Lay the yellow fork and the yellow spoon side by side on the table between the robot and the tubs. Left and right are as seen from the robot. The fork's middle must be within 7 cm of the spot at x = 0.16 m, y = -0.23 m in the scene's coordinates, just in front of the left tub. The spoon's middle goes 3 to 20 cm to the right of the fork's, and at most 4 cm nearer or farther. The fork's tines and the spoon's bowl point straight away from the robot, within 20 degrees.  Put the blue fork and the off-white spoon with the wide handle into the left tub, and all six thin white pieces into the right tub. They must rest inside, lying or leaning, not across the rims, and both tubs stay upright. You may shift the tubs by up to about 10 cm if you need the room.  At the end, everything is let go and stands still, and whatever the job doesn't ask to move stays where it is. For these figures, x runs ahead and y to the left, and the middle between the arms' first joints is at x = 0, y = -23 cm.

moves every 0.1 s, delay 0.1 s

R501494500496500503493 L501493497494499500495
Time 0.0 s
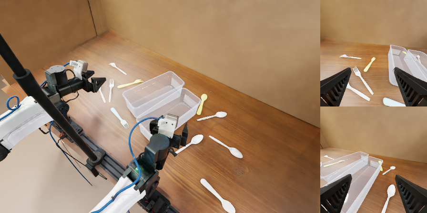C551 R516653360535515593594494466094 L424653429566517573575490434094

R503488499493501507493 L503486495488498500495
R504485499490501510489 L504483493483496499492
R505482498491501509492 L503483494482493497494
R505490499490501510490 L502493494480491497491
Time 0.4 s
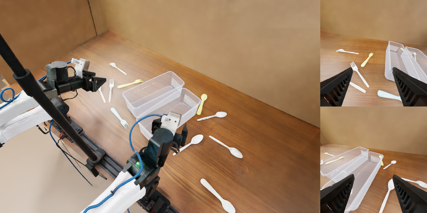C551 R516654358533530589594500465082 L426653426566531568574484435087

R505495499490501510493 L502497495479489497494
R506497500489501510490 L502499496478487497492
R507498500489502509493 L503500496478486497494
R507499501489503509489 L504501496479485497491
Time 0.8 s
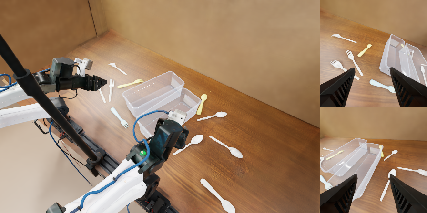C551 R517657357529549582592509462068 L427657421561549562579471446076

R509500500489504509492 L504502495479484497494
R510501499488505509490 L504503495479484498492
R511502499488505508493 L505503495479483498494
R512503500488506508490 L507503495480483498492
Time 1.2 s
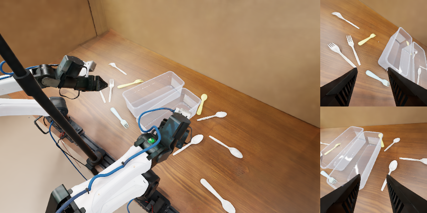C551 R517662355522566572589516458055 L427662416551566555586463464066

R512503500488507508492 L508504494481483498494
R512504500488508508489 L508505493481482499492
R511504501488508508493 L508506493481482500494
R511505501487508508492 L509506493482481500493
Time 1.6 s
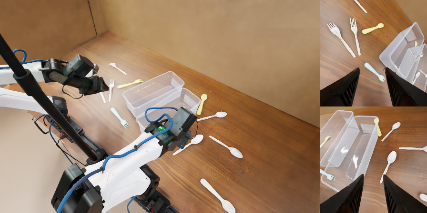C551 R518667353516580558585518451040 L428666412540580545592462486056

R512505501487509508494 L511506491482482500495
R512505502487509507500 L512507489481482500500
R512506502487509507500 L512508488481482501500
R513506502487510506500 L512508487482482502500
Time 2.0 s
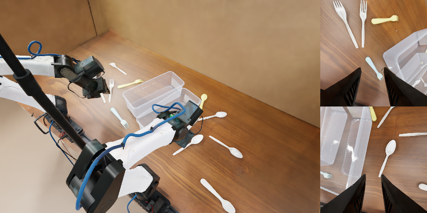C551 R519672351508591541579519442033 L429671408527590535594468510050

R513507502487510506500 L512509487482481503500
R513508502486510506500 L513509487483481503500
R513508502486510505500 L513509487483481504500
R512507503486510504500 L512508487484482504500
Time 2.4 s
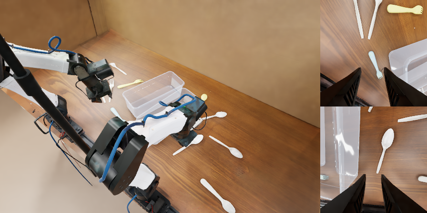C551 R520676349501597523573516433033 L431675403513597522592480532050

R512506503488509503500 L512507488486483503500
R512504503490508501500 L511505490489486503500
R510500504494506500500 L509502493493490501500
R509500504495505499500 L509502493494492501500
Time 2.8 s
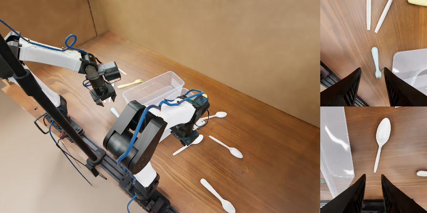C551 R522679348496599509567510427033 L433678400504599510587491548050

R508500505495505500500 L509502493494492502500
R508502504493505500500 L509503493493492503500
R508503504493506500500 L508504493492491503500
R509502505494505500500 L508503494494492502500
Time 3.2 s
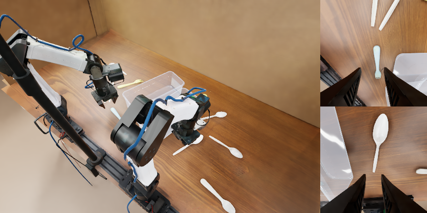C551 R522681348493600503564506424033 L434679398500600505583498555050

R508499505497504499500 L507501495496495501500
R507497505499503498500 L506498497497497500500
R506496505500502497500 L506497498
R506496505500502497500 L506497498
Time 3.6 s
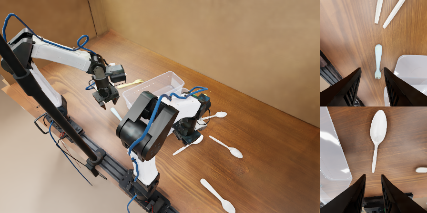C551 R523682348492600499563504422033 L435680397497600502581501559050

R506496505500502498500 L505498498
R505497504 L504499499
R502499502 L502499499
hold
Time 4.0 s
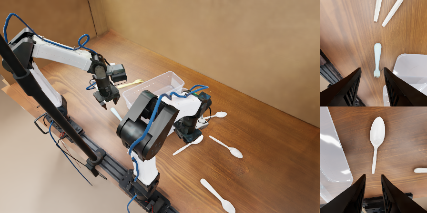C551 R524681349494600499561503421033 L436679396498600500580501560050

hold
hold
hold
R499515499500503500500
R497530498500506500500
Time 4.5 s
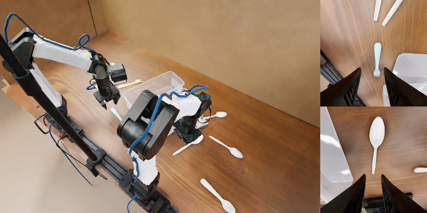C551 R524681349494600499561503421033 L436679396498600500580502560050

R494532494499506501500
R488535487496505503500
R491534490498504502500
R492532490497503502500
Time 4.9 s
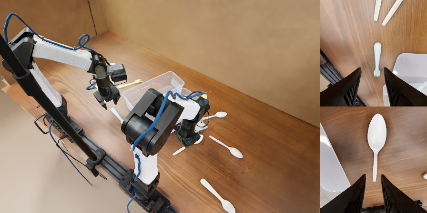C551 R525690351495600501557504418033 L436679396498600500580502560050

R491529489497502503500
R492521490498501502500
R492517490498501502500
R492513491498500502500
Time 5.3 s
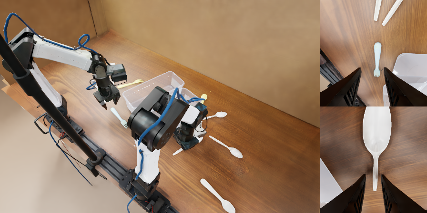C551 R524697350495600501555503417033 L436679396498600500580502560050

R493512492498500502500
R493510491498500502466
R493509491498500502466
R491509491498500503490
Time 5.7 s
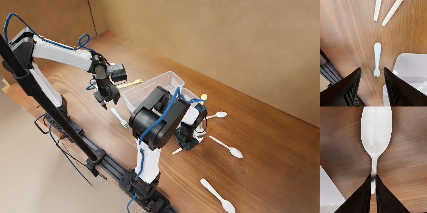C551 R525698350496600501555503417010 L436679396498600500580502560050

R491509491498500503491
R491509491498500503491
R491508491498500503491 L500515500
R491508491498500503491 L500530499
R491508491498500503491 L495532498
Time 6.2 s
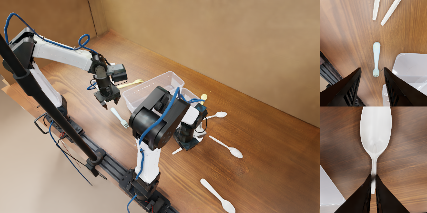C551 R525698350496600501555503417009 L438681397500600501580499560050

R491506491498500503491 L487534495499500505500
R491504491498500503491 L490533496
R493490493498500503491 L490532496499500503500
R495477495498500502491 L488529496499500504500
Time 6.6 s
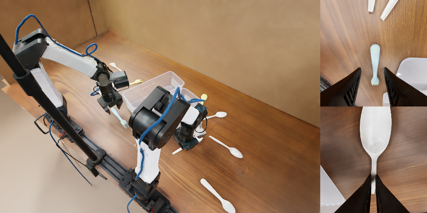C551 R524698350495600500555503417009 L438690397500600501580499560050

R499463500 L490521497499500503500
R506453509504500497491 L490516497
R508456512506500496491 L491512497
R504458513505500496491 L491511497
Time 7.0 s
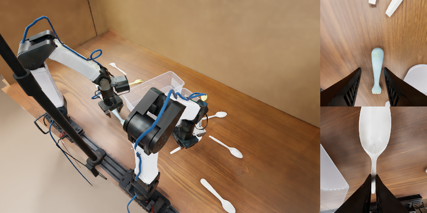C551 R522688347491599495555501417009 L438695396499600501580500560050

R499457513504499497491 L491510497
R498452515505499497491 L491510497
R501463514506500496491 L490510497
R496469519505499496491 L490510497499500502460
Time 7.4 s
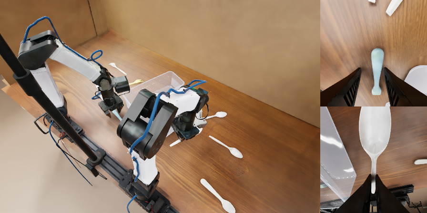C551 R521676350491600495556501417009 L438696396499600501580500560050

R487471523503498498491 L490510497499500502460
R484469527503497498491 L492510499500500502471
R482477531504498498491 L493508500501500501483
R479487533503498499491 L492507500500500502483
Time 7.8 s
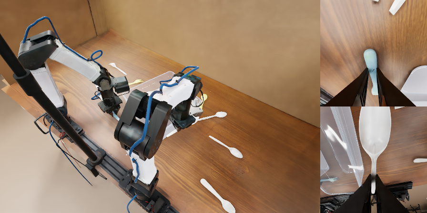C551 R516667357493600497560502420009 L438696396499600499580501560018

R477493531501498500491 L492507499500500502483
R476498531501498500491 L492506499
R477500531501498499491 L492506500
R479502529501499500491 L492506500
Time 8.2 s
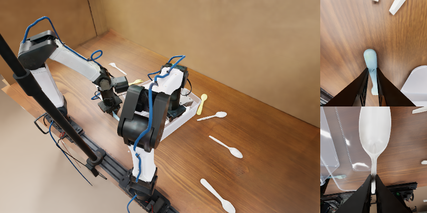C551 R508666367493600497565502424009 L438696396499600499580501560018

R487501521 L493506500
R493505516502501499491 L492505499
R495508514503500499491 L492505500
R495510512 L493504500
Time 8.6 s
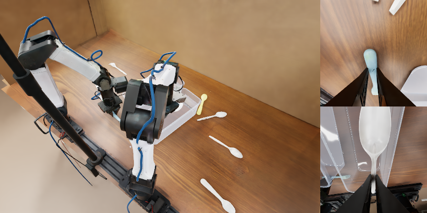C551 R503669373493600496567501425009 L438696396499600499580501560018

R496510507 L493504500
R496510503 L493504500
R497511501 L493504500
R496511500 L493503500
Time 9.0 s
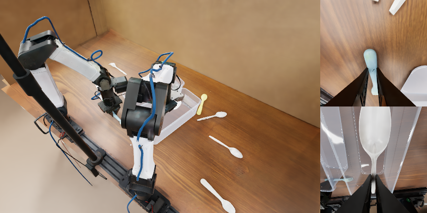C551 R502671377494600499567503426009 L438696396499600499580501560018

R496512499 L493503499
R496512499499499500491 L493503499
R497510498 L493503499
R498508496 L493503499
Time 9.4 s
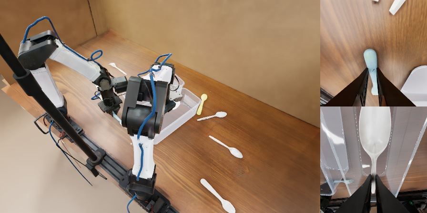C551 R501673378494600499567503426009 L438696396499600499580501560018

R499506496 L493503499
R499505495 L493503499
R499505495 L493503499
R499505496 L493503499
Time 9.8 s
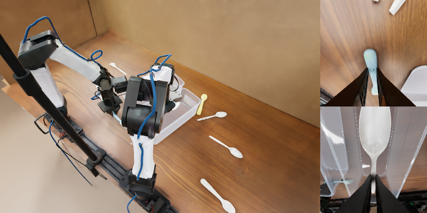C551 R500674378494600499567503426009 L438696396499600499580501560018

R499503497 L493503499
R500501499 L493503499
L493503499
L493503499
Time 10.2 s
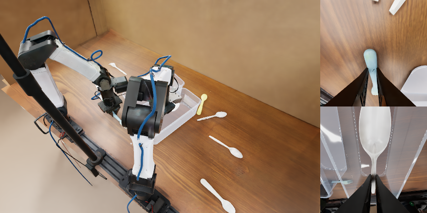C551 R500675377494600498568502426009 L438696396499600499580501560018

L493503499
R499513500 L494493498
R498526500 L495483498500503501490
R498536497 L496472499501504500490
R498539495497500501491 L502464501502505497490
R498532496 L507456502503506495490
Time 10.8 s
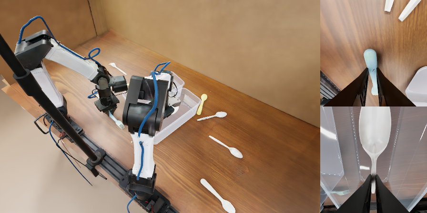C551 R500684378495600499568503427009 L433692394493600497581507558018

R499526496 L508452502503507494490
R499517498 L509461502503506494490
R499513498 L514461504503507494490
R499511499 L515458505502509496490
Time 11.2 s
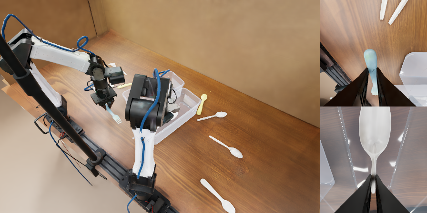C551 R500692377494600498568502427009 L432679394495600498584506554018

R499508499 L517462506502508496490
R499506499499501500517 L522467508502512495490
R499503499499501500517 L524472509502516496490
R500501499500501500513 L527477511502520497490
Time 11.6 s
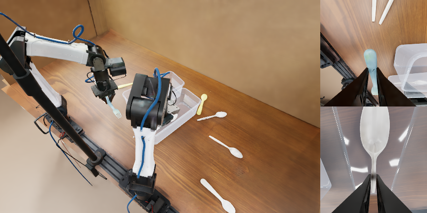C551 R500695377494600498568502427019 L436669396496600499588504547018

R500500499 L527483512501522498490
R500484500 L524488512501522499490
R501469502 L523491511501521499490
R502463507 L518493509501517499490
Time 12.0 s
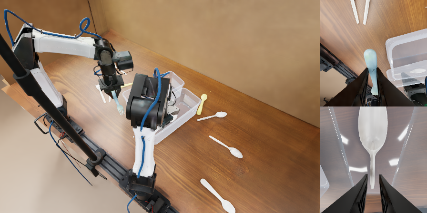C551 R499694374493600494568500426025 L444664400497600499596503529018

R506452518507501499500 L516494509501515499490
R507446516507502499500 L515494509501514499490
R508444514507503499500 L517494510501515498490
R507455514508503498500 L513494508501511499490
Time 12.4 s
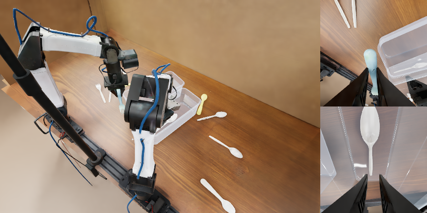C551 R499683374493599491568498426025 L448664402497600499599503513018

R515458510508508498500 L514495509501512499490
R523458503506513499500 L516495511501513499490
R528456502506516498500 L517496512501514499490
R534462502507520498500 L519496513501516499490
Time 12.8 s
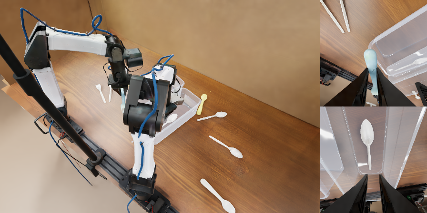C551 R502673374493599492562498422025 L452664404498600499600502501018

R539470499507524498500 L522495515501518499490
R543480495505527498500 L525495517501520498490
R544485494505528498500 L525496518501522498490
R543490493504528498500 L524496517501522499490
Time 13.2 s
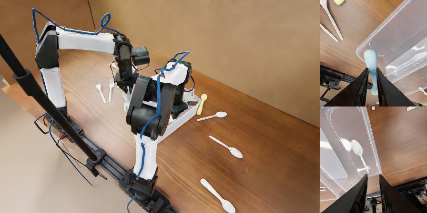C551 R514668373493600496542499409025 L459664408498600500598502483018

R544495493504528498500 L524496517501523499490
R543499493503528498500 L524497517501522499490
R543502494502528499500 L524497517501522499490
R544502494503528499500 L523498517501522499490
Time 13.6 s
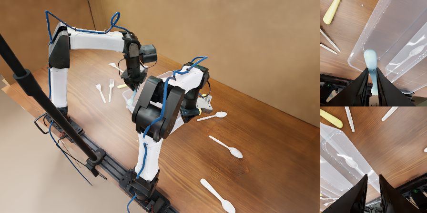C551 R526669369493600498514499401025 L467664413498600500592502461018

R545501495503528498500 L523498518501522498490
R544501494503527498505 L523499518501522498490
R544501495503527498505 L523499518501522499490
R545503493503528498500 L523502517501522499490
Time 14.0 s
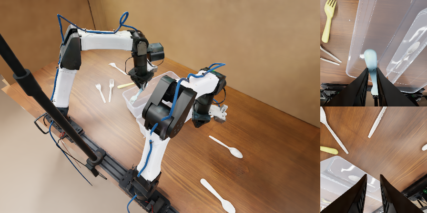C551 R538672366493600500486499401029 L474664418499600500581501442018

R546503493503528498500 L524503517501521499490
R543505494502526498500 L521506517501520499490
R537505495502523498500 L518507516501517499490
R532504497502520498500 L514506514501515499490
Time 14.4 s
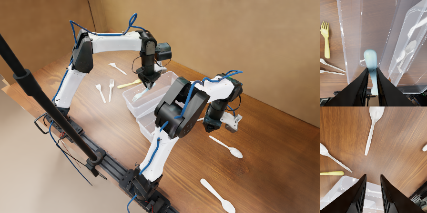C551 R550675364493600501460498408030 L482666422499600500568501426018

R523499499503514498500 L509503512501510499490
R520500500503511497500 L507504510501507499490
R517501501503509498500 L505506510501505499490
R517504500502508498500 L505508510501504499490
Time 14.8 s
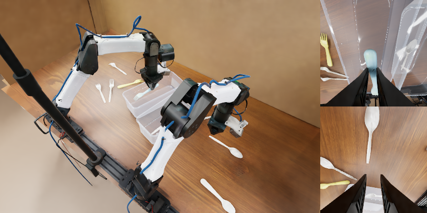C551 R556678363495600502448499414030 L485668424499600500559500419018

R516504499502508499500 L504508509501503499490
R515502500502507498500 L505508509
R515501500502506498500 L503509509501502500490
R515501500502506498500 L502511508500502501490
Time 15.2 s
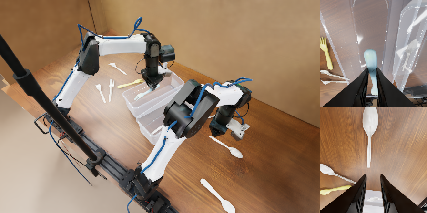C551 R558681363495600502444499417030 L487670425500600500556500417018

R515501500502506499500 L503511509501502500490
R513499500502505498500 L503508509
R512496501502504498500 L501504508
R510495502502503498500 L499504507
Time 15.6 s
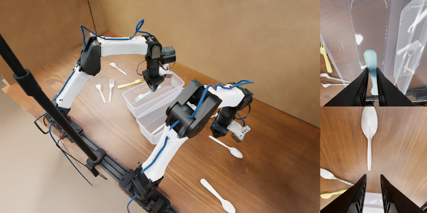C551 R560683363495600502441499419030 L488672426500600500554500416018

R509495502502503498500 L498504507
R509495501502503498500 L499504507
R509495501502502498500 L498504507
R508495501502502499500 L498504506
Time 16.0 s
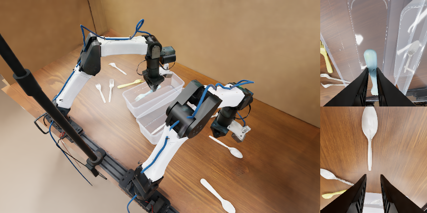C551 R560683363495600503440499420030 L488672426500600500554500416018

R506497502 L499504503
R502499501 L499503501
L500502500
hold
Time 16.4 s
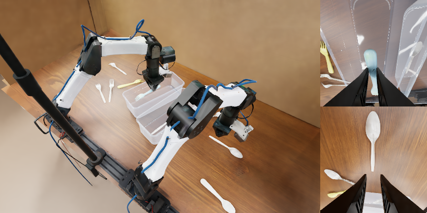C551 R563682363497600504439501421030 L488673427500600501554501416018

hold
hold
hold
R503514497 L499511501
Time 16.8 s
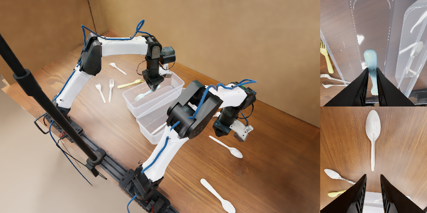C551 R562682363497600505439502421030 L487673427499600501554501416018

R506529495500501500500 L498523501
R504530493 L495521500
R495534489497500504500 L495523500
R494534492498499503500 L497527502
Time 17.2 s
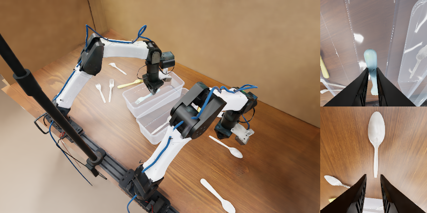C551 R566688363498600506437504422030 L487680427500600501554501416018

R494531493498499502500 L496530500
R491529493498499503500 L495529500
R491522494498498503500 L496522500
R492519494498498502500 L496516500
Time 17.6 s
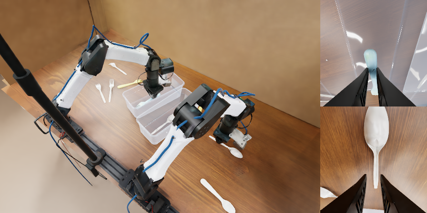C551 R566696363498600506436503423030 L487690428500600501554501416018

R492516495498498502500 L498508500499500501516
R492514494498498502500 L499504500499500501516
R492513494498498503469 L499501500499500501513
R491513494498498503469 L500498500
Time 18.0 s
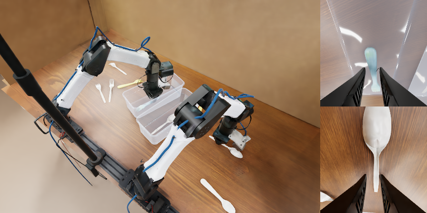C551 R566698363499600506436504423020 L486694428499600501554501416032

R491512495498498503491 L502481501
R491512494498498503491 L504466502
R491512494498498503491 L508462504501500497500
R491511494498498503491 L510457504502500495500
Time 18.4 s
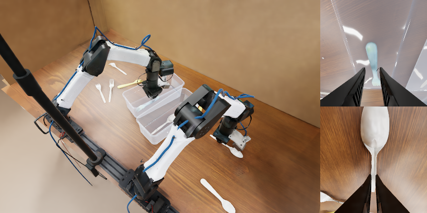C551 R567698363499600506436504423010 L485690427496600499554502416032

R491509494498498503491 L507451503501500496500
R491508495498498503491 L508443503502500495500
R491508495498498503491 L510453504503500493500
R493493496498498503491 L505448508503496491500
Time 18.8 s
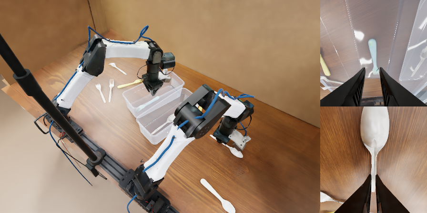C551 R567698363499600506436504423010 L486679428495600499554502416032

R494478497498498503491 L498436511504493491500
R494464501499496501491 L494439519504486489500
R500452509502493497491 L491449525505481489500
R501451511503492495491 L489463522504482492500
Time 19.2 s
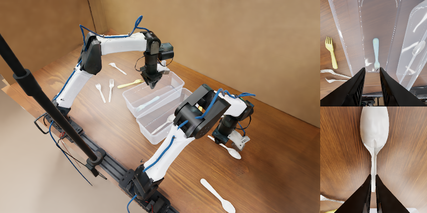C551 R563695360491600501437496423010 L484669431498600500559501419032

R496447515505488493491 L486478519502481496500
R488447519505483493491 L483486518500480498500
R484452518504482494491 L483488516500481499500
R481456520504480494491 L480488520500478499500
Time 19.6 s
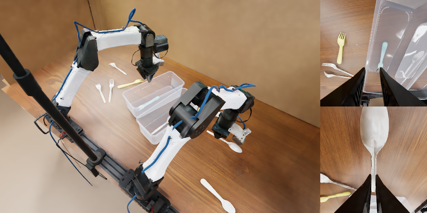C551 R559684362491600501444496417006 L479666438499600501573501431032

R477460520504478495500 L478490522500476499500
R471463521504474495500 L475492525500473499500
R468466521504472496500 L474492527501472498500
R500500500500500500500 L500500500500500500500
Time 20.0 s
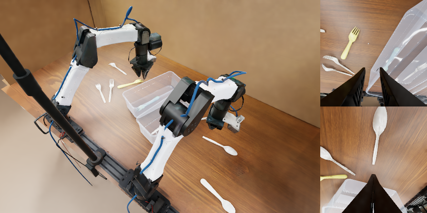C551 R551676367493600502463499407000 L470669445495600498586503450032

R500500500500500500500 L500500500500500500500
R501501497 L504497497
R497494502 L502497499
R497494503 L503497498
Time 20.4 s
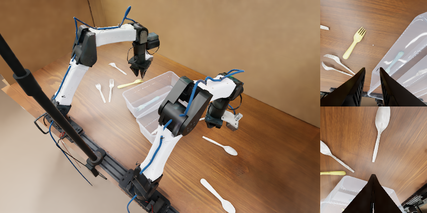C551 R551676367492600502465498406000 L468670446495600498588504453032

R497494503 L503497498
R497494503 L500488501501494497500
R497494503 L498479503503488494500
R497494503 L490483513503480495500
R499494501 L481486522503475495500
R500494500 L476489529502471496500
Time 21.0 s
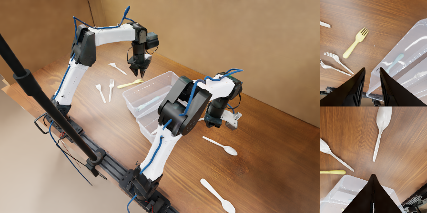C551 R550676368492600501466498406000 L467670448495600499592504462033

R501494500 L475491530502471496500
R501495500 L477493528502471496500
R501497500 L477495526502472497500
L477495526501471497500
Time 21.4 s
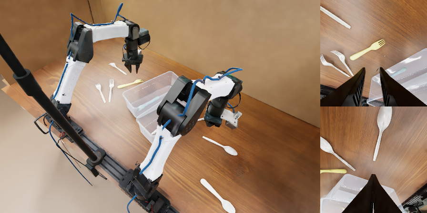C551 R550675368493600502466500406000 L458672457496600499599504490033

L477496528501471497500
L477499528501471497500
L479502529501471497500
R505502497500503499500 L479505529501471498500
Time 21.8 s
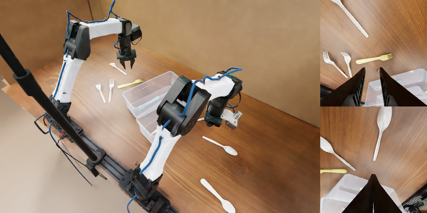C551 R550675368493600502466500406000 L449673465497600499598503518033

R509505494500506498500 L480508529500471498500
R508505494500506499500 L489503521501479498500
R508508491500508499516 L491500521501481497500
R510510488500509500516 L493499520502482497500
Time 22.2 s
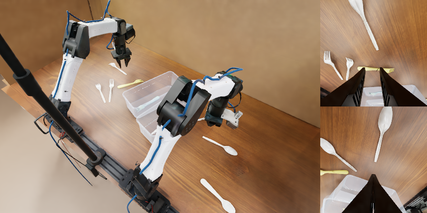C551 R551675368495600503465501407002 L443677471496600498591504541033

R510511487500510500510 L490500521501482497500
R507509490499507500500 L493499515501486498500
R505509491499507501519 L496498513501488498500
R505509491499506501518 L497497511501489498500
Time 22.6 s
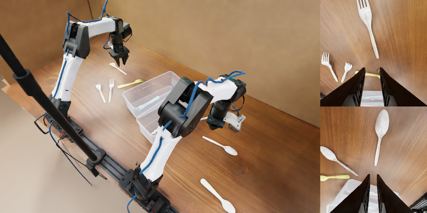C551 R554676367496600505459503409020 L439678476497600498584504554033

R506510491499506501508 L496497511501489498500
R505511491499506501500 L495498511501490498500
R504511491499506501500 L496498510500490498500
R503511491499506502500 L497498509500491498500
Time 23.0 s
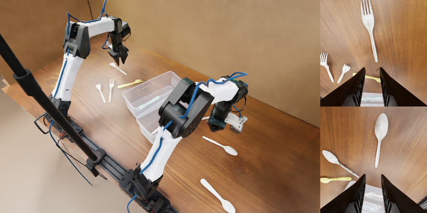C551 R556677366498600506456504410033 L438679479497600499579503561033

R504511491499506502500 L496498509500491498500
R504510492499505501500 L497497507500492498500
R502510493499504502500 L499496505500494498500
R500510493498503502500 L501496503500496498500
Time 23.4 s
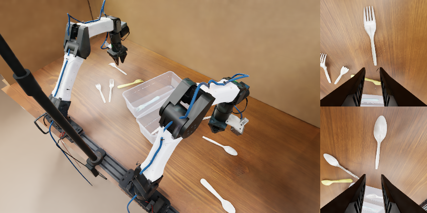C551 R557678366499600506453505412033 L437680481497600499576503565033

R500510493498503502500 L502495502500497498500
R500510493498503502500 L502496501500497498500
R500510493498503502500 L501495501500497498500
R500508495499502502500 L501496501500497498500
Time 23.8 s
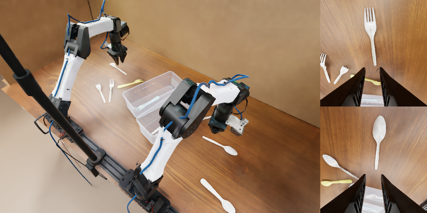C551 R557678365498600506452504412033 L437679481497600499575502566033

R500507497 L501497501
R499506498 L501498501
R499505499
R499505500
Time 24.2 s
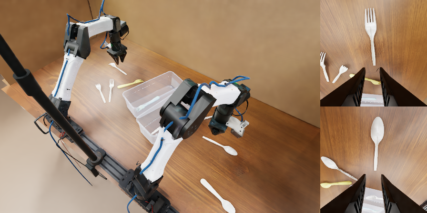C551 R557679364498600505451504413033 L437679482499600499573501568033

R499504500
R499502500
hold
hold
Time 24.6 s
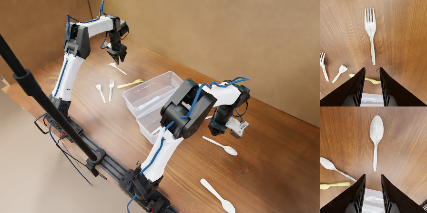C551 R557680364497600505451503413033 L437679482499600499573501568033

hold
L498515499500498500500
L497530498500495500500
L494533494499494501500
L494530492498495502500
L496528495499496501500
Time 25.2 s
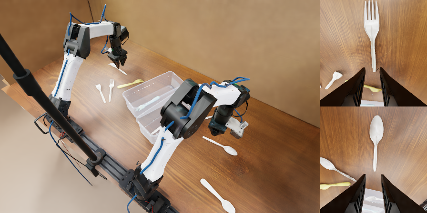C551 R557680364497600505451503413033 L437687481499600499570501571033

L497526496500497501500
L496525494
L496523494
L497521494
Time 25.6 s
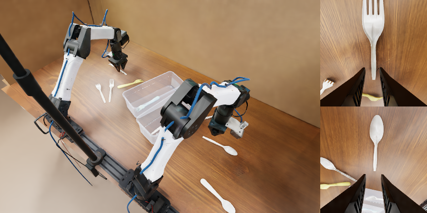C551 R557680364497600505451503413033 L437694481500600501568500573033

L497520494497500502500
L497518494497500502500
L497515494
L497515494
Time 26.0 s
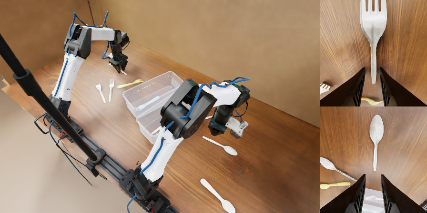C551 R557680364497600505451503413033 L437696481500600501568500573033

L497515494498500501468
L497515494498500501468
L496515493497500502489
L496515493497500502492
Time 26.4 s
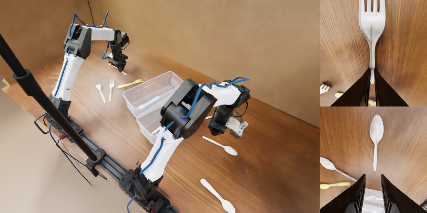C551 R557680364497600505451503413033 L437696482500600501568499573009

L496515493497500502492
L496515493497500502492
L496514493497500502492
L496514493497500502492
L496512493497500502492
L496510493497500502492
L497495495497500502492
L498480497497500502492
L500479501
L505468506503501499492
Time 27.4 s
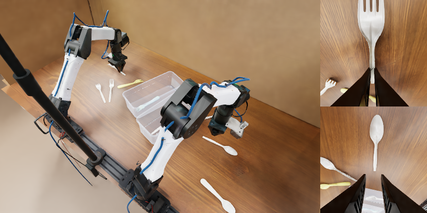C551 R557680364497600505451503413033 L436693480498600497568504573009

L504461501502502499492
L505458500503502499492
L510454496505505498492
L514449490505509498492
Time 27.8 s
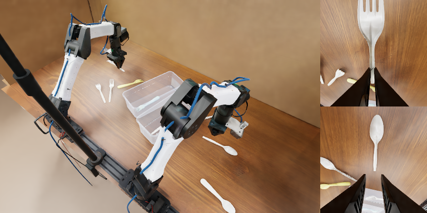C551 R557680364497600505451503413033 L435686479496600494568507573009

L514449491506509497492
L522447486508513496492
L524450478507516496492
L520459479506515497492
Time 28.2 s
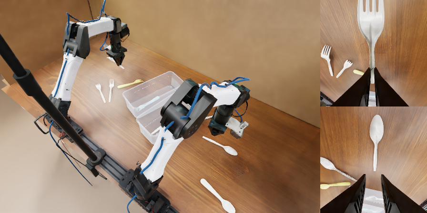C551 R557680364497600505451503413033 L438677475496600495572506569009

L519468473504516497492
L518475467503517498492
L522478461503520498492
L526477459504522498492
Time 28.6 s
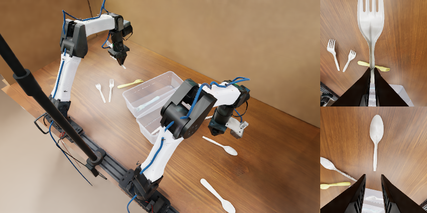C551 R557680364497600505451503413033 L442671467496600495581506558009

L526477459504522497492
L524480459504522497492
L523481460504522497492
L523482459503522498492
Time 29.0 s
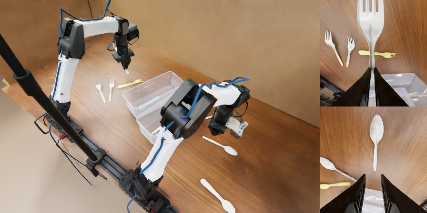C551 R557680364497600505451503413033 L449669455496600496591505541009

L523482459503522497492
L523482459503522497492
R501513498 L522482459503522497492
R501527496499501500500 L523482459504522497492
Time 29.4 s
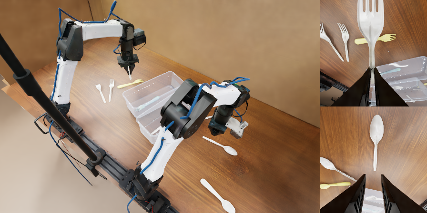C551 R557680364498600505451503413033 L456667444495600497598505521009

R499533493 L520483461503521497492
R497533493498501503500 L520484461503521496492
R497530494498501502500 L520484460503521496492
R498526496 L519484461503520496492
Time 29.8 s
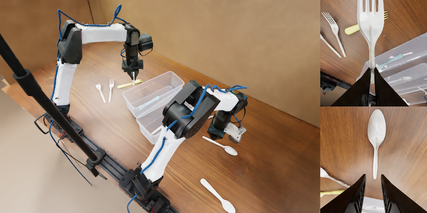C551 R558689363498600506449504414033 L462666433495600497600505502009

R498522497 L520483460503521496492
R498519497 L519483460502521497492
R498516498 L518483462502520497492
R498514498 L521482462502520496492
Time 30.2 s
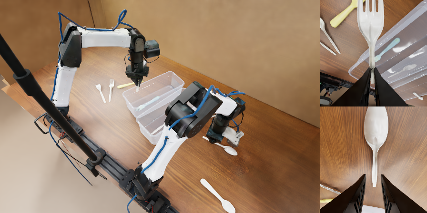C551 R558695362498600506449504414033 L469666421495600498598504482009

R498513498 L523482462502521495492
R498512498 L522484463502520496492
R498511498 L522487462502521497492
R498510498 L523489461501521498492
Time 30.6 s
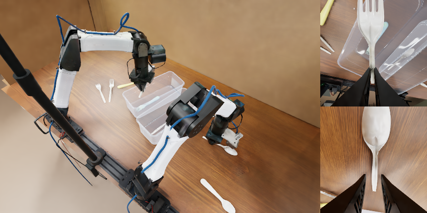C551 R558698362498600506449504414033 L475662411498600500593502464009

R498511498 L521492462501520498492
R498511498498500502466 L521494461501521498492
R498511498498500502466 L521494461501521499492
R497510498499500502490 L521495462501521499492
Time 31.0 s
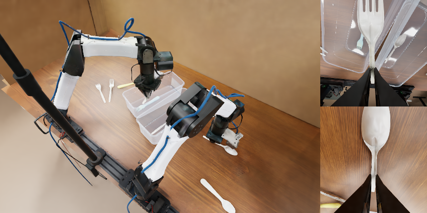C551 R558698362499600506449504414010 L482661400498600500585501448009

R497510498499500502491 L521501462501521498492
R497510498498500502491 L520506462501520498492
R497509498 L518508464501519498492
R497509498 L513504474501515499492
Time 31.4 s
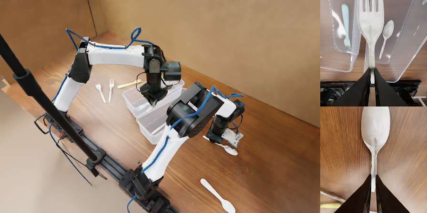C551 R558698362499600506449504414010 L489663389498600500574502433009

R497509498 L509507483501511498492
R497508498 L508509489501508497492
R497508498 L505512490501507498492
R497507498 L499514489501507501492
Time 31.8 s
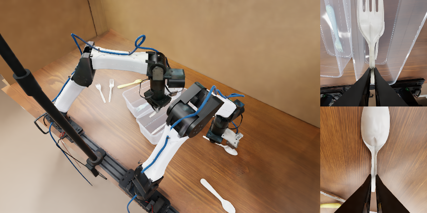C551 R558698362499600506449504414010 L493667385500600501569500427009

R497507498 L499514489501507501492
R497506498 L499513490501506501492
R497506498 L499512490501506501492
R497506499 L499511490501506501492
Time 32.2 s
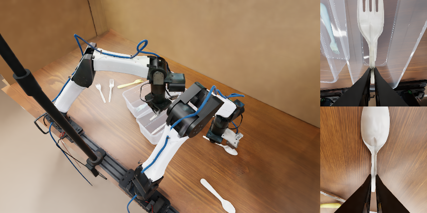C551 R558698362499600506449504414010 L493670384500600501567500426009

R497506499 L499511490501506501492
R497506498 L498510491501506501492
R497506498 L498507492501505501492
R497506499 L498504493501505501492
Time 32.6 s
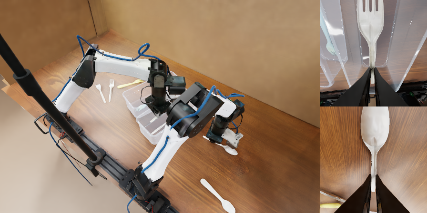C551 R558698362499600506449504414010 L494673384500600501566501425009

R497506498 L498503493501504500492
R497506498 L498502493501504500492
R497506499 L498502493501504500492
R497506499 L499499494501504500492
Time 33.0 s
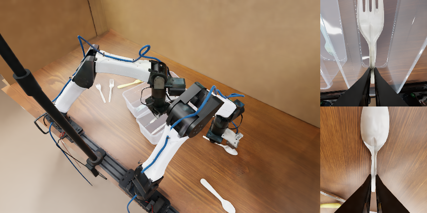C551 R558698362499600506449504414010 L493674383499600501565501424009

R497506498 L500499498
R497506499 L500498501
R497506499 L500498502
R497506498 L500498501
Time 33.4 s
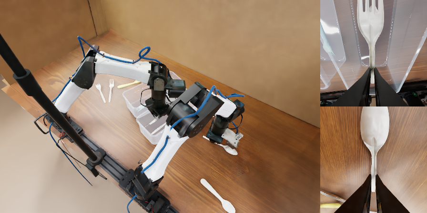C551 R558698362499600506449504414010 L493674382499600501562501422009

R497506498 L500498501
R497506499
R497506499
R497506499
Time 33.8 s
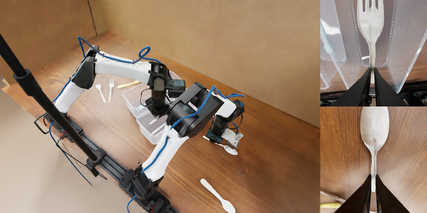C551 R558698362499600506449504414010 L493674382499600501562502422009

R499496500 L500510500
R501486501 L500522500
R503477503 L498531500500499500492
R509470507 L497534500
R509462508502499497491 L497531500
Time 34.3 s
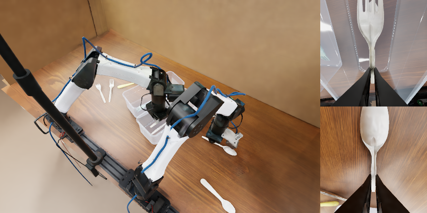C551 R556695361494600503449499414010 L494682382501600501562501422009

R508454508503499496491 L497528500
R506445511504497494491 L498524500
R504441513505495494491 L497523500499499503492
R504455512505495494491 L497518500500499503492
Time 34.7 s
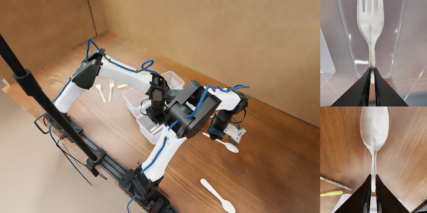C551 R556685360492600501449497414010 L494688382502600502562500422009

R498460515504491494491 L497513500500499503518
R488460516503487496491 L498510500499499502518
R483460520503483496491 L498509501499499502514
R484461522505481495491 L498507500
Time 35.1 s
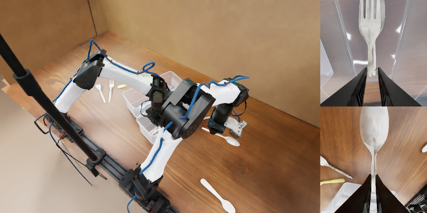C551 R552676362492600501456497410010 L494690382501600502562500422025

R484468520504482495491 L499492500
R483474518504482496491 L500476500
R488479515503486496491 L505472500
R488481513503487497491 L511463500499499496500
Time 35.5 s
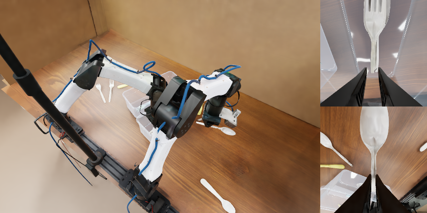C551 R547670366494600502472500404010 L492688382497600502562503422026

R487484511502488497491 L508457500499499497500
R485484512503487497491 L509449500499498496500
R489485509502490497491 L511460500499498494500
R487488507502490498491 L507460502499497493500
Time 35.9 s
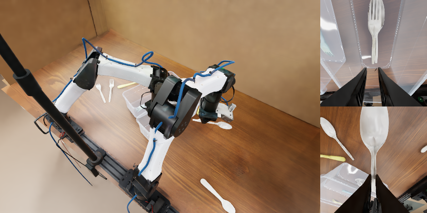C551 R543668368494600502482501402010 L492677382495600502562504422026

R485491507501489499491 L499455505499496494500
R482492508501488499491 L499444507499495493500
R481491509501487498491 L495442514500492491500
R480492509501486498491 L488447520500488490500
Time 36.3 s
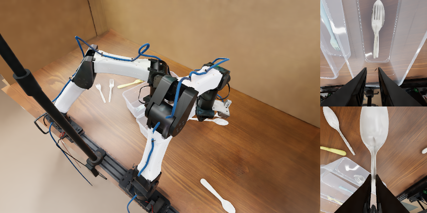C551 R539668370494600502492502400010 L490669382495600502563505422026

R482491508501487498491 L483457525500487493500
R482492507501487499491 L475472529500485497500
R482492507501487499491 L470485530499484499500
R480492508501486499491 L466492532499483500500
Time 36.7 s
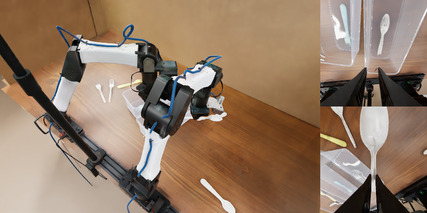C551 R534667372494600501504501400010 L484658388499600501571502429026

R480492509501486498491 L468492533500482499500
R480492509501486498491 L469493532500482498500
R481492508501486498491 L469496531500483497500
R481493508501486498491 L468498531500483497500
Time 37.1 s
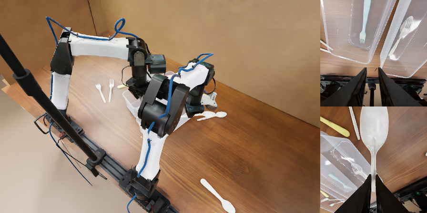C551 R529667374493600500517501401010 L472659397496600501581504441026

R482493508501486498491 L468498531500483497500
R482493508501486498491 L468498530500483497506
R482493508502486498491 L468498530500483497506
R482493508502486498491 L468499530501483497505
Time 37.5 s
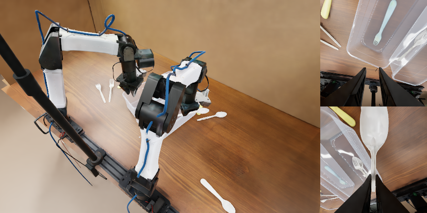C551 R523667376493600499529501404010 L460662406496600500589504455030

R482493509502486498491 L469499529501483497500
R482494510502486498491 L468499529501484497500
R482495509502486498491 L468500530501484497500
R482496509502486498491 L468501530501484498505
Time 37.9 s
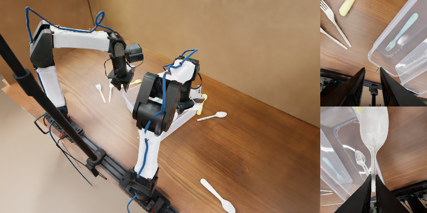C551 R518668378493600498541501409010 L449664414497600500595503470033

R482496509501486498491 L468502530501485498505
R481497509501486498491 L468504529501485498506
R482499509501486498491 L468506529501486498500
R484501508501487498491 L471506526501489498500
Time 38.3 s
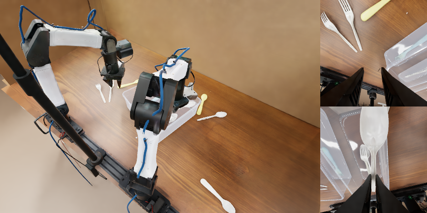C551 R513668380493600498553502415010 L439667423497600499599503488040

R485505506501488498491 L476510522501491498500
R487507505500489499491 L480511518501493498500
R488507504500491499491 L483511514501494498500
R492504504500493499491 L489506510501496498500
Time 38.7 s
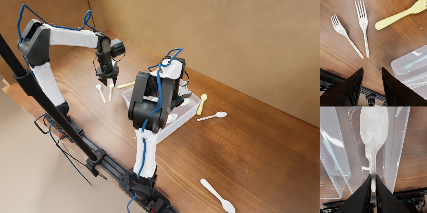C551 R509670382494600499561503421010 L431672429497600499600503499041

R493507502499494499491 L492506506501497498500
R494508502499495499491 L495507505501497498500
R494510501499495499491 L495507505
R495509501498496499491 L495506505
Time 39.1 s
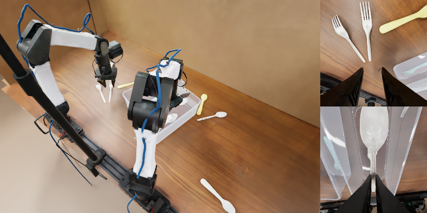C551 R508672383494600499564503424010 L429676430498600500600502502041

R495509501498496499491 L495506504
R495509501498496499491 L495507503499498500500
R495509501498496499491 L496508504
R496509500498496499491 L496509504499497500500
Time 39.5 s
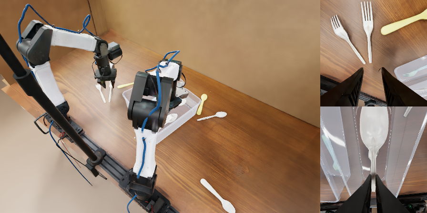C551 R507674383494600499566503425009 L428678431499600501600501502041

R496507501499497499491 L495507503
R497506500498497499491 L496504502
R497504500498497499491 L497502502
R497504500498498499491 L498502502
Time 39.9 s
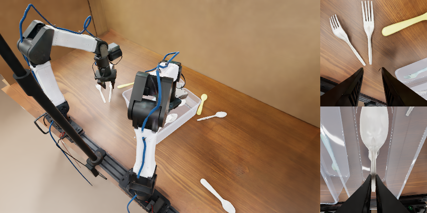C551 R507675383494600499567503425009 L428679431498600500600502503041

R497503500 L498502502
R497503500 L497502502
R498503500 L498501502
hold
hold
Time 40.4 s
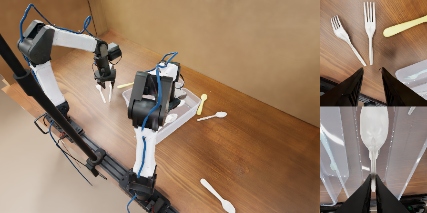C551 R506676383495600498568502426009 L427680432498600500600502505041

hold
hold
R500510500 L500515502500501499500
R500521500 L498530503
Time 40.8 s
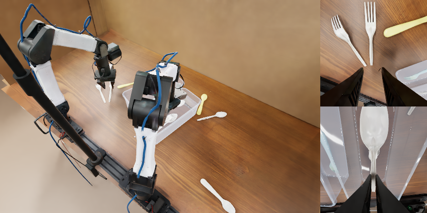C551 R506676383495600498568502426009 L427680432499600501600501505041

R500521499 L495528499
R499525496 L494526496498502502500
R500528498 L498525500
R500530497 L498525499
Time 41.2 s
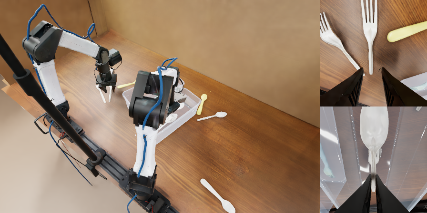C551 R507683384496600499568502427009 L427690433499600501600501505041

R499528496 L497523497
R500520497 L498516498
R500515498 L499512498
R500511497499500501517 L498512497
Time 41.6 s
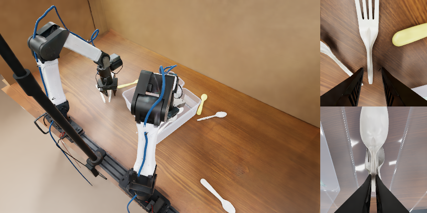C551 R507691384496600499568502427009 L427696433499600501600501505041

R500510495498500501517 L498513497
R499508494498500501512 L498513497499502500460
R500501498 L498513497498502501460
R500486498 L499511496498502500484
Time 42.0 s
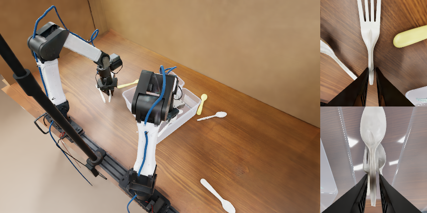C551 R506693384495600498568502427025 L426696434498600502600502505013

R501471499 L500510495498502500492
R502466503 L500510495498502500492
R504454514507500499500 L500510495498502500492
R505445516509500498500 L500509495
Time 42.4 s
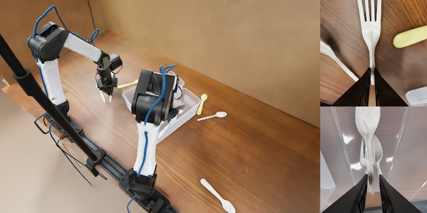C551 R506689380493599491568498427025 L426696434498600502600502505009

R504440514509501498500 L500509495
R504452514509501498500 L500509495
R506454507508504498500 L500508495
R508453499506506499500 L500507495
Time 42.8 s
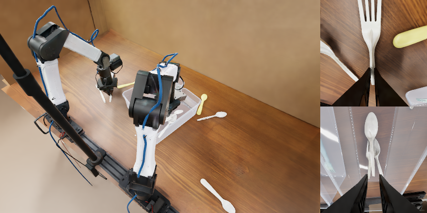C551 R506676381494600493568499427025 L426696434498600502600502505009

R509451498507508499500 L500506495
R516460492509514498500 L501492497
R521472481508521498500 L502478498
R522485472506524498500 L504463500
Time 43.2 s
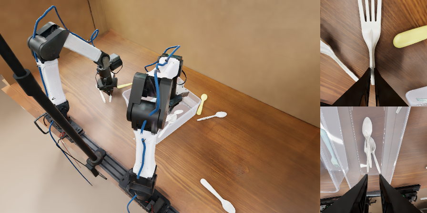C551 R508666379494600495564500423025 L425695433497600500600503505009

R519495468503524499500 L510451507502501496492
R514499474502520500500 L513452511505501494492
R514499478503518499500 L517452508506503494492
R513498479504518499500 L517452501504504495492
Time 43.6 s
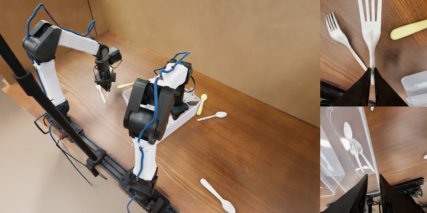C551 R513666369494600496548499412025 L425685432495600497600505504009

R514498477504519499500 L520448499504505495492
R511496484504514499500 L520460500505505494492
R511497483503514499500 L526465495505507494492
R512499480504516499500 L530467487504509495492
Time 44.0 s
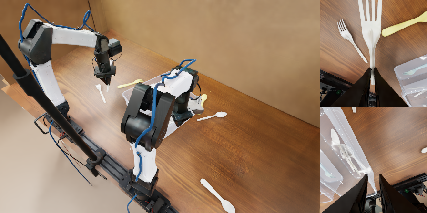C551 R516668363494600497535499406025 L428673432496600499600504501009

R514499477504518499500 L536464485504510495492
R514499476504519499500 L539469483504510494492
R514500477504519499500 L541475481504511494492
R514501475503519499505 L542483477503512495492
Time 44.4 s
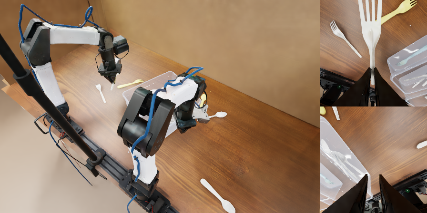C551 R520669356494600498520500402025 L437666428498600501599502489009

R514501475503519499505 L542488475503512496492
R514501476503519499500 L540492475502512498492
R514500476504519499500 L540493476502512498492
R513501477504518499500 L540492477503511497492
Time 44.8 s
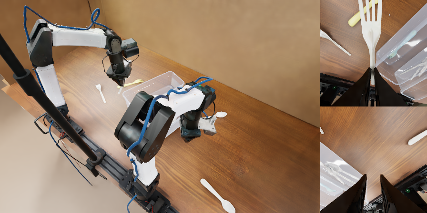C551 R524672348494600499503499400030 L450665421501600503597500474009

R513501476504518499500 L540493476503512497492
R513502476503519499500 L541493475503512497492
R513501477503519499500 L540493476503512498492
R513501478504518498505 L539493477503512498492
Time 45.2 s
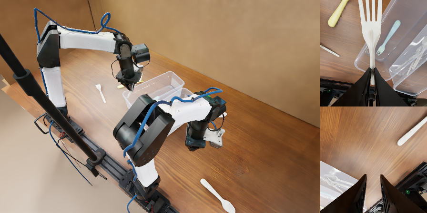C551 R529674340494600500485499401030 L462665414504600504592498461009

R513501478504518498505 L538492478504512498492
R512502477503518498505 L538493477504513498492
R513502476503518499500 L539493476505514498492
R513502476503518499500 L538493476505514499492
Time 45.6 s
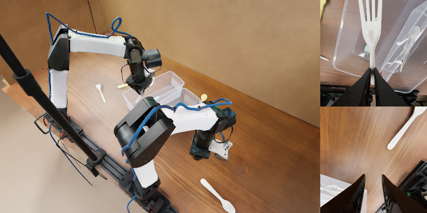C551 R533676332495600501469499405036 L475665407506600504586497450009

R513503477503518498500 L537494476505514499492
R512504478503518499500 L538494477505515498492
R511505477503518499500 L538496476505515498492
R512506477503518500500 L538497476505515498492
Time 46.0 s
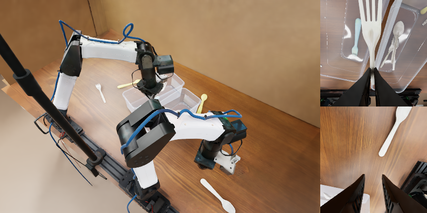C551 R538677325497600503453501412037 L487665400507600506579498439009

R510507478503517501500 L535502477505514499492
R510506480502516501500 L530504480505513499492
R509504483502514500500 L524505483505511499492
R507502490503511499500 L515501488504508499492
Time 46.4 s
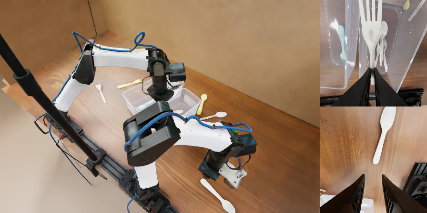C551 R542679318496600503440500420037 L499667395508599507571499430009

R508500493503509498500 L510502491503507499492
R507500494503509498500 L508503493503506499492
R507501493502509499500 L508505493503506499492
R506500494502508499500 L509506492503505499492
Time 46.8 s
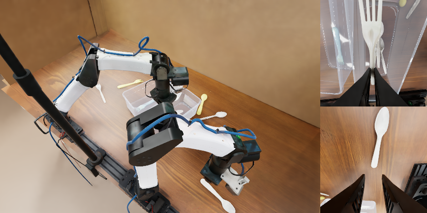C551 R543680315497600504435501424037 L501670393508599508568501427009

R506500495502508499500 L509505492503505498492
R508498495502508498500 L508505492503505499492
R508498495502508498500 L507505492503505499492
R509498495502507497500 L506507492503505500492
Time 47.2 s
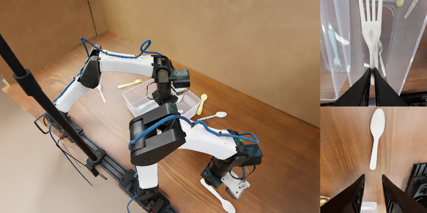C551 R543681313495600504432500427037 L503672393509599508566500425009

R509497496502506497500 L505504492502504499492
R507497498502505497500 L504502493502504500492
R506496499502505498500 L502500494502503500492
R506496500502504498500 L502500494502503500492
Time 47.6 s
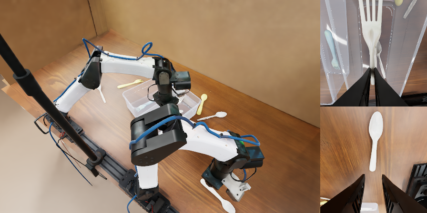C551 R544682312496600504430500428037 L504674392509599509566500425009

R506496500502504498500 L502499494502503500492
R506496500502504498500 L502499494502503500492
R506496500502504498500 L502499495502503500492
R506496501502503498500 L502498497
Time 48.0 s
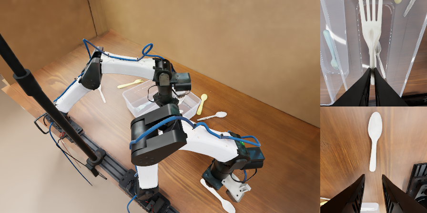C551 R544682312496600504429500430037 L504674391509599509564501424009

R505497501 L502497500
R503498501 L501497501
R502499500
hold
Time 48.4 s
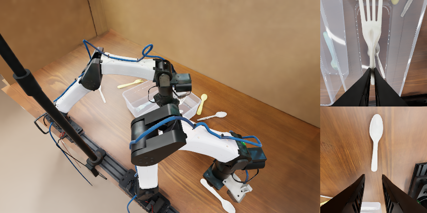C551 R546681312497600506427502431037 L505674391510599510563502423009

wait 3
R498515500500500500506 L499508500
R496530500500501500506 L499517501500499500492
R487536500499502503500 L496521501
R478540499499502507500 L493527501
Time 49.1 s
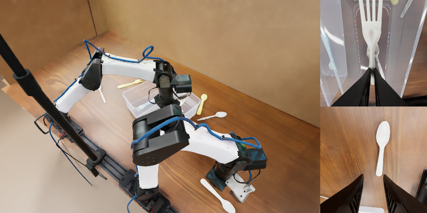C551 R550685313504600507427507432042 L505676391511599510563501423009

R482538500499502506500 L493532501
R483534500499501505500 L493532501
R482529499499500506500 L493529501
R483522499499500505500 L494524501
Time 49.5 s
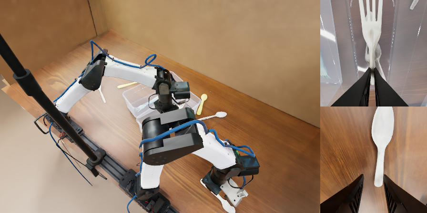C551 R548695313503600507425506434042 L505685391511599510563501423009

R484519500499500505500 L493523501500498502492
R484516500499500505500 L492518501500498503518
R484514499499500505500 L492514501500498503518
R484514499499499505460 L493510501500498503514
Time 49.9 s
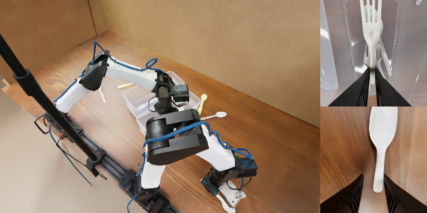C551 R548698313502600507425506434042 L505688391512599511563501423019

R484514500499499505460 L493509501
R484511501500499505482 L495496501
R483510501500499505482 L496483501
R483508501500499505482 L499468502
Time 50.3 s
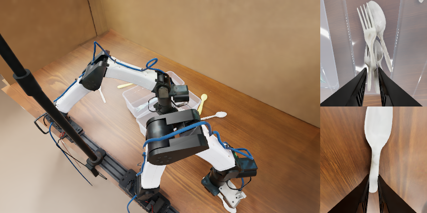C551 R548698312502600506425506434018 L503688391509599511563503423026

R483507501500499505490 L505457502499498497500
R484506501500499505490 L506465502499498496500
R486492501500499505490 L501460504499496495500
R488478501500499505490 L494452506499494496500
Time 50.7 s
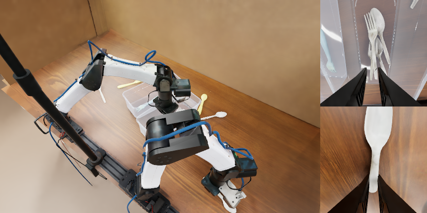C551 R548698312501600506425505434018 L503679391506599511563504423026

R494459504 L486446511498490495500
R503445507501497496490 L484440515498486491500
R501446512501495495490 L480448519498484491500
R495453517501493496490 L474463520497483494500
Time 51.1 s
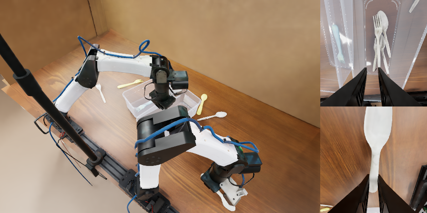C551 R545685312496600506425501434018 L498668392506599511568503427026

R492465518500492498490 L475480516497485498500
R488470523500491498490 L473488514496485499500
R485473528500489498490 L471490514496485498500
R486479524500491498490 L478487512496487496500
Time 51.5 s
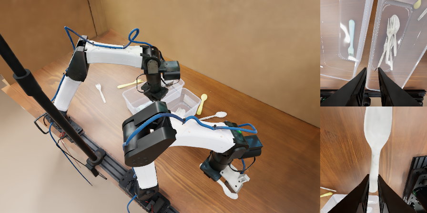C551 R541674318496600506432502427018 L489664397504599511577504436026

R486483525500491497490 L479485512496487495500
R481487528500489498490 L478488512496486495500
R477489534500487499490 L473491514496485496500
R477490535500487499490 L472492515496484496500
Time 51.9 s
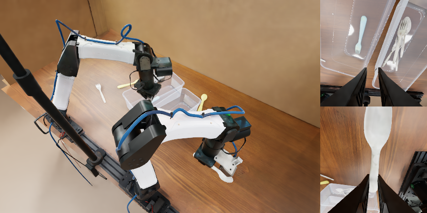C551 R536669327497600506442503419018 L481664400503599510584503445026

R477492535500487499490 L472492514496484496500
R476492534500487499490 L473492513496484496500
R476492534500487499490 L473493513496484496500
R476492534500488498490 L473494513496484496500
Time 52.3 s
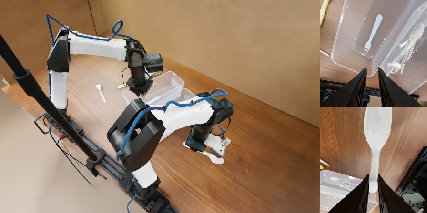C551 R529668339496600505457503410018 L472664404502600509590502457026

R476494534499488499490 L473494513496484496500
R476495533499488499490 L473494513496484496500
R477497532498487500490 L473495512496484496500
R477498531498487500490 L473495512497485496500
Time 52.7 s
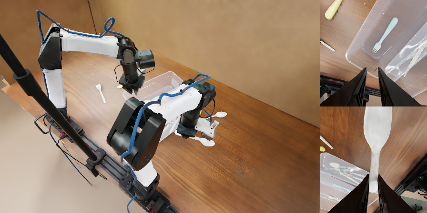C551 R521666351496600506472505404018 L463664408501600508596502471026

R477498532497487500490 L473496512497485496500
R477498531497487499490 L473496512497485496500
R477497532498487499490 L473496512497485496500
R477497531498487499490 L474497512497485496500
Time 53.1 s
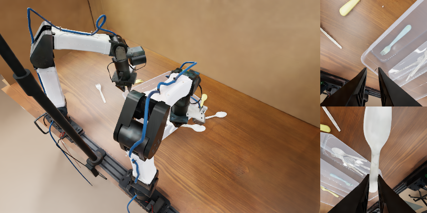C551 R513665363495600505488505401018 L454665412500600507599501484026

R478498531498486499490 L474497512497485496505
R478498531497486499490 L473498511497485497500
R477498530497485499490 L473498511497485497500
R477498531498485498490 L474498511497485497500
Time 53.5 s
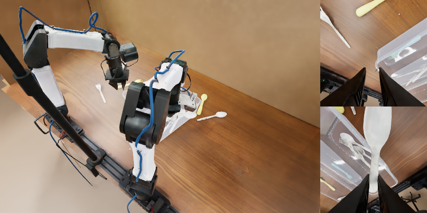C551 R506663375494600504503504400018 L446665416498600505600502497030

R477498531498484498490 L474498511498485496500
R478499531498484498490 L473499510498485496500
R479499531497483498490 L473499510498485496500
R478499531497482498490 L474499510498485497500
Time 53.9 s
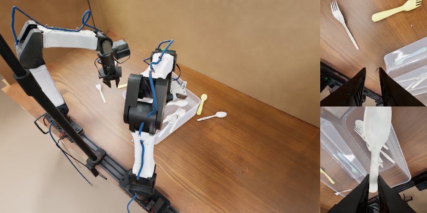C551 R499662387493600504517505402018 L437666420497600504599502512030

R478499532498482498490 L474500510498485497500
R478500531498481497490 L474501510498486497500
R478502531498481497490 L474503510498486497500
R478503531498481497490 L474505510499486497500
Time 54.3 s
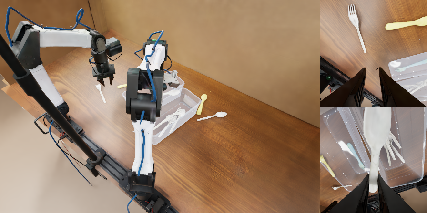C551 R492661398493600502533504406018 L428667424496600502597503526030

R478507531498482498490 L475508509499487497500
R478510531498482498490 L476509509499488497500
R481517526498484498490 L479512507499490497500
R484521519498485498490 L484514505499492497500
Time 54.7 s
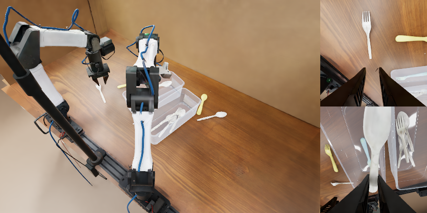C551 R485663410493600501547505412018 L420671428496600501592504539030

R488521513498488497490 L487514502499494497500
R492514506498491497490 L492509499499496497500
R494513503498492498490 L495508497498497497500
R496514503499494498490 L497509498499498497500
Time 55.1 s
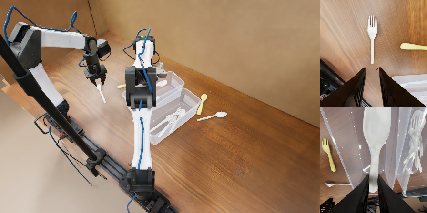C551 R482668414493600499554503416018 L417675429496600501589503545030

R496515502499494498490 L497510498499498497500
R496517499498494498490 L497509496498498498500
R496519495496495498490 L497509496498498498500
R496521492495495498490 L497509497498498498500
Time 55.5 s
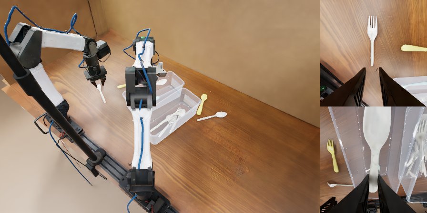C551 R482670417493600503556506417018 L417677430497600502589502545030

R495521492494495498490 L496510496497498498500
R495521492494495498490 L496509496497498498500
R495518492495495498490 L497507496498498498500
R496515492495495498490 L498505496498498498500
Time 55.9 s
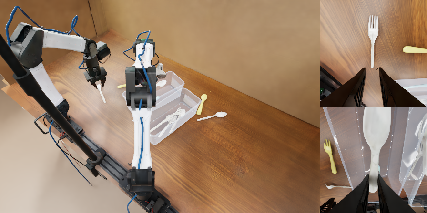C551 R482673417493600502556506418018 L416679430497600501589502546030

R496513491495495498490 L499504496498499498500
R496512491495496498490 L499503496498499498500
R496512491495496498490 L499503496498498498500
R496512491495496498490 L499503496498498498500
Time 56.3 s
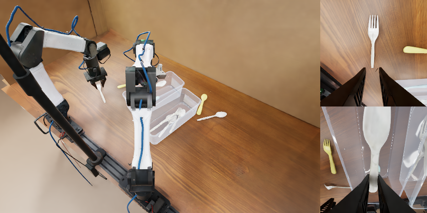C551 R482673417493600502557506418018 L416679430497600501589502546030

R497510493496496498490 L499502497
R499507495497498498490
R501503497
hold
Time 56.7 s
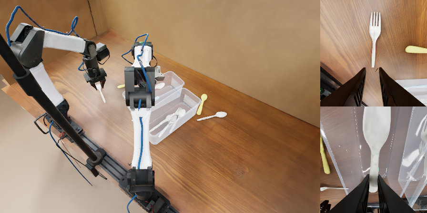C551 R481676415495600499560502420018 L416680429498600499588502547030

hold
hold
hold
R501511500 L499514499501503500500
R502523500500501501490 L498529498501505500500
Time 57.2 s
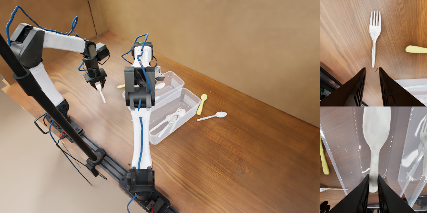C551 R481676415495600498560501420018 L416681429499600500588501547030

R502520499 L496527495499505501500
R502523498 L495527493497505503500
R503527500 L497528496498505502500
R503528499 L497528496498504502500
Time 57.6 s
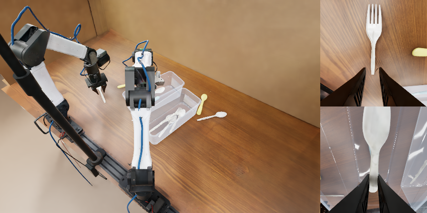C551 R481685415495600498560501420018 L416689429500600502589499545030

R503526499 L496524495497503502500
R502520500 L497517497498502502500
R502515500 L498513498498502502500
R502508501501502501518 L498510498
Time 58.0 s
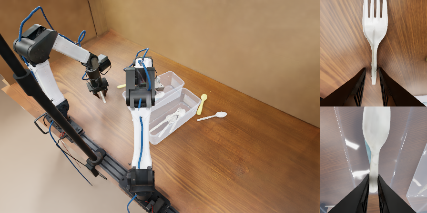C551 R481694414495600497560501420018 L415696428500600501590500544030

R502503502501502501518 L498511497
R502501501500502501514 L498511497498502502470
R502499501 L498511497498502502470
R502483503 L499510496498502501490
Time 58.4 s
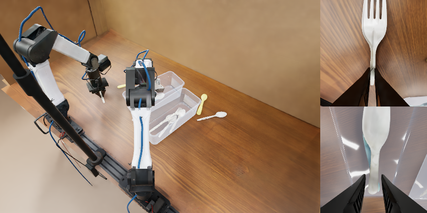C551 R481695414495600497560501420034 L415696429499600502590500544010

R502468505 L499510496498502501492
R501462510504501501500 L499510496498502501492
R501455514506501501500 L499508496498502501492
R502450510505501501500 L499507495498502501492
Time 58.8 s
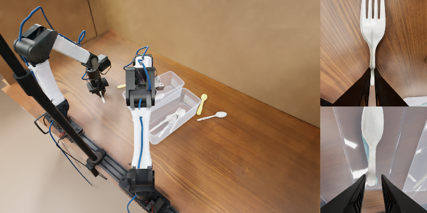C551 R481689412496600493560497420034 L415696429499600502590500544009

R502443513507501501500 L499506496498502501492
R502453513508501501500 L499506496498502501492
R516453507507503501500 L500494498498502501492
R531450499506505501500 L501482500498502501492
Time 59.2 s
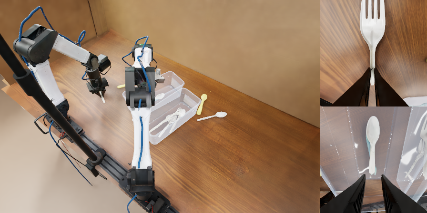C551 R481678413495600493560497420034 L415696429499600502590500544009

R543456499507506500500 L503472502
R548465498509506500500 L508464509503503498492
R544470496508504500500 L510462511504503497492
R542474492507503500500 L512460506504505498492
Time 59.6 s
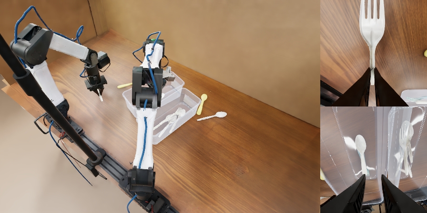C551 R494672411495600493554497416034 L414689427497600497590504543009

R541479491506503500500 L515457502503506498492
R541482490505503500500 L520457500504509498492
R542481490505504500500 L525459498504510497492
R542480490506504500500 L529464492504512497492
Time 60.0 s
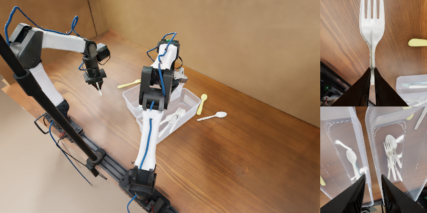C551 R508671407494600493550497413034 L416677426496600497592504539009

R542480490506503499500 L531468489503513497492
R541480490506503499500 L534473486503514498492
R541480491507503499500 L535477485503514498492
R542480492508503498500 L535482483503514498492
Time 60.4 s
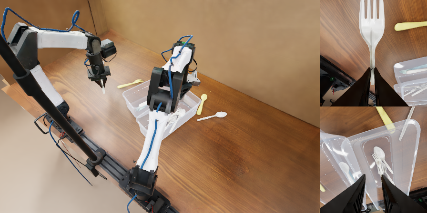C551 R521671403493600494545497411034 L425669422497600499597503524009

R543479493508503497500 L534486482502513499492
R543479494509503497500 L533489481501513499492
R544479495510503496500 L533492481501514500492
R546480496510504495500 L533493481501514500492
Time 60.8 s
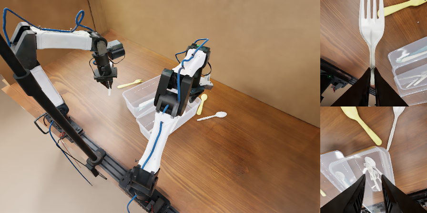C551 R535670399494600496540499408034 L435666416499600501600501508009

R546481495510504495500 L534493480500514500492
R536482498509502495500 L526493485500510500492
R535489497507502496500 L527493484501511500492
R537494497506502497500 L530493482501513500492
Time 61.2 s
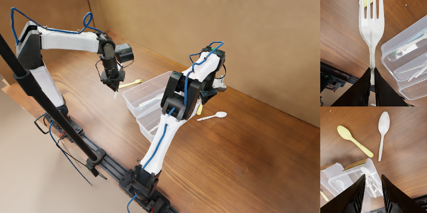C551 R547669396497600502535503406034 L443665411499600501600501494009

R529494500506501497500 L525494486501510500492
R524506500503501499500 L523495486500510501492
R518512501502501500500 L523494485500511501492
R517515502 L526494484501513500492
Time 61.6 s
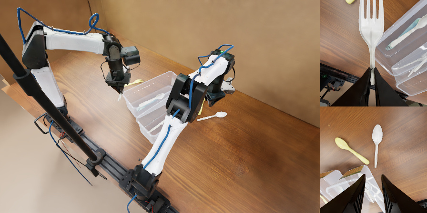C551 R556671394498600503533504406034 L450664407499600501599501485009

R513508502 L519496488501510500492
R509506500501501501500 L516496490501509500492
R505508501500501502500 L515496491501508500492
R505510502500501502500 L516496490501508500492
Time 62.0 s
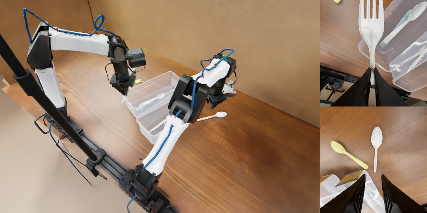C551 R558676394498600503533503406034 L455663405499600501597501477009

R506506503501501502500 L514496491501508500492
R506500503502501501500 L512496492501507500492
R506499504502501500500 L512496492500507501492
R506500503502501501500 L512497492500507501492
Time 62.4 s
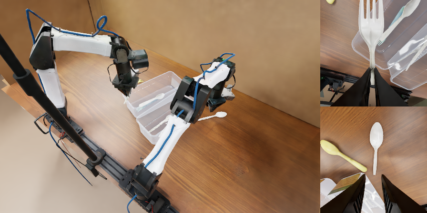C551 R558681394495600500533501405034 L458663403500600501596501472009

R506501503 L513497492501507500492
R506499503 L510497493501506500492
R506495503 L508497495501505500492
R505494503 L506498496501504500492
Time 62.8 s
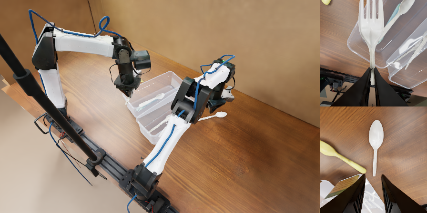C551 R558683394494600498533500405034 L460662402500600501595501469009

R505493503 L505498496500504500492
R505494503 L505498496500504501492
R505494503 L505498496501504500492
R504494503 L505498497501503500492
R502495503 L503499498
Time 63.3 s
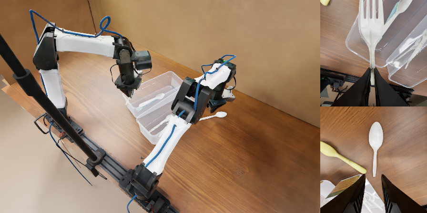C551 R559682394494600500532501405034 L461662401499600501594501467009

R501497502 L502499500
hold
hold
hold
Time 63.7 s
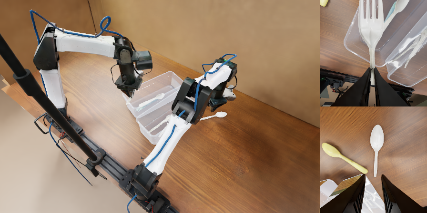C551 R560681395494600501532503405034 L462662401500600501594501466009

R499515497499501500500
R497529494
R494532490497501502500
R493526488497501502500
R497523493
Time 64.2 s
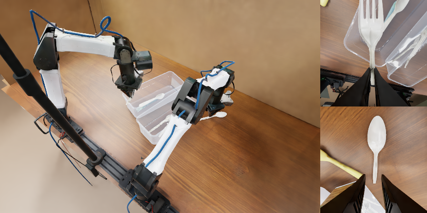C551 R559691394493600500532502405034 L462662401500600501594501466009

R496523492
R495518493
R497513495
R496513495
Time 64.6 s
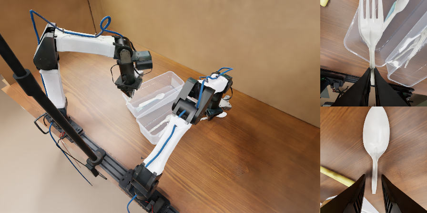C551 R559698394494600501531503405034 L462662401500600501594501466009

R496513495
R495515494
R495515493
R494515493497501501500
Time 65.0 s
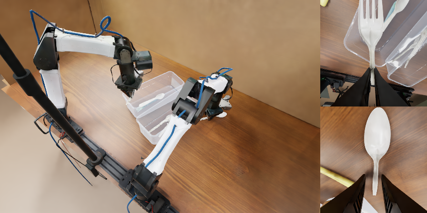C551 R560698394495600502531504405034 L462662401500600501594501466009

R494515492497501502465
R494515492497501502465
R492515493497501503489
R492515492497501503492
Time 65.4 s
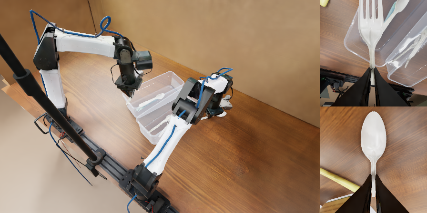C551 R561698394496600502531503405009 L462662401499600501594501466009

R492515492497501503492
R491515492497501503492
R492515492497501503492
R491514492497501503492
R492512492497501503492
R491510492497501503492
R495495494497500503492
R499480497497500503492
R506463501500499499492
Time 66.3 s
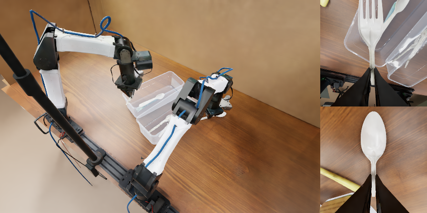C551 R559697393494600500531502405009 L462662401499600501594501466009

R514452507505499495492
R511441504508498492492
R509429504511498490492
R492423500508496492492
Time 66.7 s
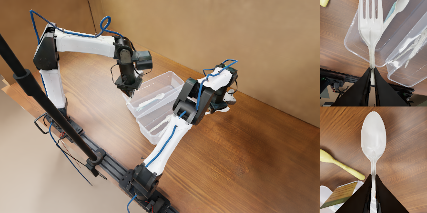C551 R562686394495600502532504405009 L462662401499600501594501466009

R476422498505494494492
R466442497502492497492
R459463498500490499492
R454479495497490502492
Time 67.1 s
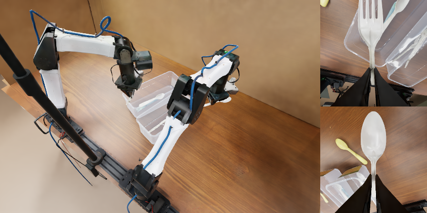C551 R556667392498600506537506407009 L462662401499600501594501466009

R451490490495491503492
R452493489496491502492
R452493489497491501492
R453491490500491499492
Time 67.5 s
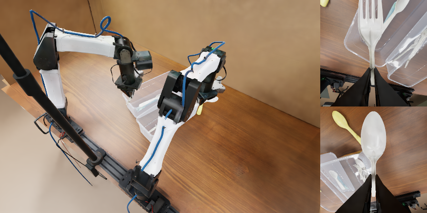C551 R541666389493600498546502411009 L462662401499600501594501466009

R454492490501491498492
R454493489501491498492
R454495488501492498492
R454497488501492499492
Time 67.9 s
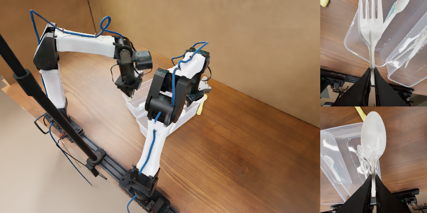C551 R527666386493600497555502417009 L462662401499600501594501466009

R454498487501493499492
R456503488501494499492
R460506488501495499492
R466508488501497499492
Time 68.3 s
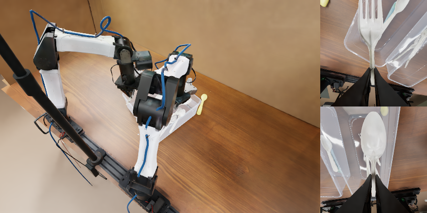C551 R514667383493600497564502423009 L462662401499600501594501466009

R472507489501498499492
R480502491
R486504493
R489505494502501499492
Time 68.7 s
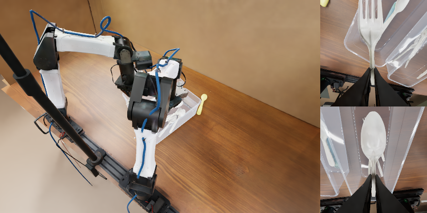C551 R506671381493600496567502426009 L462662401499600501594501466009

R489507493
R490505493
R490504494501500499492
R491503494
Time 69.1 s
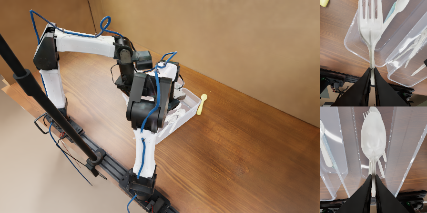C551 R505674381493600496568502426009 L462662401499600501594501466009

R491504494
R491503494
R493501494
R494498494
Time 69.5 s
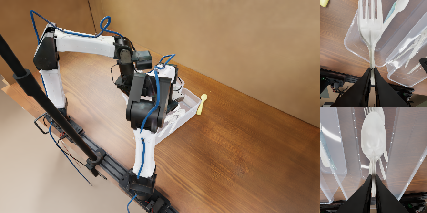C551 R503677380493600496568502427009 L462662401499600501594501466009

R495497495
R495497495
R495497495
R495497495
R496496497
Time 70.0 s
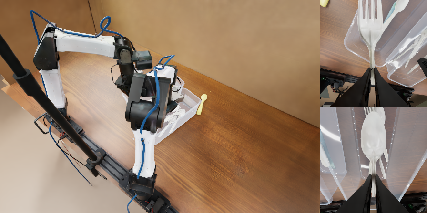C551 R503677380493600496568502427009 L462662401499600501594501466009

R498498498
hold
hold
hold
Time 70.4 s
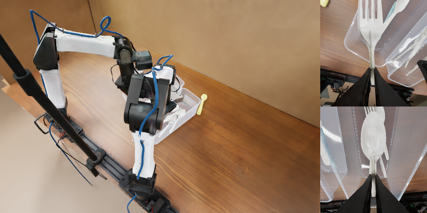C551 R502676379494600497567502426009 L462662401499600501594501466009

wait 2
R501510500500498499492
R501520500500497499492
R500528497499496500492
R500533496497496500492
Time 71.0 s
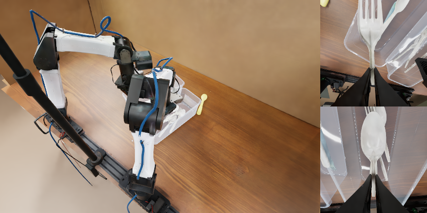C551 R502679380495600500567503426009 L462662401499600501594501466009

R500532495496497501492
R500532494495497501492
R499528494495497501492
R500524495496497501492
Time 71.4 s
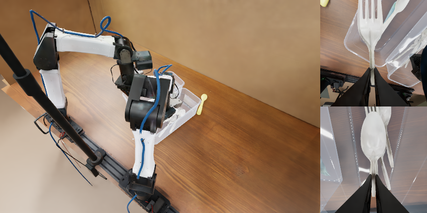C551 R502687380495600501568504427009 L462662401499600501594501466009

R500518495496497501517
R500514495496497501517
R500511496496498501513
R500509496496498501500
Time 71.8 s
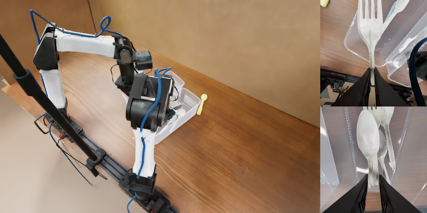C551 R502690380495600501568504427024 L462662401499600501594501466009

R501494497496498501500
R501479498496498501500
R502477504
R509467516505497499500
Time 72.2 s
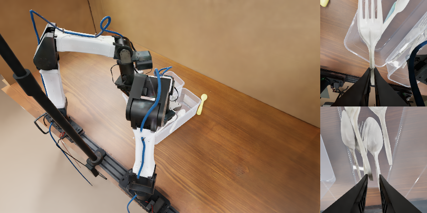C551 R501688377494600495568500427025 L462662401499600501594501466009

R512460516506496498500
R515455516506495498500
R524458521508493497500
R533464523509492497500
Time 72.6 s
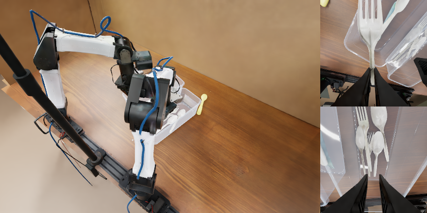C551 R503677380495600498571502429025 L462662401499600501594501466009

R537469522509491496500
R529478517506492497500
R530486518506490497500
R535492520506489496500
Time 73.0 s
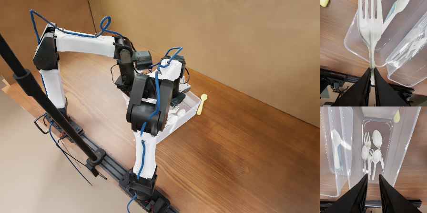C551 R512668386498600507574506433025 L462662401499600501594501466009

R540495522506489496500
R541500524506488496507
R540502525506487496507
R541503526507487496511 L507497495500504500492
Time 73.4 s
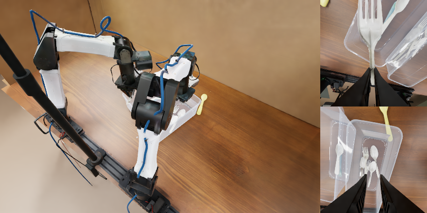C551 R524665392503599515579507439030 L462662401499600501594501466009

R541503526507486496508 L515494489500508500492
R537503524506487496500 L519492487500509500492
R537503524506487496508 L524496484500512500492
R538503526507487496508 L529500482500515499492
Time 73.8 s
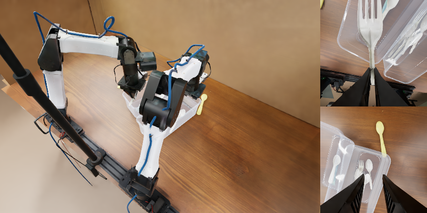C551 R537666399508597523585506448041 L466660398499600501592501460009

R537503524507488496500 L528503481500516500492
R538505523507488496508 L528504480500516500492
R538505525507488496508 L530505479500517500492
R539506525507488495500 L531505479500517500492
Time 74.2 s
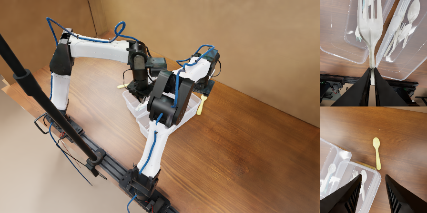C551 R549666406511594531589504455053 L477661392499600501584501446009

R537510523506488495500 L530511479500518500492
R532512520505489496500 L528514481500516500492
R527513517505490497500 L523515484500514500492
R522512515504491498500 L519513487500512500492
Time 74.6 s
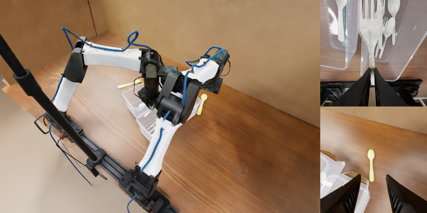C551 R560668413515591539593501463054 L488665385499600501574501433009

R515509511503493499500 L511507493500509500492
R510506508502495500500 L507508496500506500492
R507505506502496501500 L505510498500505500492
R507505505501497501500 L505512498500504500492
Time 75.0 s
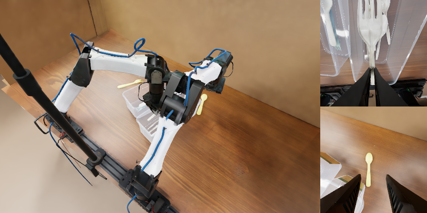C551 R564669415515590541594500467054 L491668383499600501569502427009

R507506505501497501500 L505512497500504500492
R507506504 L504512497500504500492
R505507502 L503512498500504500492
R503504501 L502513498500503501492
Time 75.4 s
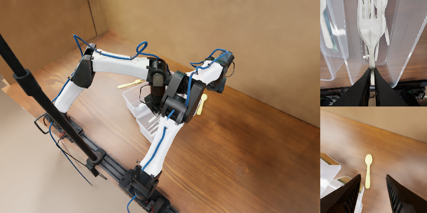C551 R565670416514590542595500469054 L493670382500600501567501426009

L500515498500503502492
L499514498500503502492
L498510499
L497508500
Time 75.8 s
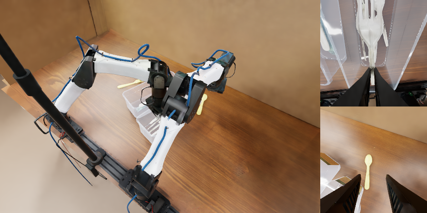C551 R565670416513590543595501470054 L494672382500600501566501425009

L497508500
L497508500
L497508500
L497507500
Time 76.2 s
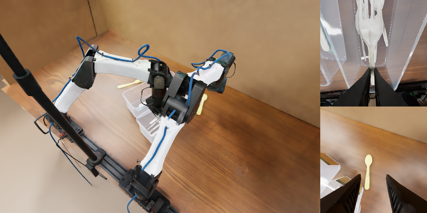C551 R565670416513590543595501470054 L494672382500600501565501424009

L498505500
L499502500
hold
hold
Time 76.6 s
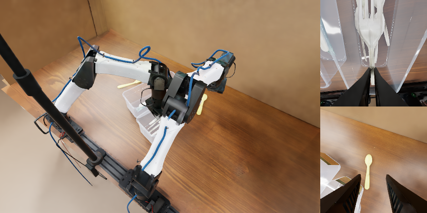C551 R565670416513590543595501470054 L494674382499600501564502423009

hold
L500511500
L499521499
L496529499
L496530500
L497526500
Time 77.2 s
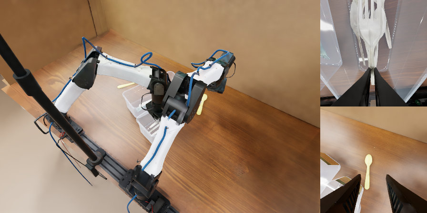C551 R565670416513590543595501470054 L494681382500600501564501423009

L497523500
L498517500
L499513500
L499507500500500500518
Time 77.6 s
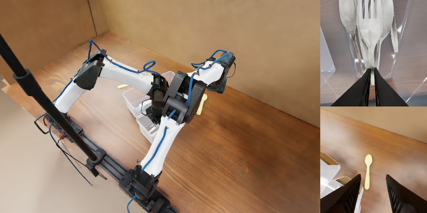C551 R565670416513590543595501470054 L493689382499600501564502423009

L499503500500500500518
L500500500500500500514
L501497500
L502482500
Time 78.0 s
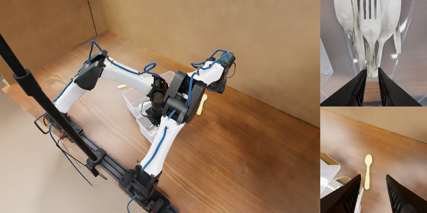C551 R565670416513590543595501470054 L493691382499600501564502423026

L503467500
L507464500
L512456500500499495500
L508450500500500496500
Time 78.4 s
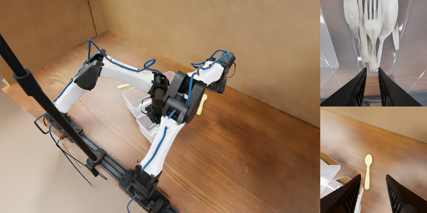C551 R565670416513590543595501470054 L492685382495600501564504423026

L510443500500499494500
L511456499499499493500
L506457504499500494500
L498453510500501495500
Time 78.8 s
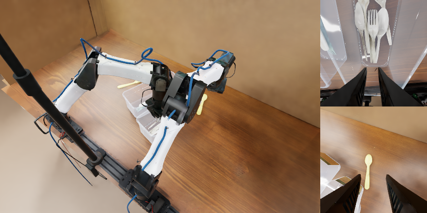C551 R565670416513590543595501470054 L492674382495600501564504423026

L499450512500501494500
L494457521499502493500
L489462532499502492500
R499508506 L482470540500503493500
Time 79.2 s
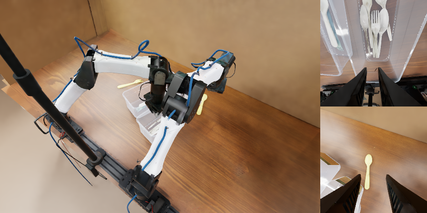C551 R565670416513590543595501470054 L490667384494600501561505421026

R497515513 L478479541500504494500
R495525521500502500500 L477486538500505495500
R494530526 L476488538500505496500
R490532530 L476487538500505496500
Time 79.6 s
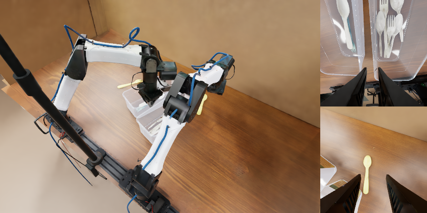C551 R567676419513590542595501469054 L483665396495600501559503419026

R488532532501503500500 L477486538500506496500
R492520522501503500500 L485485527500505495500
R494519511501503500500 L485486526501505495500
R497519505502503500500 L482488529501505495500
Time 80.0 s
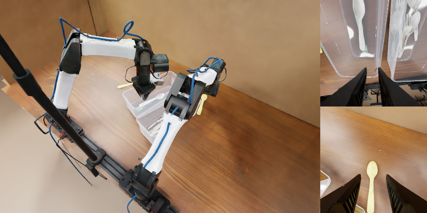C551 R564687427513590541595501468054 L476666407495600500556503417026

R496527500 L477488536501504495500
R490541493497501503500 L476487540501504495500
R490542492496501503500 L476487538501505495505
R490538493496501503500 L477489537501506496505
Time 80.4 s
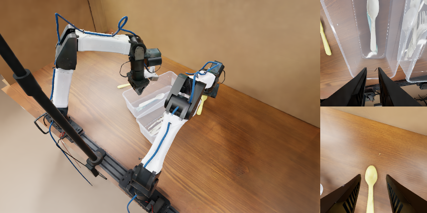C551 R565692429515588545595500467054 L469667417496600499553502415027

R491530494497501502500 L477489537501507496505
R492525495498501502500 L477490537502507496500
R492522495498501502500 L476489537502507495500
R491522495497501502500 L476489537502506495500
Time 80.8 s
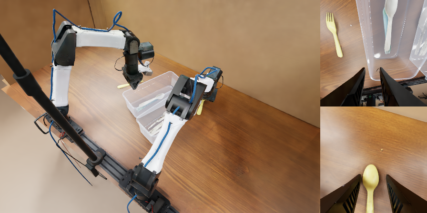C551 R565698428515588544594500467054 L462668428496600498549501413033

R491521494497501503500 L475489537502506496505
R490521494497501503500 L476490537502506496505
R490521493496501503500 L476490537502507496505
R489521492496500503500 L476491537502507496500
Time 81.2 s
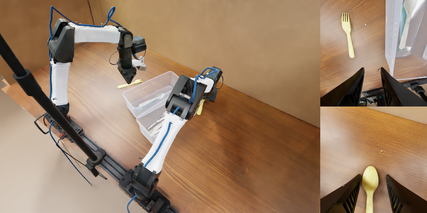C551 R565699429516588545594500467054 L454669440497600498545500411037

R489521492496500503460 L476494536502507496500
R489521492496500503460 L477497537502507497500
R491520490495501503467 L479506533502506497500
R491519490495501503468 L482515531502506498500
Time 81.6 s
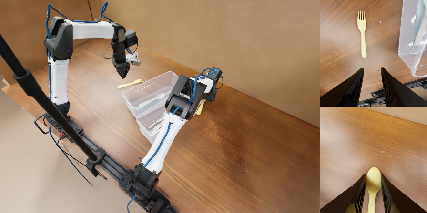C551 R565699430516587547595500467032 L446669451499600499540500408039

R491517490495501503468 L486527521500504499500
R491515490495501503468 L488535511499503501500
R496501491495501503490 L491524504
R500486491495501503490 L493510502
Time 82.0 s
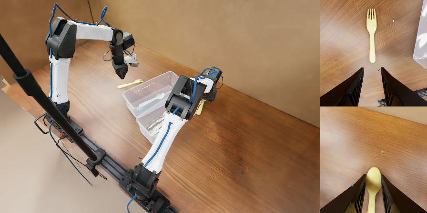C551 R565699429516587546594500467032 L444679458500600500536500407039

R503481493496501502490 L495499504
R510468497 L496497505
R516455500503501498490 L496497505
R522448502505501496490 L496497505
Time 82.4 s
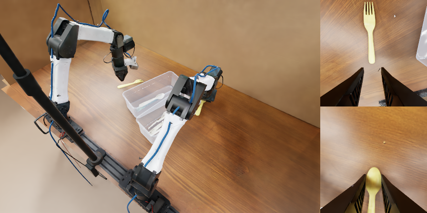C551 R563698425510592537594503466032 L443681457499600499534500406039

R520439501506501495490 L497497504
R515433498507500495490 L499497502
R512425497508499494490 L500497501
R512428503509499493490 L501497501
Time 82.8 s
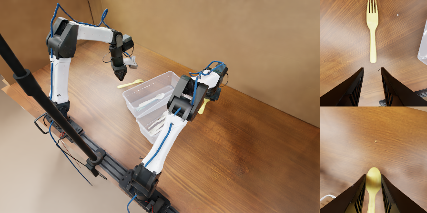C551 R565692420509594533593504464032 L442681458499600499536500407039

R513433508510499492490 L501497501
R500438501509499493490 L501498501
R487440492508500494490 L501498501
R480439488507500495490 L500498501
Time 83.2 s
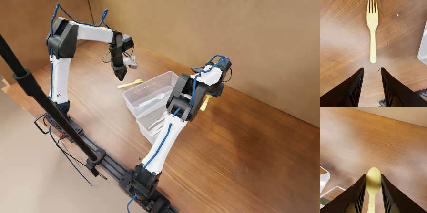C551 R566683419511593535593503463032 L442681458500600500536500407039

R486446493507500495490 L500498501
R484458497507501496490 L500498501
R480471496505501497490 L501498500
R479474496504501497490 L501498500
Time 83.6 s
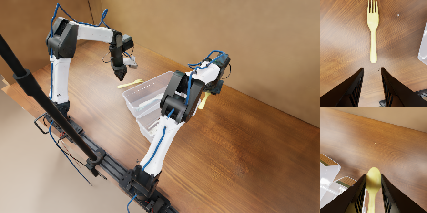C551 R561674415513592537593502463032 L442681458500600500536500407039

R483470498505501496490 L501498500
R488467500507502496490 L501498500
R490468500507502496490 L501498500
R491470500506501497490 L501498500
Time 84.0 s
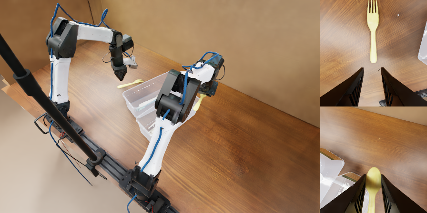C551 R556674413513592536593502462032 L442681458500600500536500407039

R490471500506501497490 L501498500
R490471500506501497490
R491471501506501496490
R494470503506500496490
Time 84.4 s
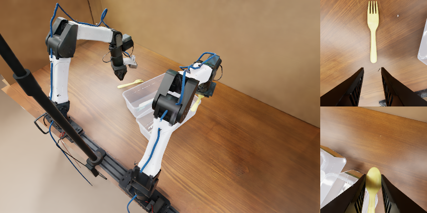C551 R553674411513592536592502461032 L442680458500600500536500407039

R496471503506500496490
R498472503506500497490
R498473503506500497490
R498472504506500497490
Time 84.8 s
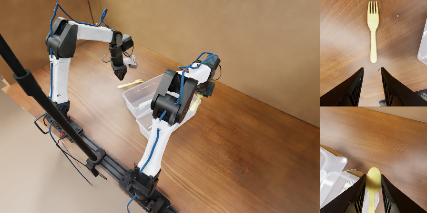C551 R552673411513592536592502461032 L442680458500600500536500407039

R498472504506500497490
R499475504505500497490
R499484503504500498490
R500494502
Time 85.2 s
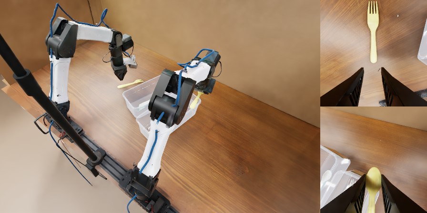C551 R552667412516590540592501461032 L442680458500600500536500407039

hold
R500502499
R499502499
R499502499
hold
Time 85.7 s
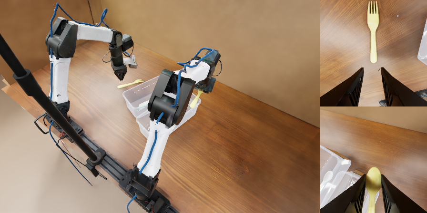C551 R552667412516590541592501461032 L442680458500600500536500407039

hold
hold
R490494496 L502515501
R481488493500501500490 L504529501
R483487494 L500531497
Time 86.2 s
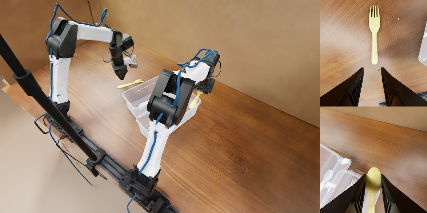C551 R550667411516590541592501461032 L443681460502600503536502407039

R478489491 L495538491494500504500
R473496485499503500490 L495544491494500504500
R466500483499504500490 L494546491494500504500
R465498485500504499490 L492542489494500505500
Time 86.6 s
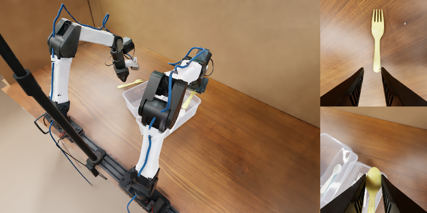C551 R541663408516590541592502461032 L445687462504600505536504407039

R466498484500504499490 L493535490494500504500
R467500484500505499490 L493532490494500504500
R468501484500505499490 L493530490494500504500
R468502484500506499490 L493529489494500504500
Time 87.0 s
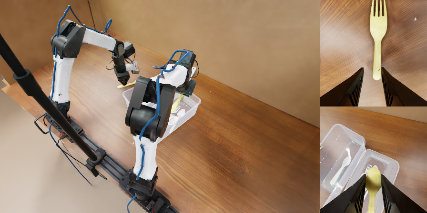C551 R527662403517589542592501461032 L445693462504600505536503407039

R468502483500506499490 L493524490495500504461
R468502483500506499490 L493521490495500504461
R469501484500506499490 L493519490495500504484
R469501485500506498490 L493519490495500504484
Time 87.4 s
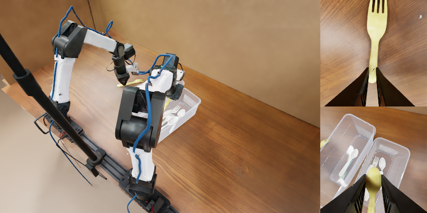C551 R514662397518589542591501459032 L445695461503600505536503407017

R469502484500506498490 L492517490495500504484
R469503482499507498490 L492515490495500504490
R470503482499507499490 L494503492495500504490
R471503482499507499490 L496493494495500504490
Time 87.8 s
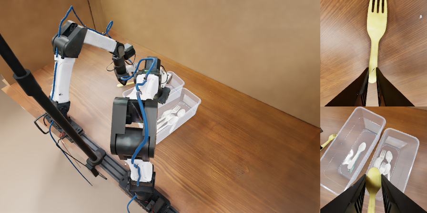C551 R500662393519588543591501458032 L444695461503600504536503407017

R471503482500508498490 L498486497496500503490
R471504482500508498490 L503481503
R471504483500508498490 L503476504
R472503483500508498490 L503471503
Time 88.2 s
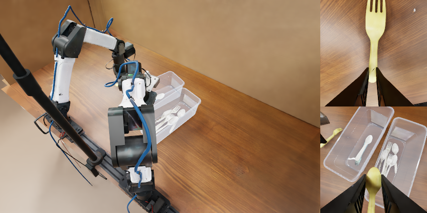C551 R487662387520588543590501456032 L443691459499600499536499407016

R472505484500508498490 L504462502502499498490
R472507484501508497490 L505455501503499497490
R473512485501508497490 L505455494504497496490
R475517485500508497490 L504459487504496497490
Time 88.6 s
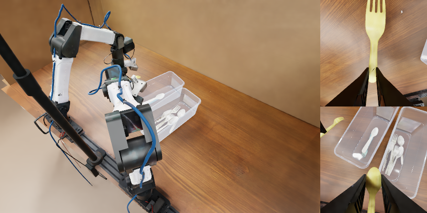C551 R474663381520588544589502455032 L442682458498600498536499407016

R480526487500508497490 L503467477503495498490
R484535488499508496490 L501475470501494499490
R490539492499507496490 L497485467500494500490
R496536495499506496490 L495491469499494500490
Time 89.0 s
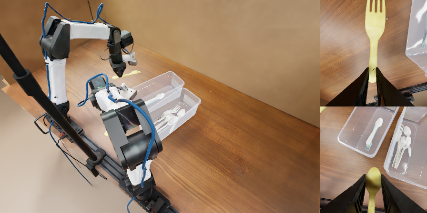C551 R465669377521587544588503452032 L443671452501600501540501408016

R500531496498505496490 L495494473499494501490
R503522497498504496490 L497496482499495501490
R504519498498503496490 L498497484499496500490
R505519499499502496490 L497497484499496501490
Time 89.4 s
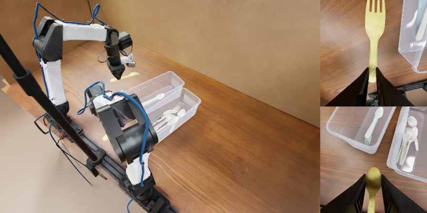C551 R463677376522587543586503449032 L442669445501600501544501410016

R505520499498501495490 L497496484
R505519498497501495490 L498496486
R505517498497501495490 L497497487
R505516498498501495490 L496498487499498501490
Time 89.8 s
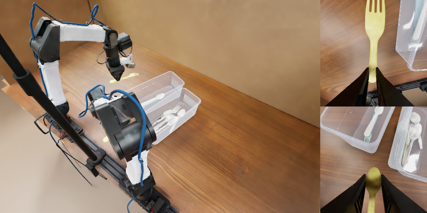C551 R462681376522587544586504448032 L442669442501600502546501411016

R505517498498501495490 L497498487
R505516498498501495490 L497497487
R506513498497501495490 L497498489
R506510498498501495490 L497499492
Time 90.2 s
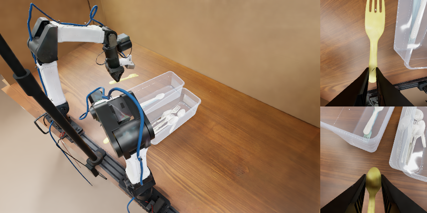C551 R462684376523587544585504448032 L441668439501600501547501412016

R505508499498500495490 L497499494
R505508499498500495490 L498499494
R505508499498500495490 L498499494
R505508499498501495490 L498500494
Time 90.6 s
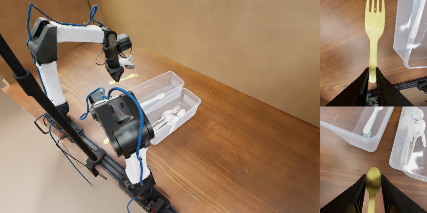C551 R462684376523587543585503448032 L441668439501600501547501412016

R504506499498500496490 L498500496
R503503500 L499500497
hold
hold
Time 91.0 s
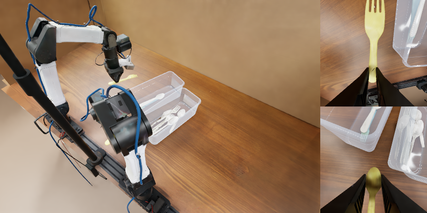C551 R463686376526587542585500448032 L441668438500600501548501412016

hold
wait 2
R500514499
R501529499
R503537496
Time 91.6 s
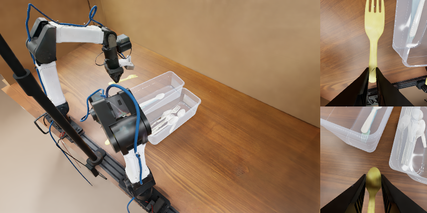C551 R463688377526586543585501448032 L441668437500600501548501412016

R504536493
R503524496
R502515497
R502508498499500500515
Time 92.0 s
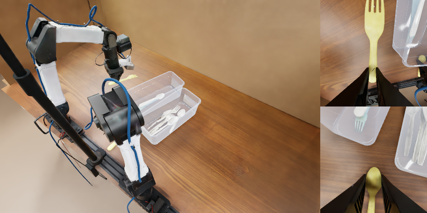C551 R464698376527587542585499448032 L441668437500600501548501412016

R502507498499500500515
R503505497499501500513
R502504495
R502489496
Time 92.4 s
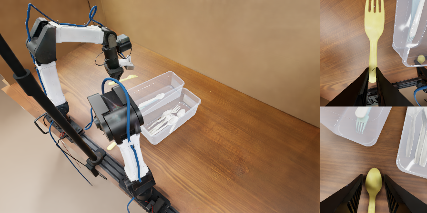C551 R463699377527586544585500448046 L441668437500600501548501412016

R501474497
R499470501
R491458513505500505500 L499498495500498500490
R491452513505500505500 L498497489
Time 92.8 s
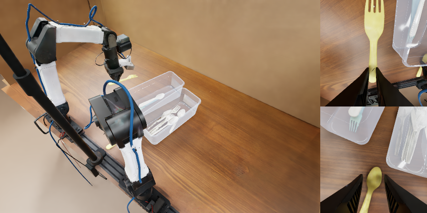C551 R466694373530587538585493448046 L440668437500600501548501412016

R492447512505500505500 L498496485500497499490
R491457512506501506500 L499497489500497499490
R496458508506502505500 L499496486500495500490
R503456502504502504500 L499496482500495500490
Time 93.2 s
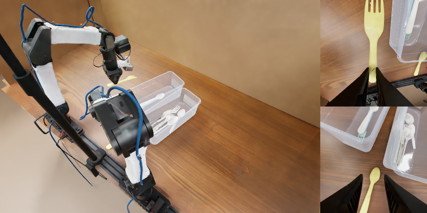C551 R465682374530587539585494448046 L440666433500600501549501413016

R505451501505503505500 L498495478500494500490
R511457498507505505500 L497493473500493500490
R521468492506508504500 L497492468500491500490
R529480486505509503500 L497492465500490500490
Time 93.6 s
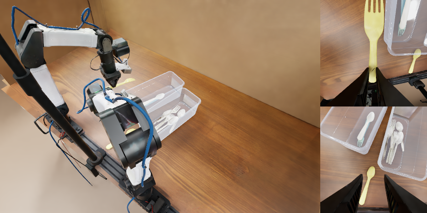C551 R469671371530587539584494447046 L439664424500600501552501414016

R534489482505510502500 L497491465500489500490
R537496476503510500500 L496492465500489500490
R538498475502510500500 L497493465500488500490
R537498476502510499500 L497493465500488500490
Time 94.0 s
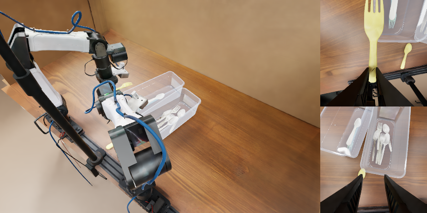C551 R479668365533586538579497439046 L437661411500600501557501418016

R537498475502509499500 L497493465499487500490
R537498475501508498500 L497492464499487500490
R537498475501507498500 L497492464499487500490
R536499475501506498500 L497493464500487500490
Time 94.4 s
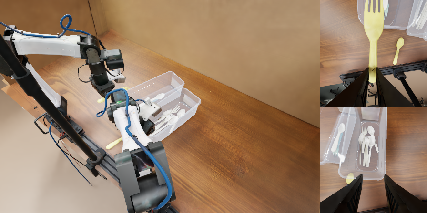C551 R491667357538585536571498429046 L436657397500600501562501422016

R536500474500506498500 L497493464500486500490
R534501474500505498506 L497494464500486501490
R533502474499504498506 L498494464499486501490
R531503475499503499505 L501502466499486500490
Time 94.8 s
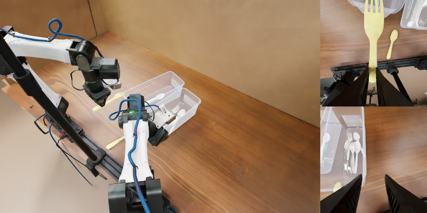C551 R505667349545583534562498421050 L433655384499600502568502426016

R530502477500502499500 L504508468499486499490
R529503478500501499500 L505521479499488499490
R529503478500500500500 L507533489500490500490
R528504479499500500500 L506539498500493502490
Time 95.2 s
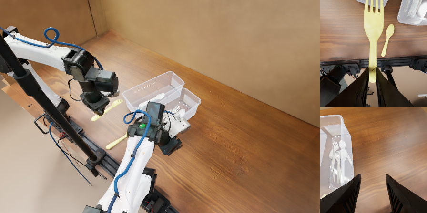C551 R517666340552580530552499414054 L434659374501600502574500433016

R526504481500498500500 L506541502500495503490
R523504484501496500506 L505539504500496504490
R518503488501495500506 L504535505500497504490
R513503493501494500500 L504529506500497503490
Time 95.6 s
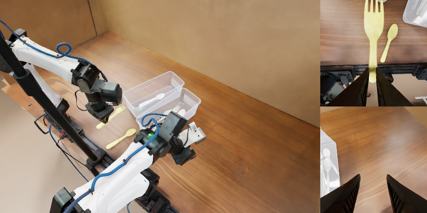C551 R529667331556579525543498410058 L436671373502600501576500435016

R506502500502493501500 L503520505500498503490
R505502501502494501500 L502517504500498503490
R506502501502495501500 L504516504
R506503499502497501500 L503517505500498502490
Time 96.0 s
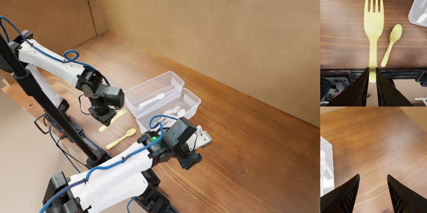C551 R533667328557578525543497410059 L436676374501600502577500436016

R505503500503497501500 L502516505500498502490
R504502501503497501500 L502515505500498502490
R504502501503497501500 L502514505500498503490
R504502501503497501500 L502514505500498503490
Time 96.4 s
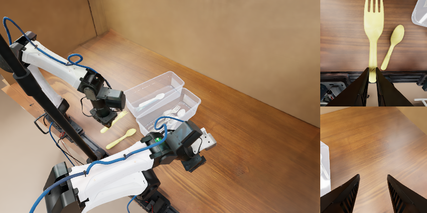C551 R536667326558578524542497409059 L437680374501600502578500437016

R504502501503497500500 L502514505
R501502502503497501500 L501511504
R499502504502497501500 L501508504
R498501505502497501500 L501507504
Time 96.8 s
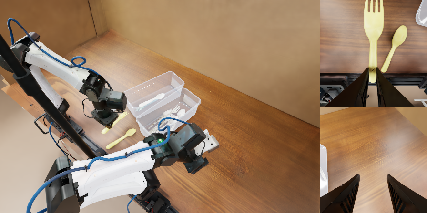C551 R538667325558578524541498409059 L437682374500600502578501438016

R498500505503497501500 L501506504
R499500505503497500500 L501507504
R499500505503497500500 L501506504
R499500504 L501505502
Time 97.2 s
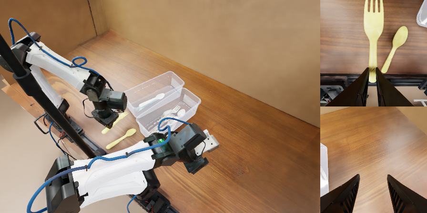C551 R538667326557578526543498410059 L437682375500600502579501438016

R499500502 L500503501
hold
hold
hold
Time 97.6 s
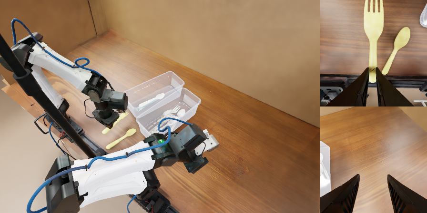C551 R538668326556578528544500410059 L438683376499600502579502438016

hold
hold
L500514499500503500490
L499527498500505500490
L495532498500505502490
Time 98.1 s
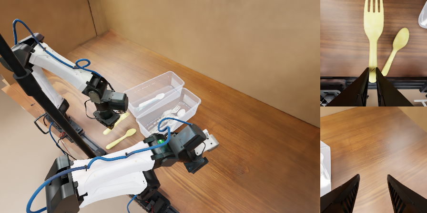C551 R538667327557577528544500410059 L439686375501600502578501437016

L493529498500504502490
L496519498500503501490
L497513498
L498507498500502501531
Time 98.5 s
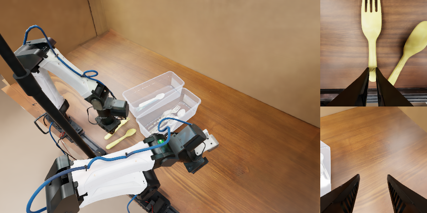C551 R538667327557577528544500410059 L438695376500600502576501435014

L498507498500501501533
L496505498500501502522
L496501499
L497489498
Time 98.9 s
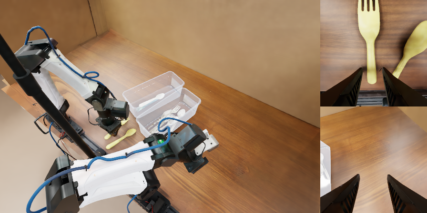C551 R538667327557577528544500410059 L438696375500600501576501435044

L498478498
L503460501
L514445502499501493500
L512439514499501491500
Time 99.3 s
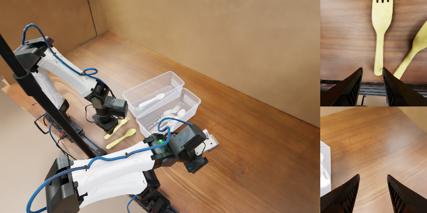C551 R538667327557577528544500410059 L434690376493600502575507435044

L505441526499501493500
L501456534501501493516
L501469537502502492516
L498478536503503494508
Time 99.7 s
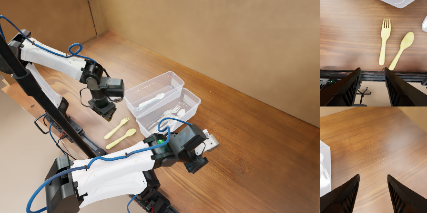C551 R538667327557577528544500410059 L433675385496600501578503437056

L496480538503504494500
L496479540504504494500
L496479540505504494500
L496478540506505495500
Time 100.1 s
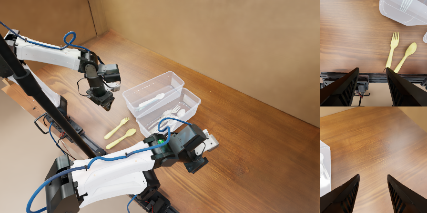C551 R538667327557577528544500410059 L429672397499600501579501439060

L495478542506505495500
L495478542507505495500
L494478542507505495500
L493478542507505496500
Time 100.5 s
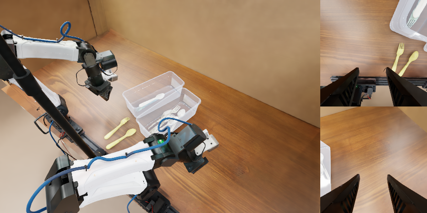C551 R538667327557577528544500410059 L426668410502600504580500440060

L493479540506504496500
L497483528505505497500
L498486523504505498500
L498487521504504499500
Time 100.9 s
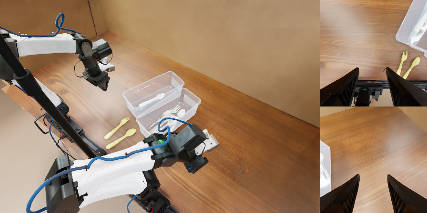C551 R538667327557577528544500410059 L423665421506600508580500440060

L498486521504502498500
L499487518503502498500
L500488516503502498500
L501489514503502499500
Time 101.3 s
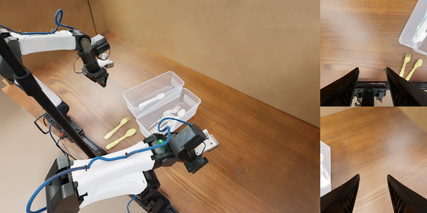C551 R538667327557577528544500410059 L421663426506599509579501439060

L501489512503501499500
L501488512503501499500
L501488512502501498500
L501489512
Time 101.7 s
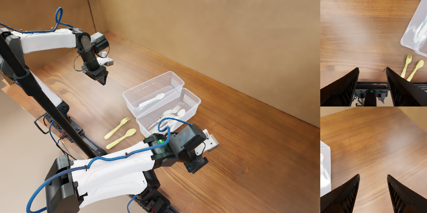C551 R538667327557577528544500410059 L421663429506599510579501439060

L502490509
L503491505
L504491503
L504491503
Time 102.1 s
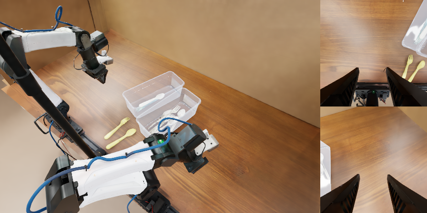C551 R538667327557577528544500410059 L420662431506599510578501438060

L504491503
L504491503
L503492503
L502495501
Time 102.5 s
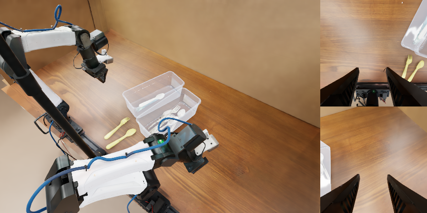C551 R538667327557577528544500410059 L420661431507599511578501438060

L501497500
L501499500
hold
hold
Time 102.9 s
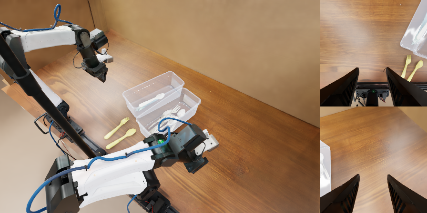C551 R538667327557577528544500410059 L421660431507599511578501438060

hold
hold
hold
hold
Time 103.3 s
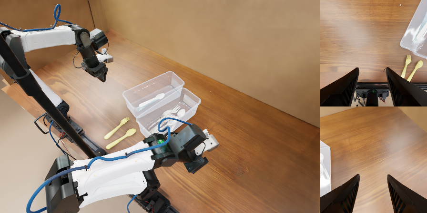C551 R538667327557577528544500410059 L421660431508599511578501438060

hold
hold
hold
hold
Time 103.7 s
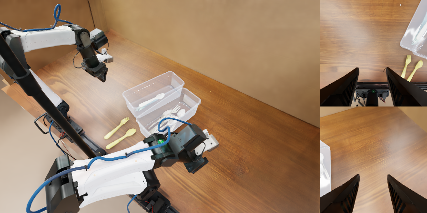C551 R538667327557577528544500410059 L421660431508599511578501438060

hold
hold
hold
hold
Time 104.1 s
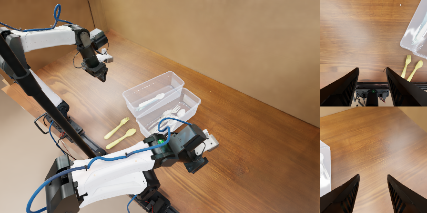C551 R538667327557577528544500410059 L421660431508599511578501438060

done
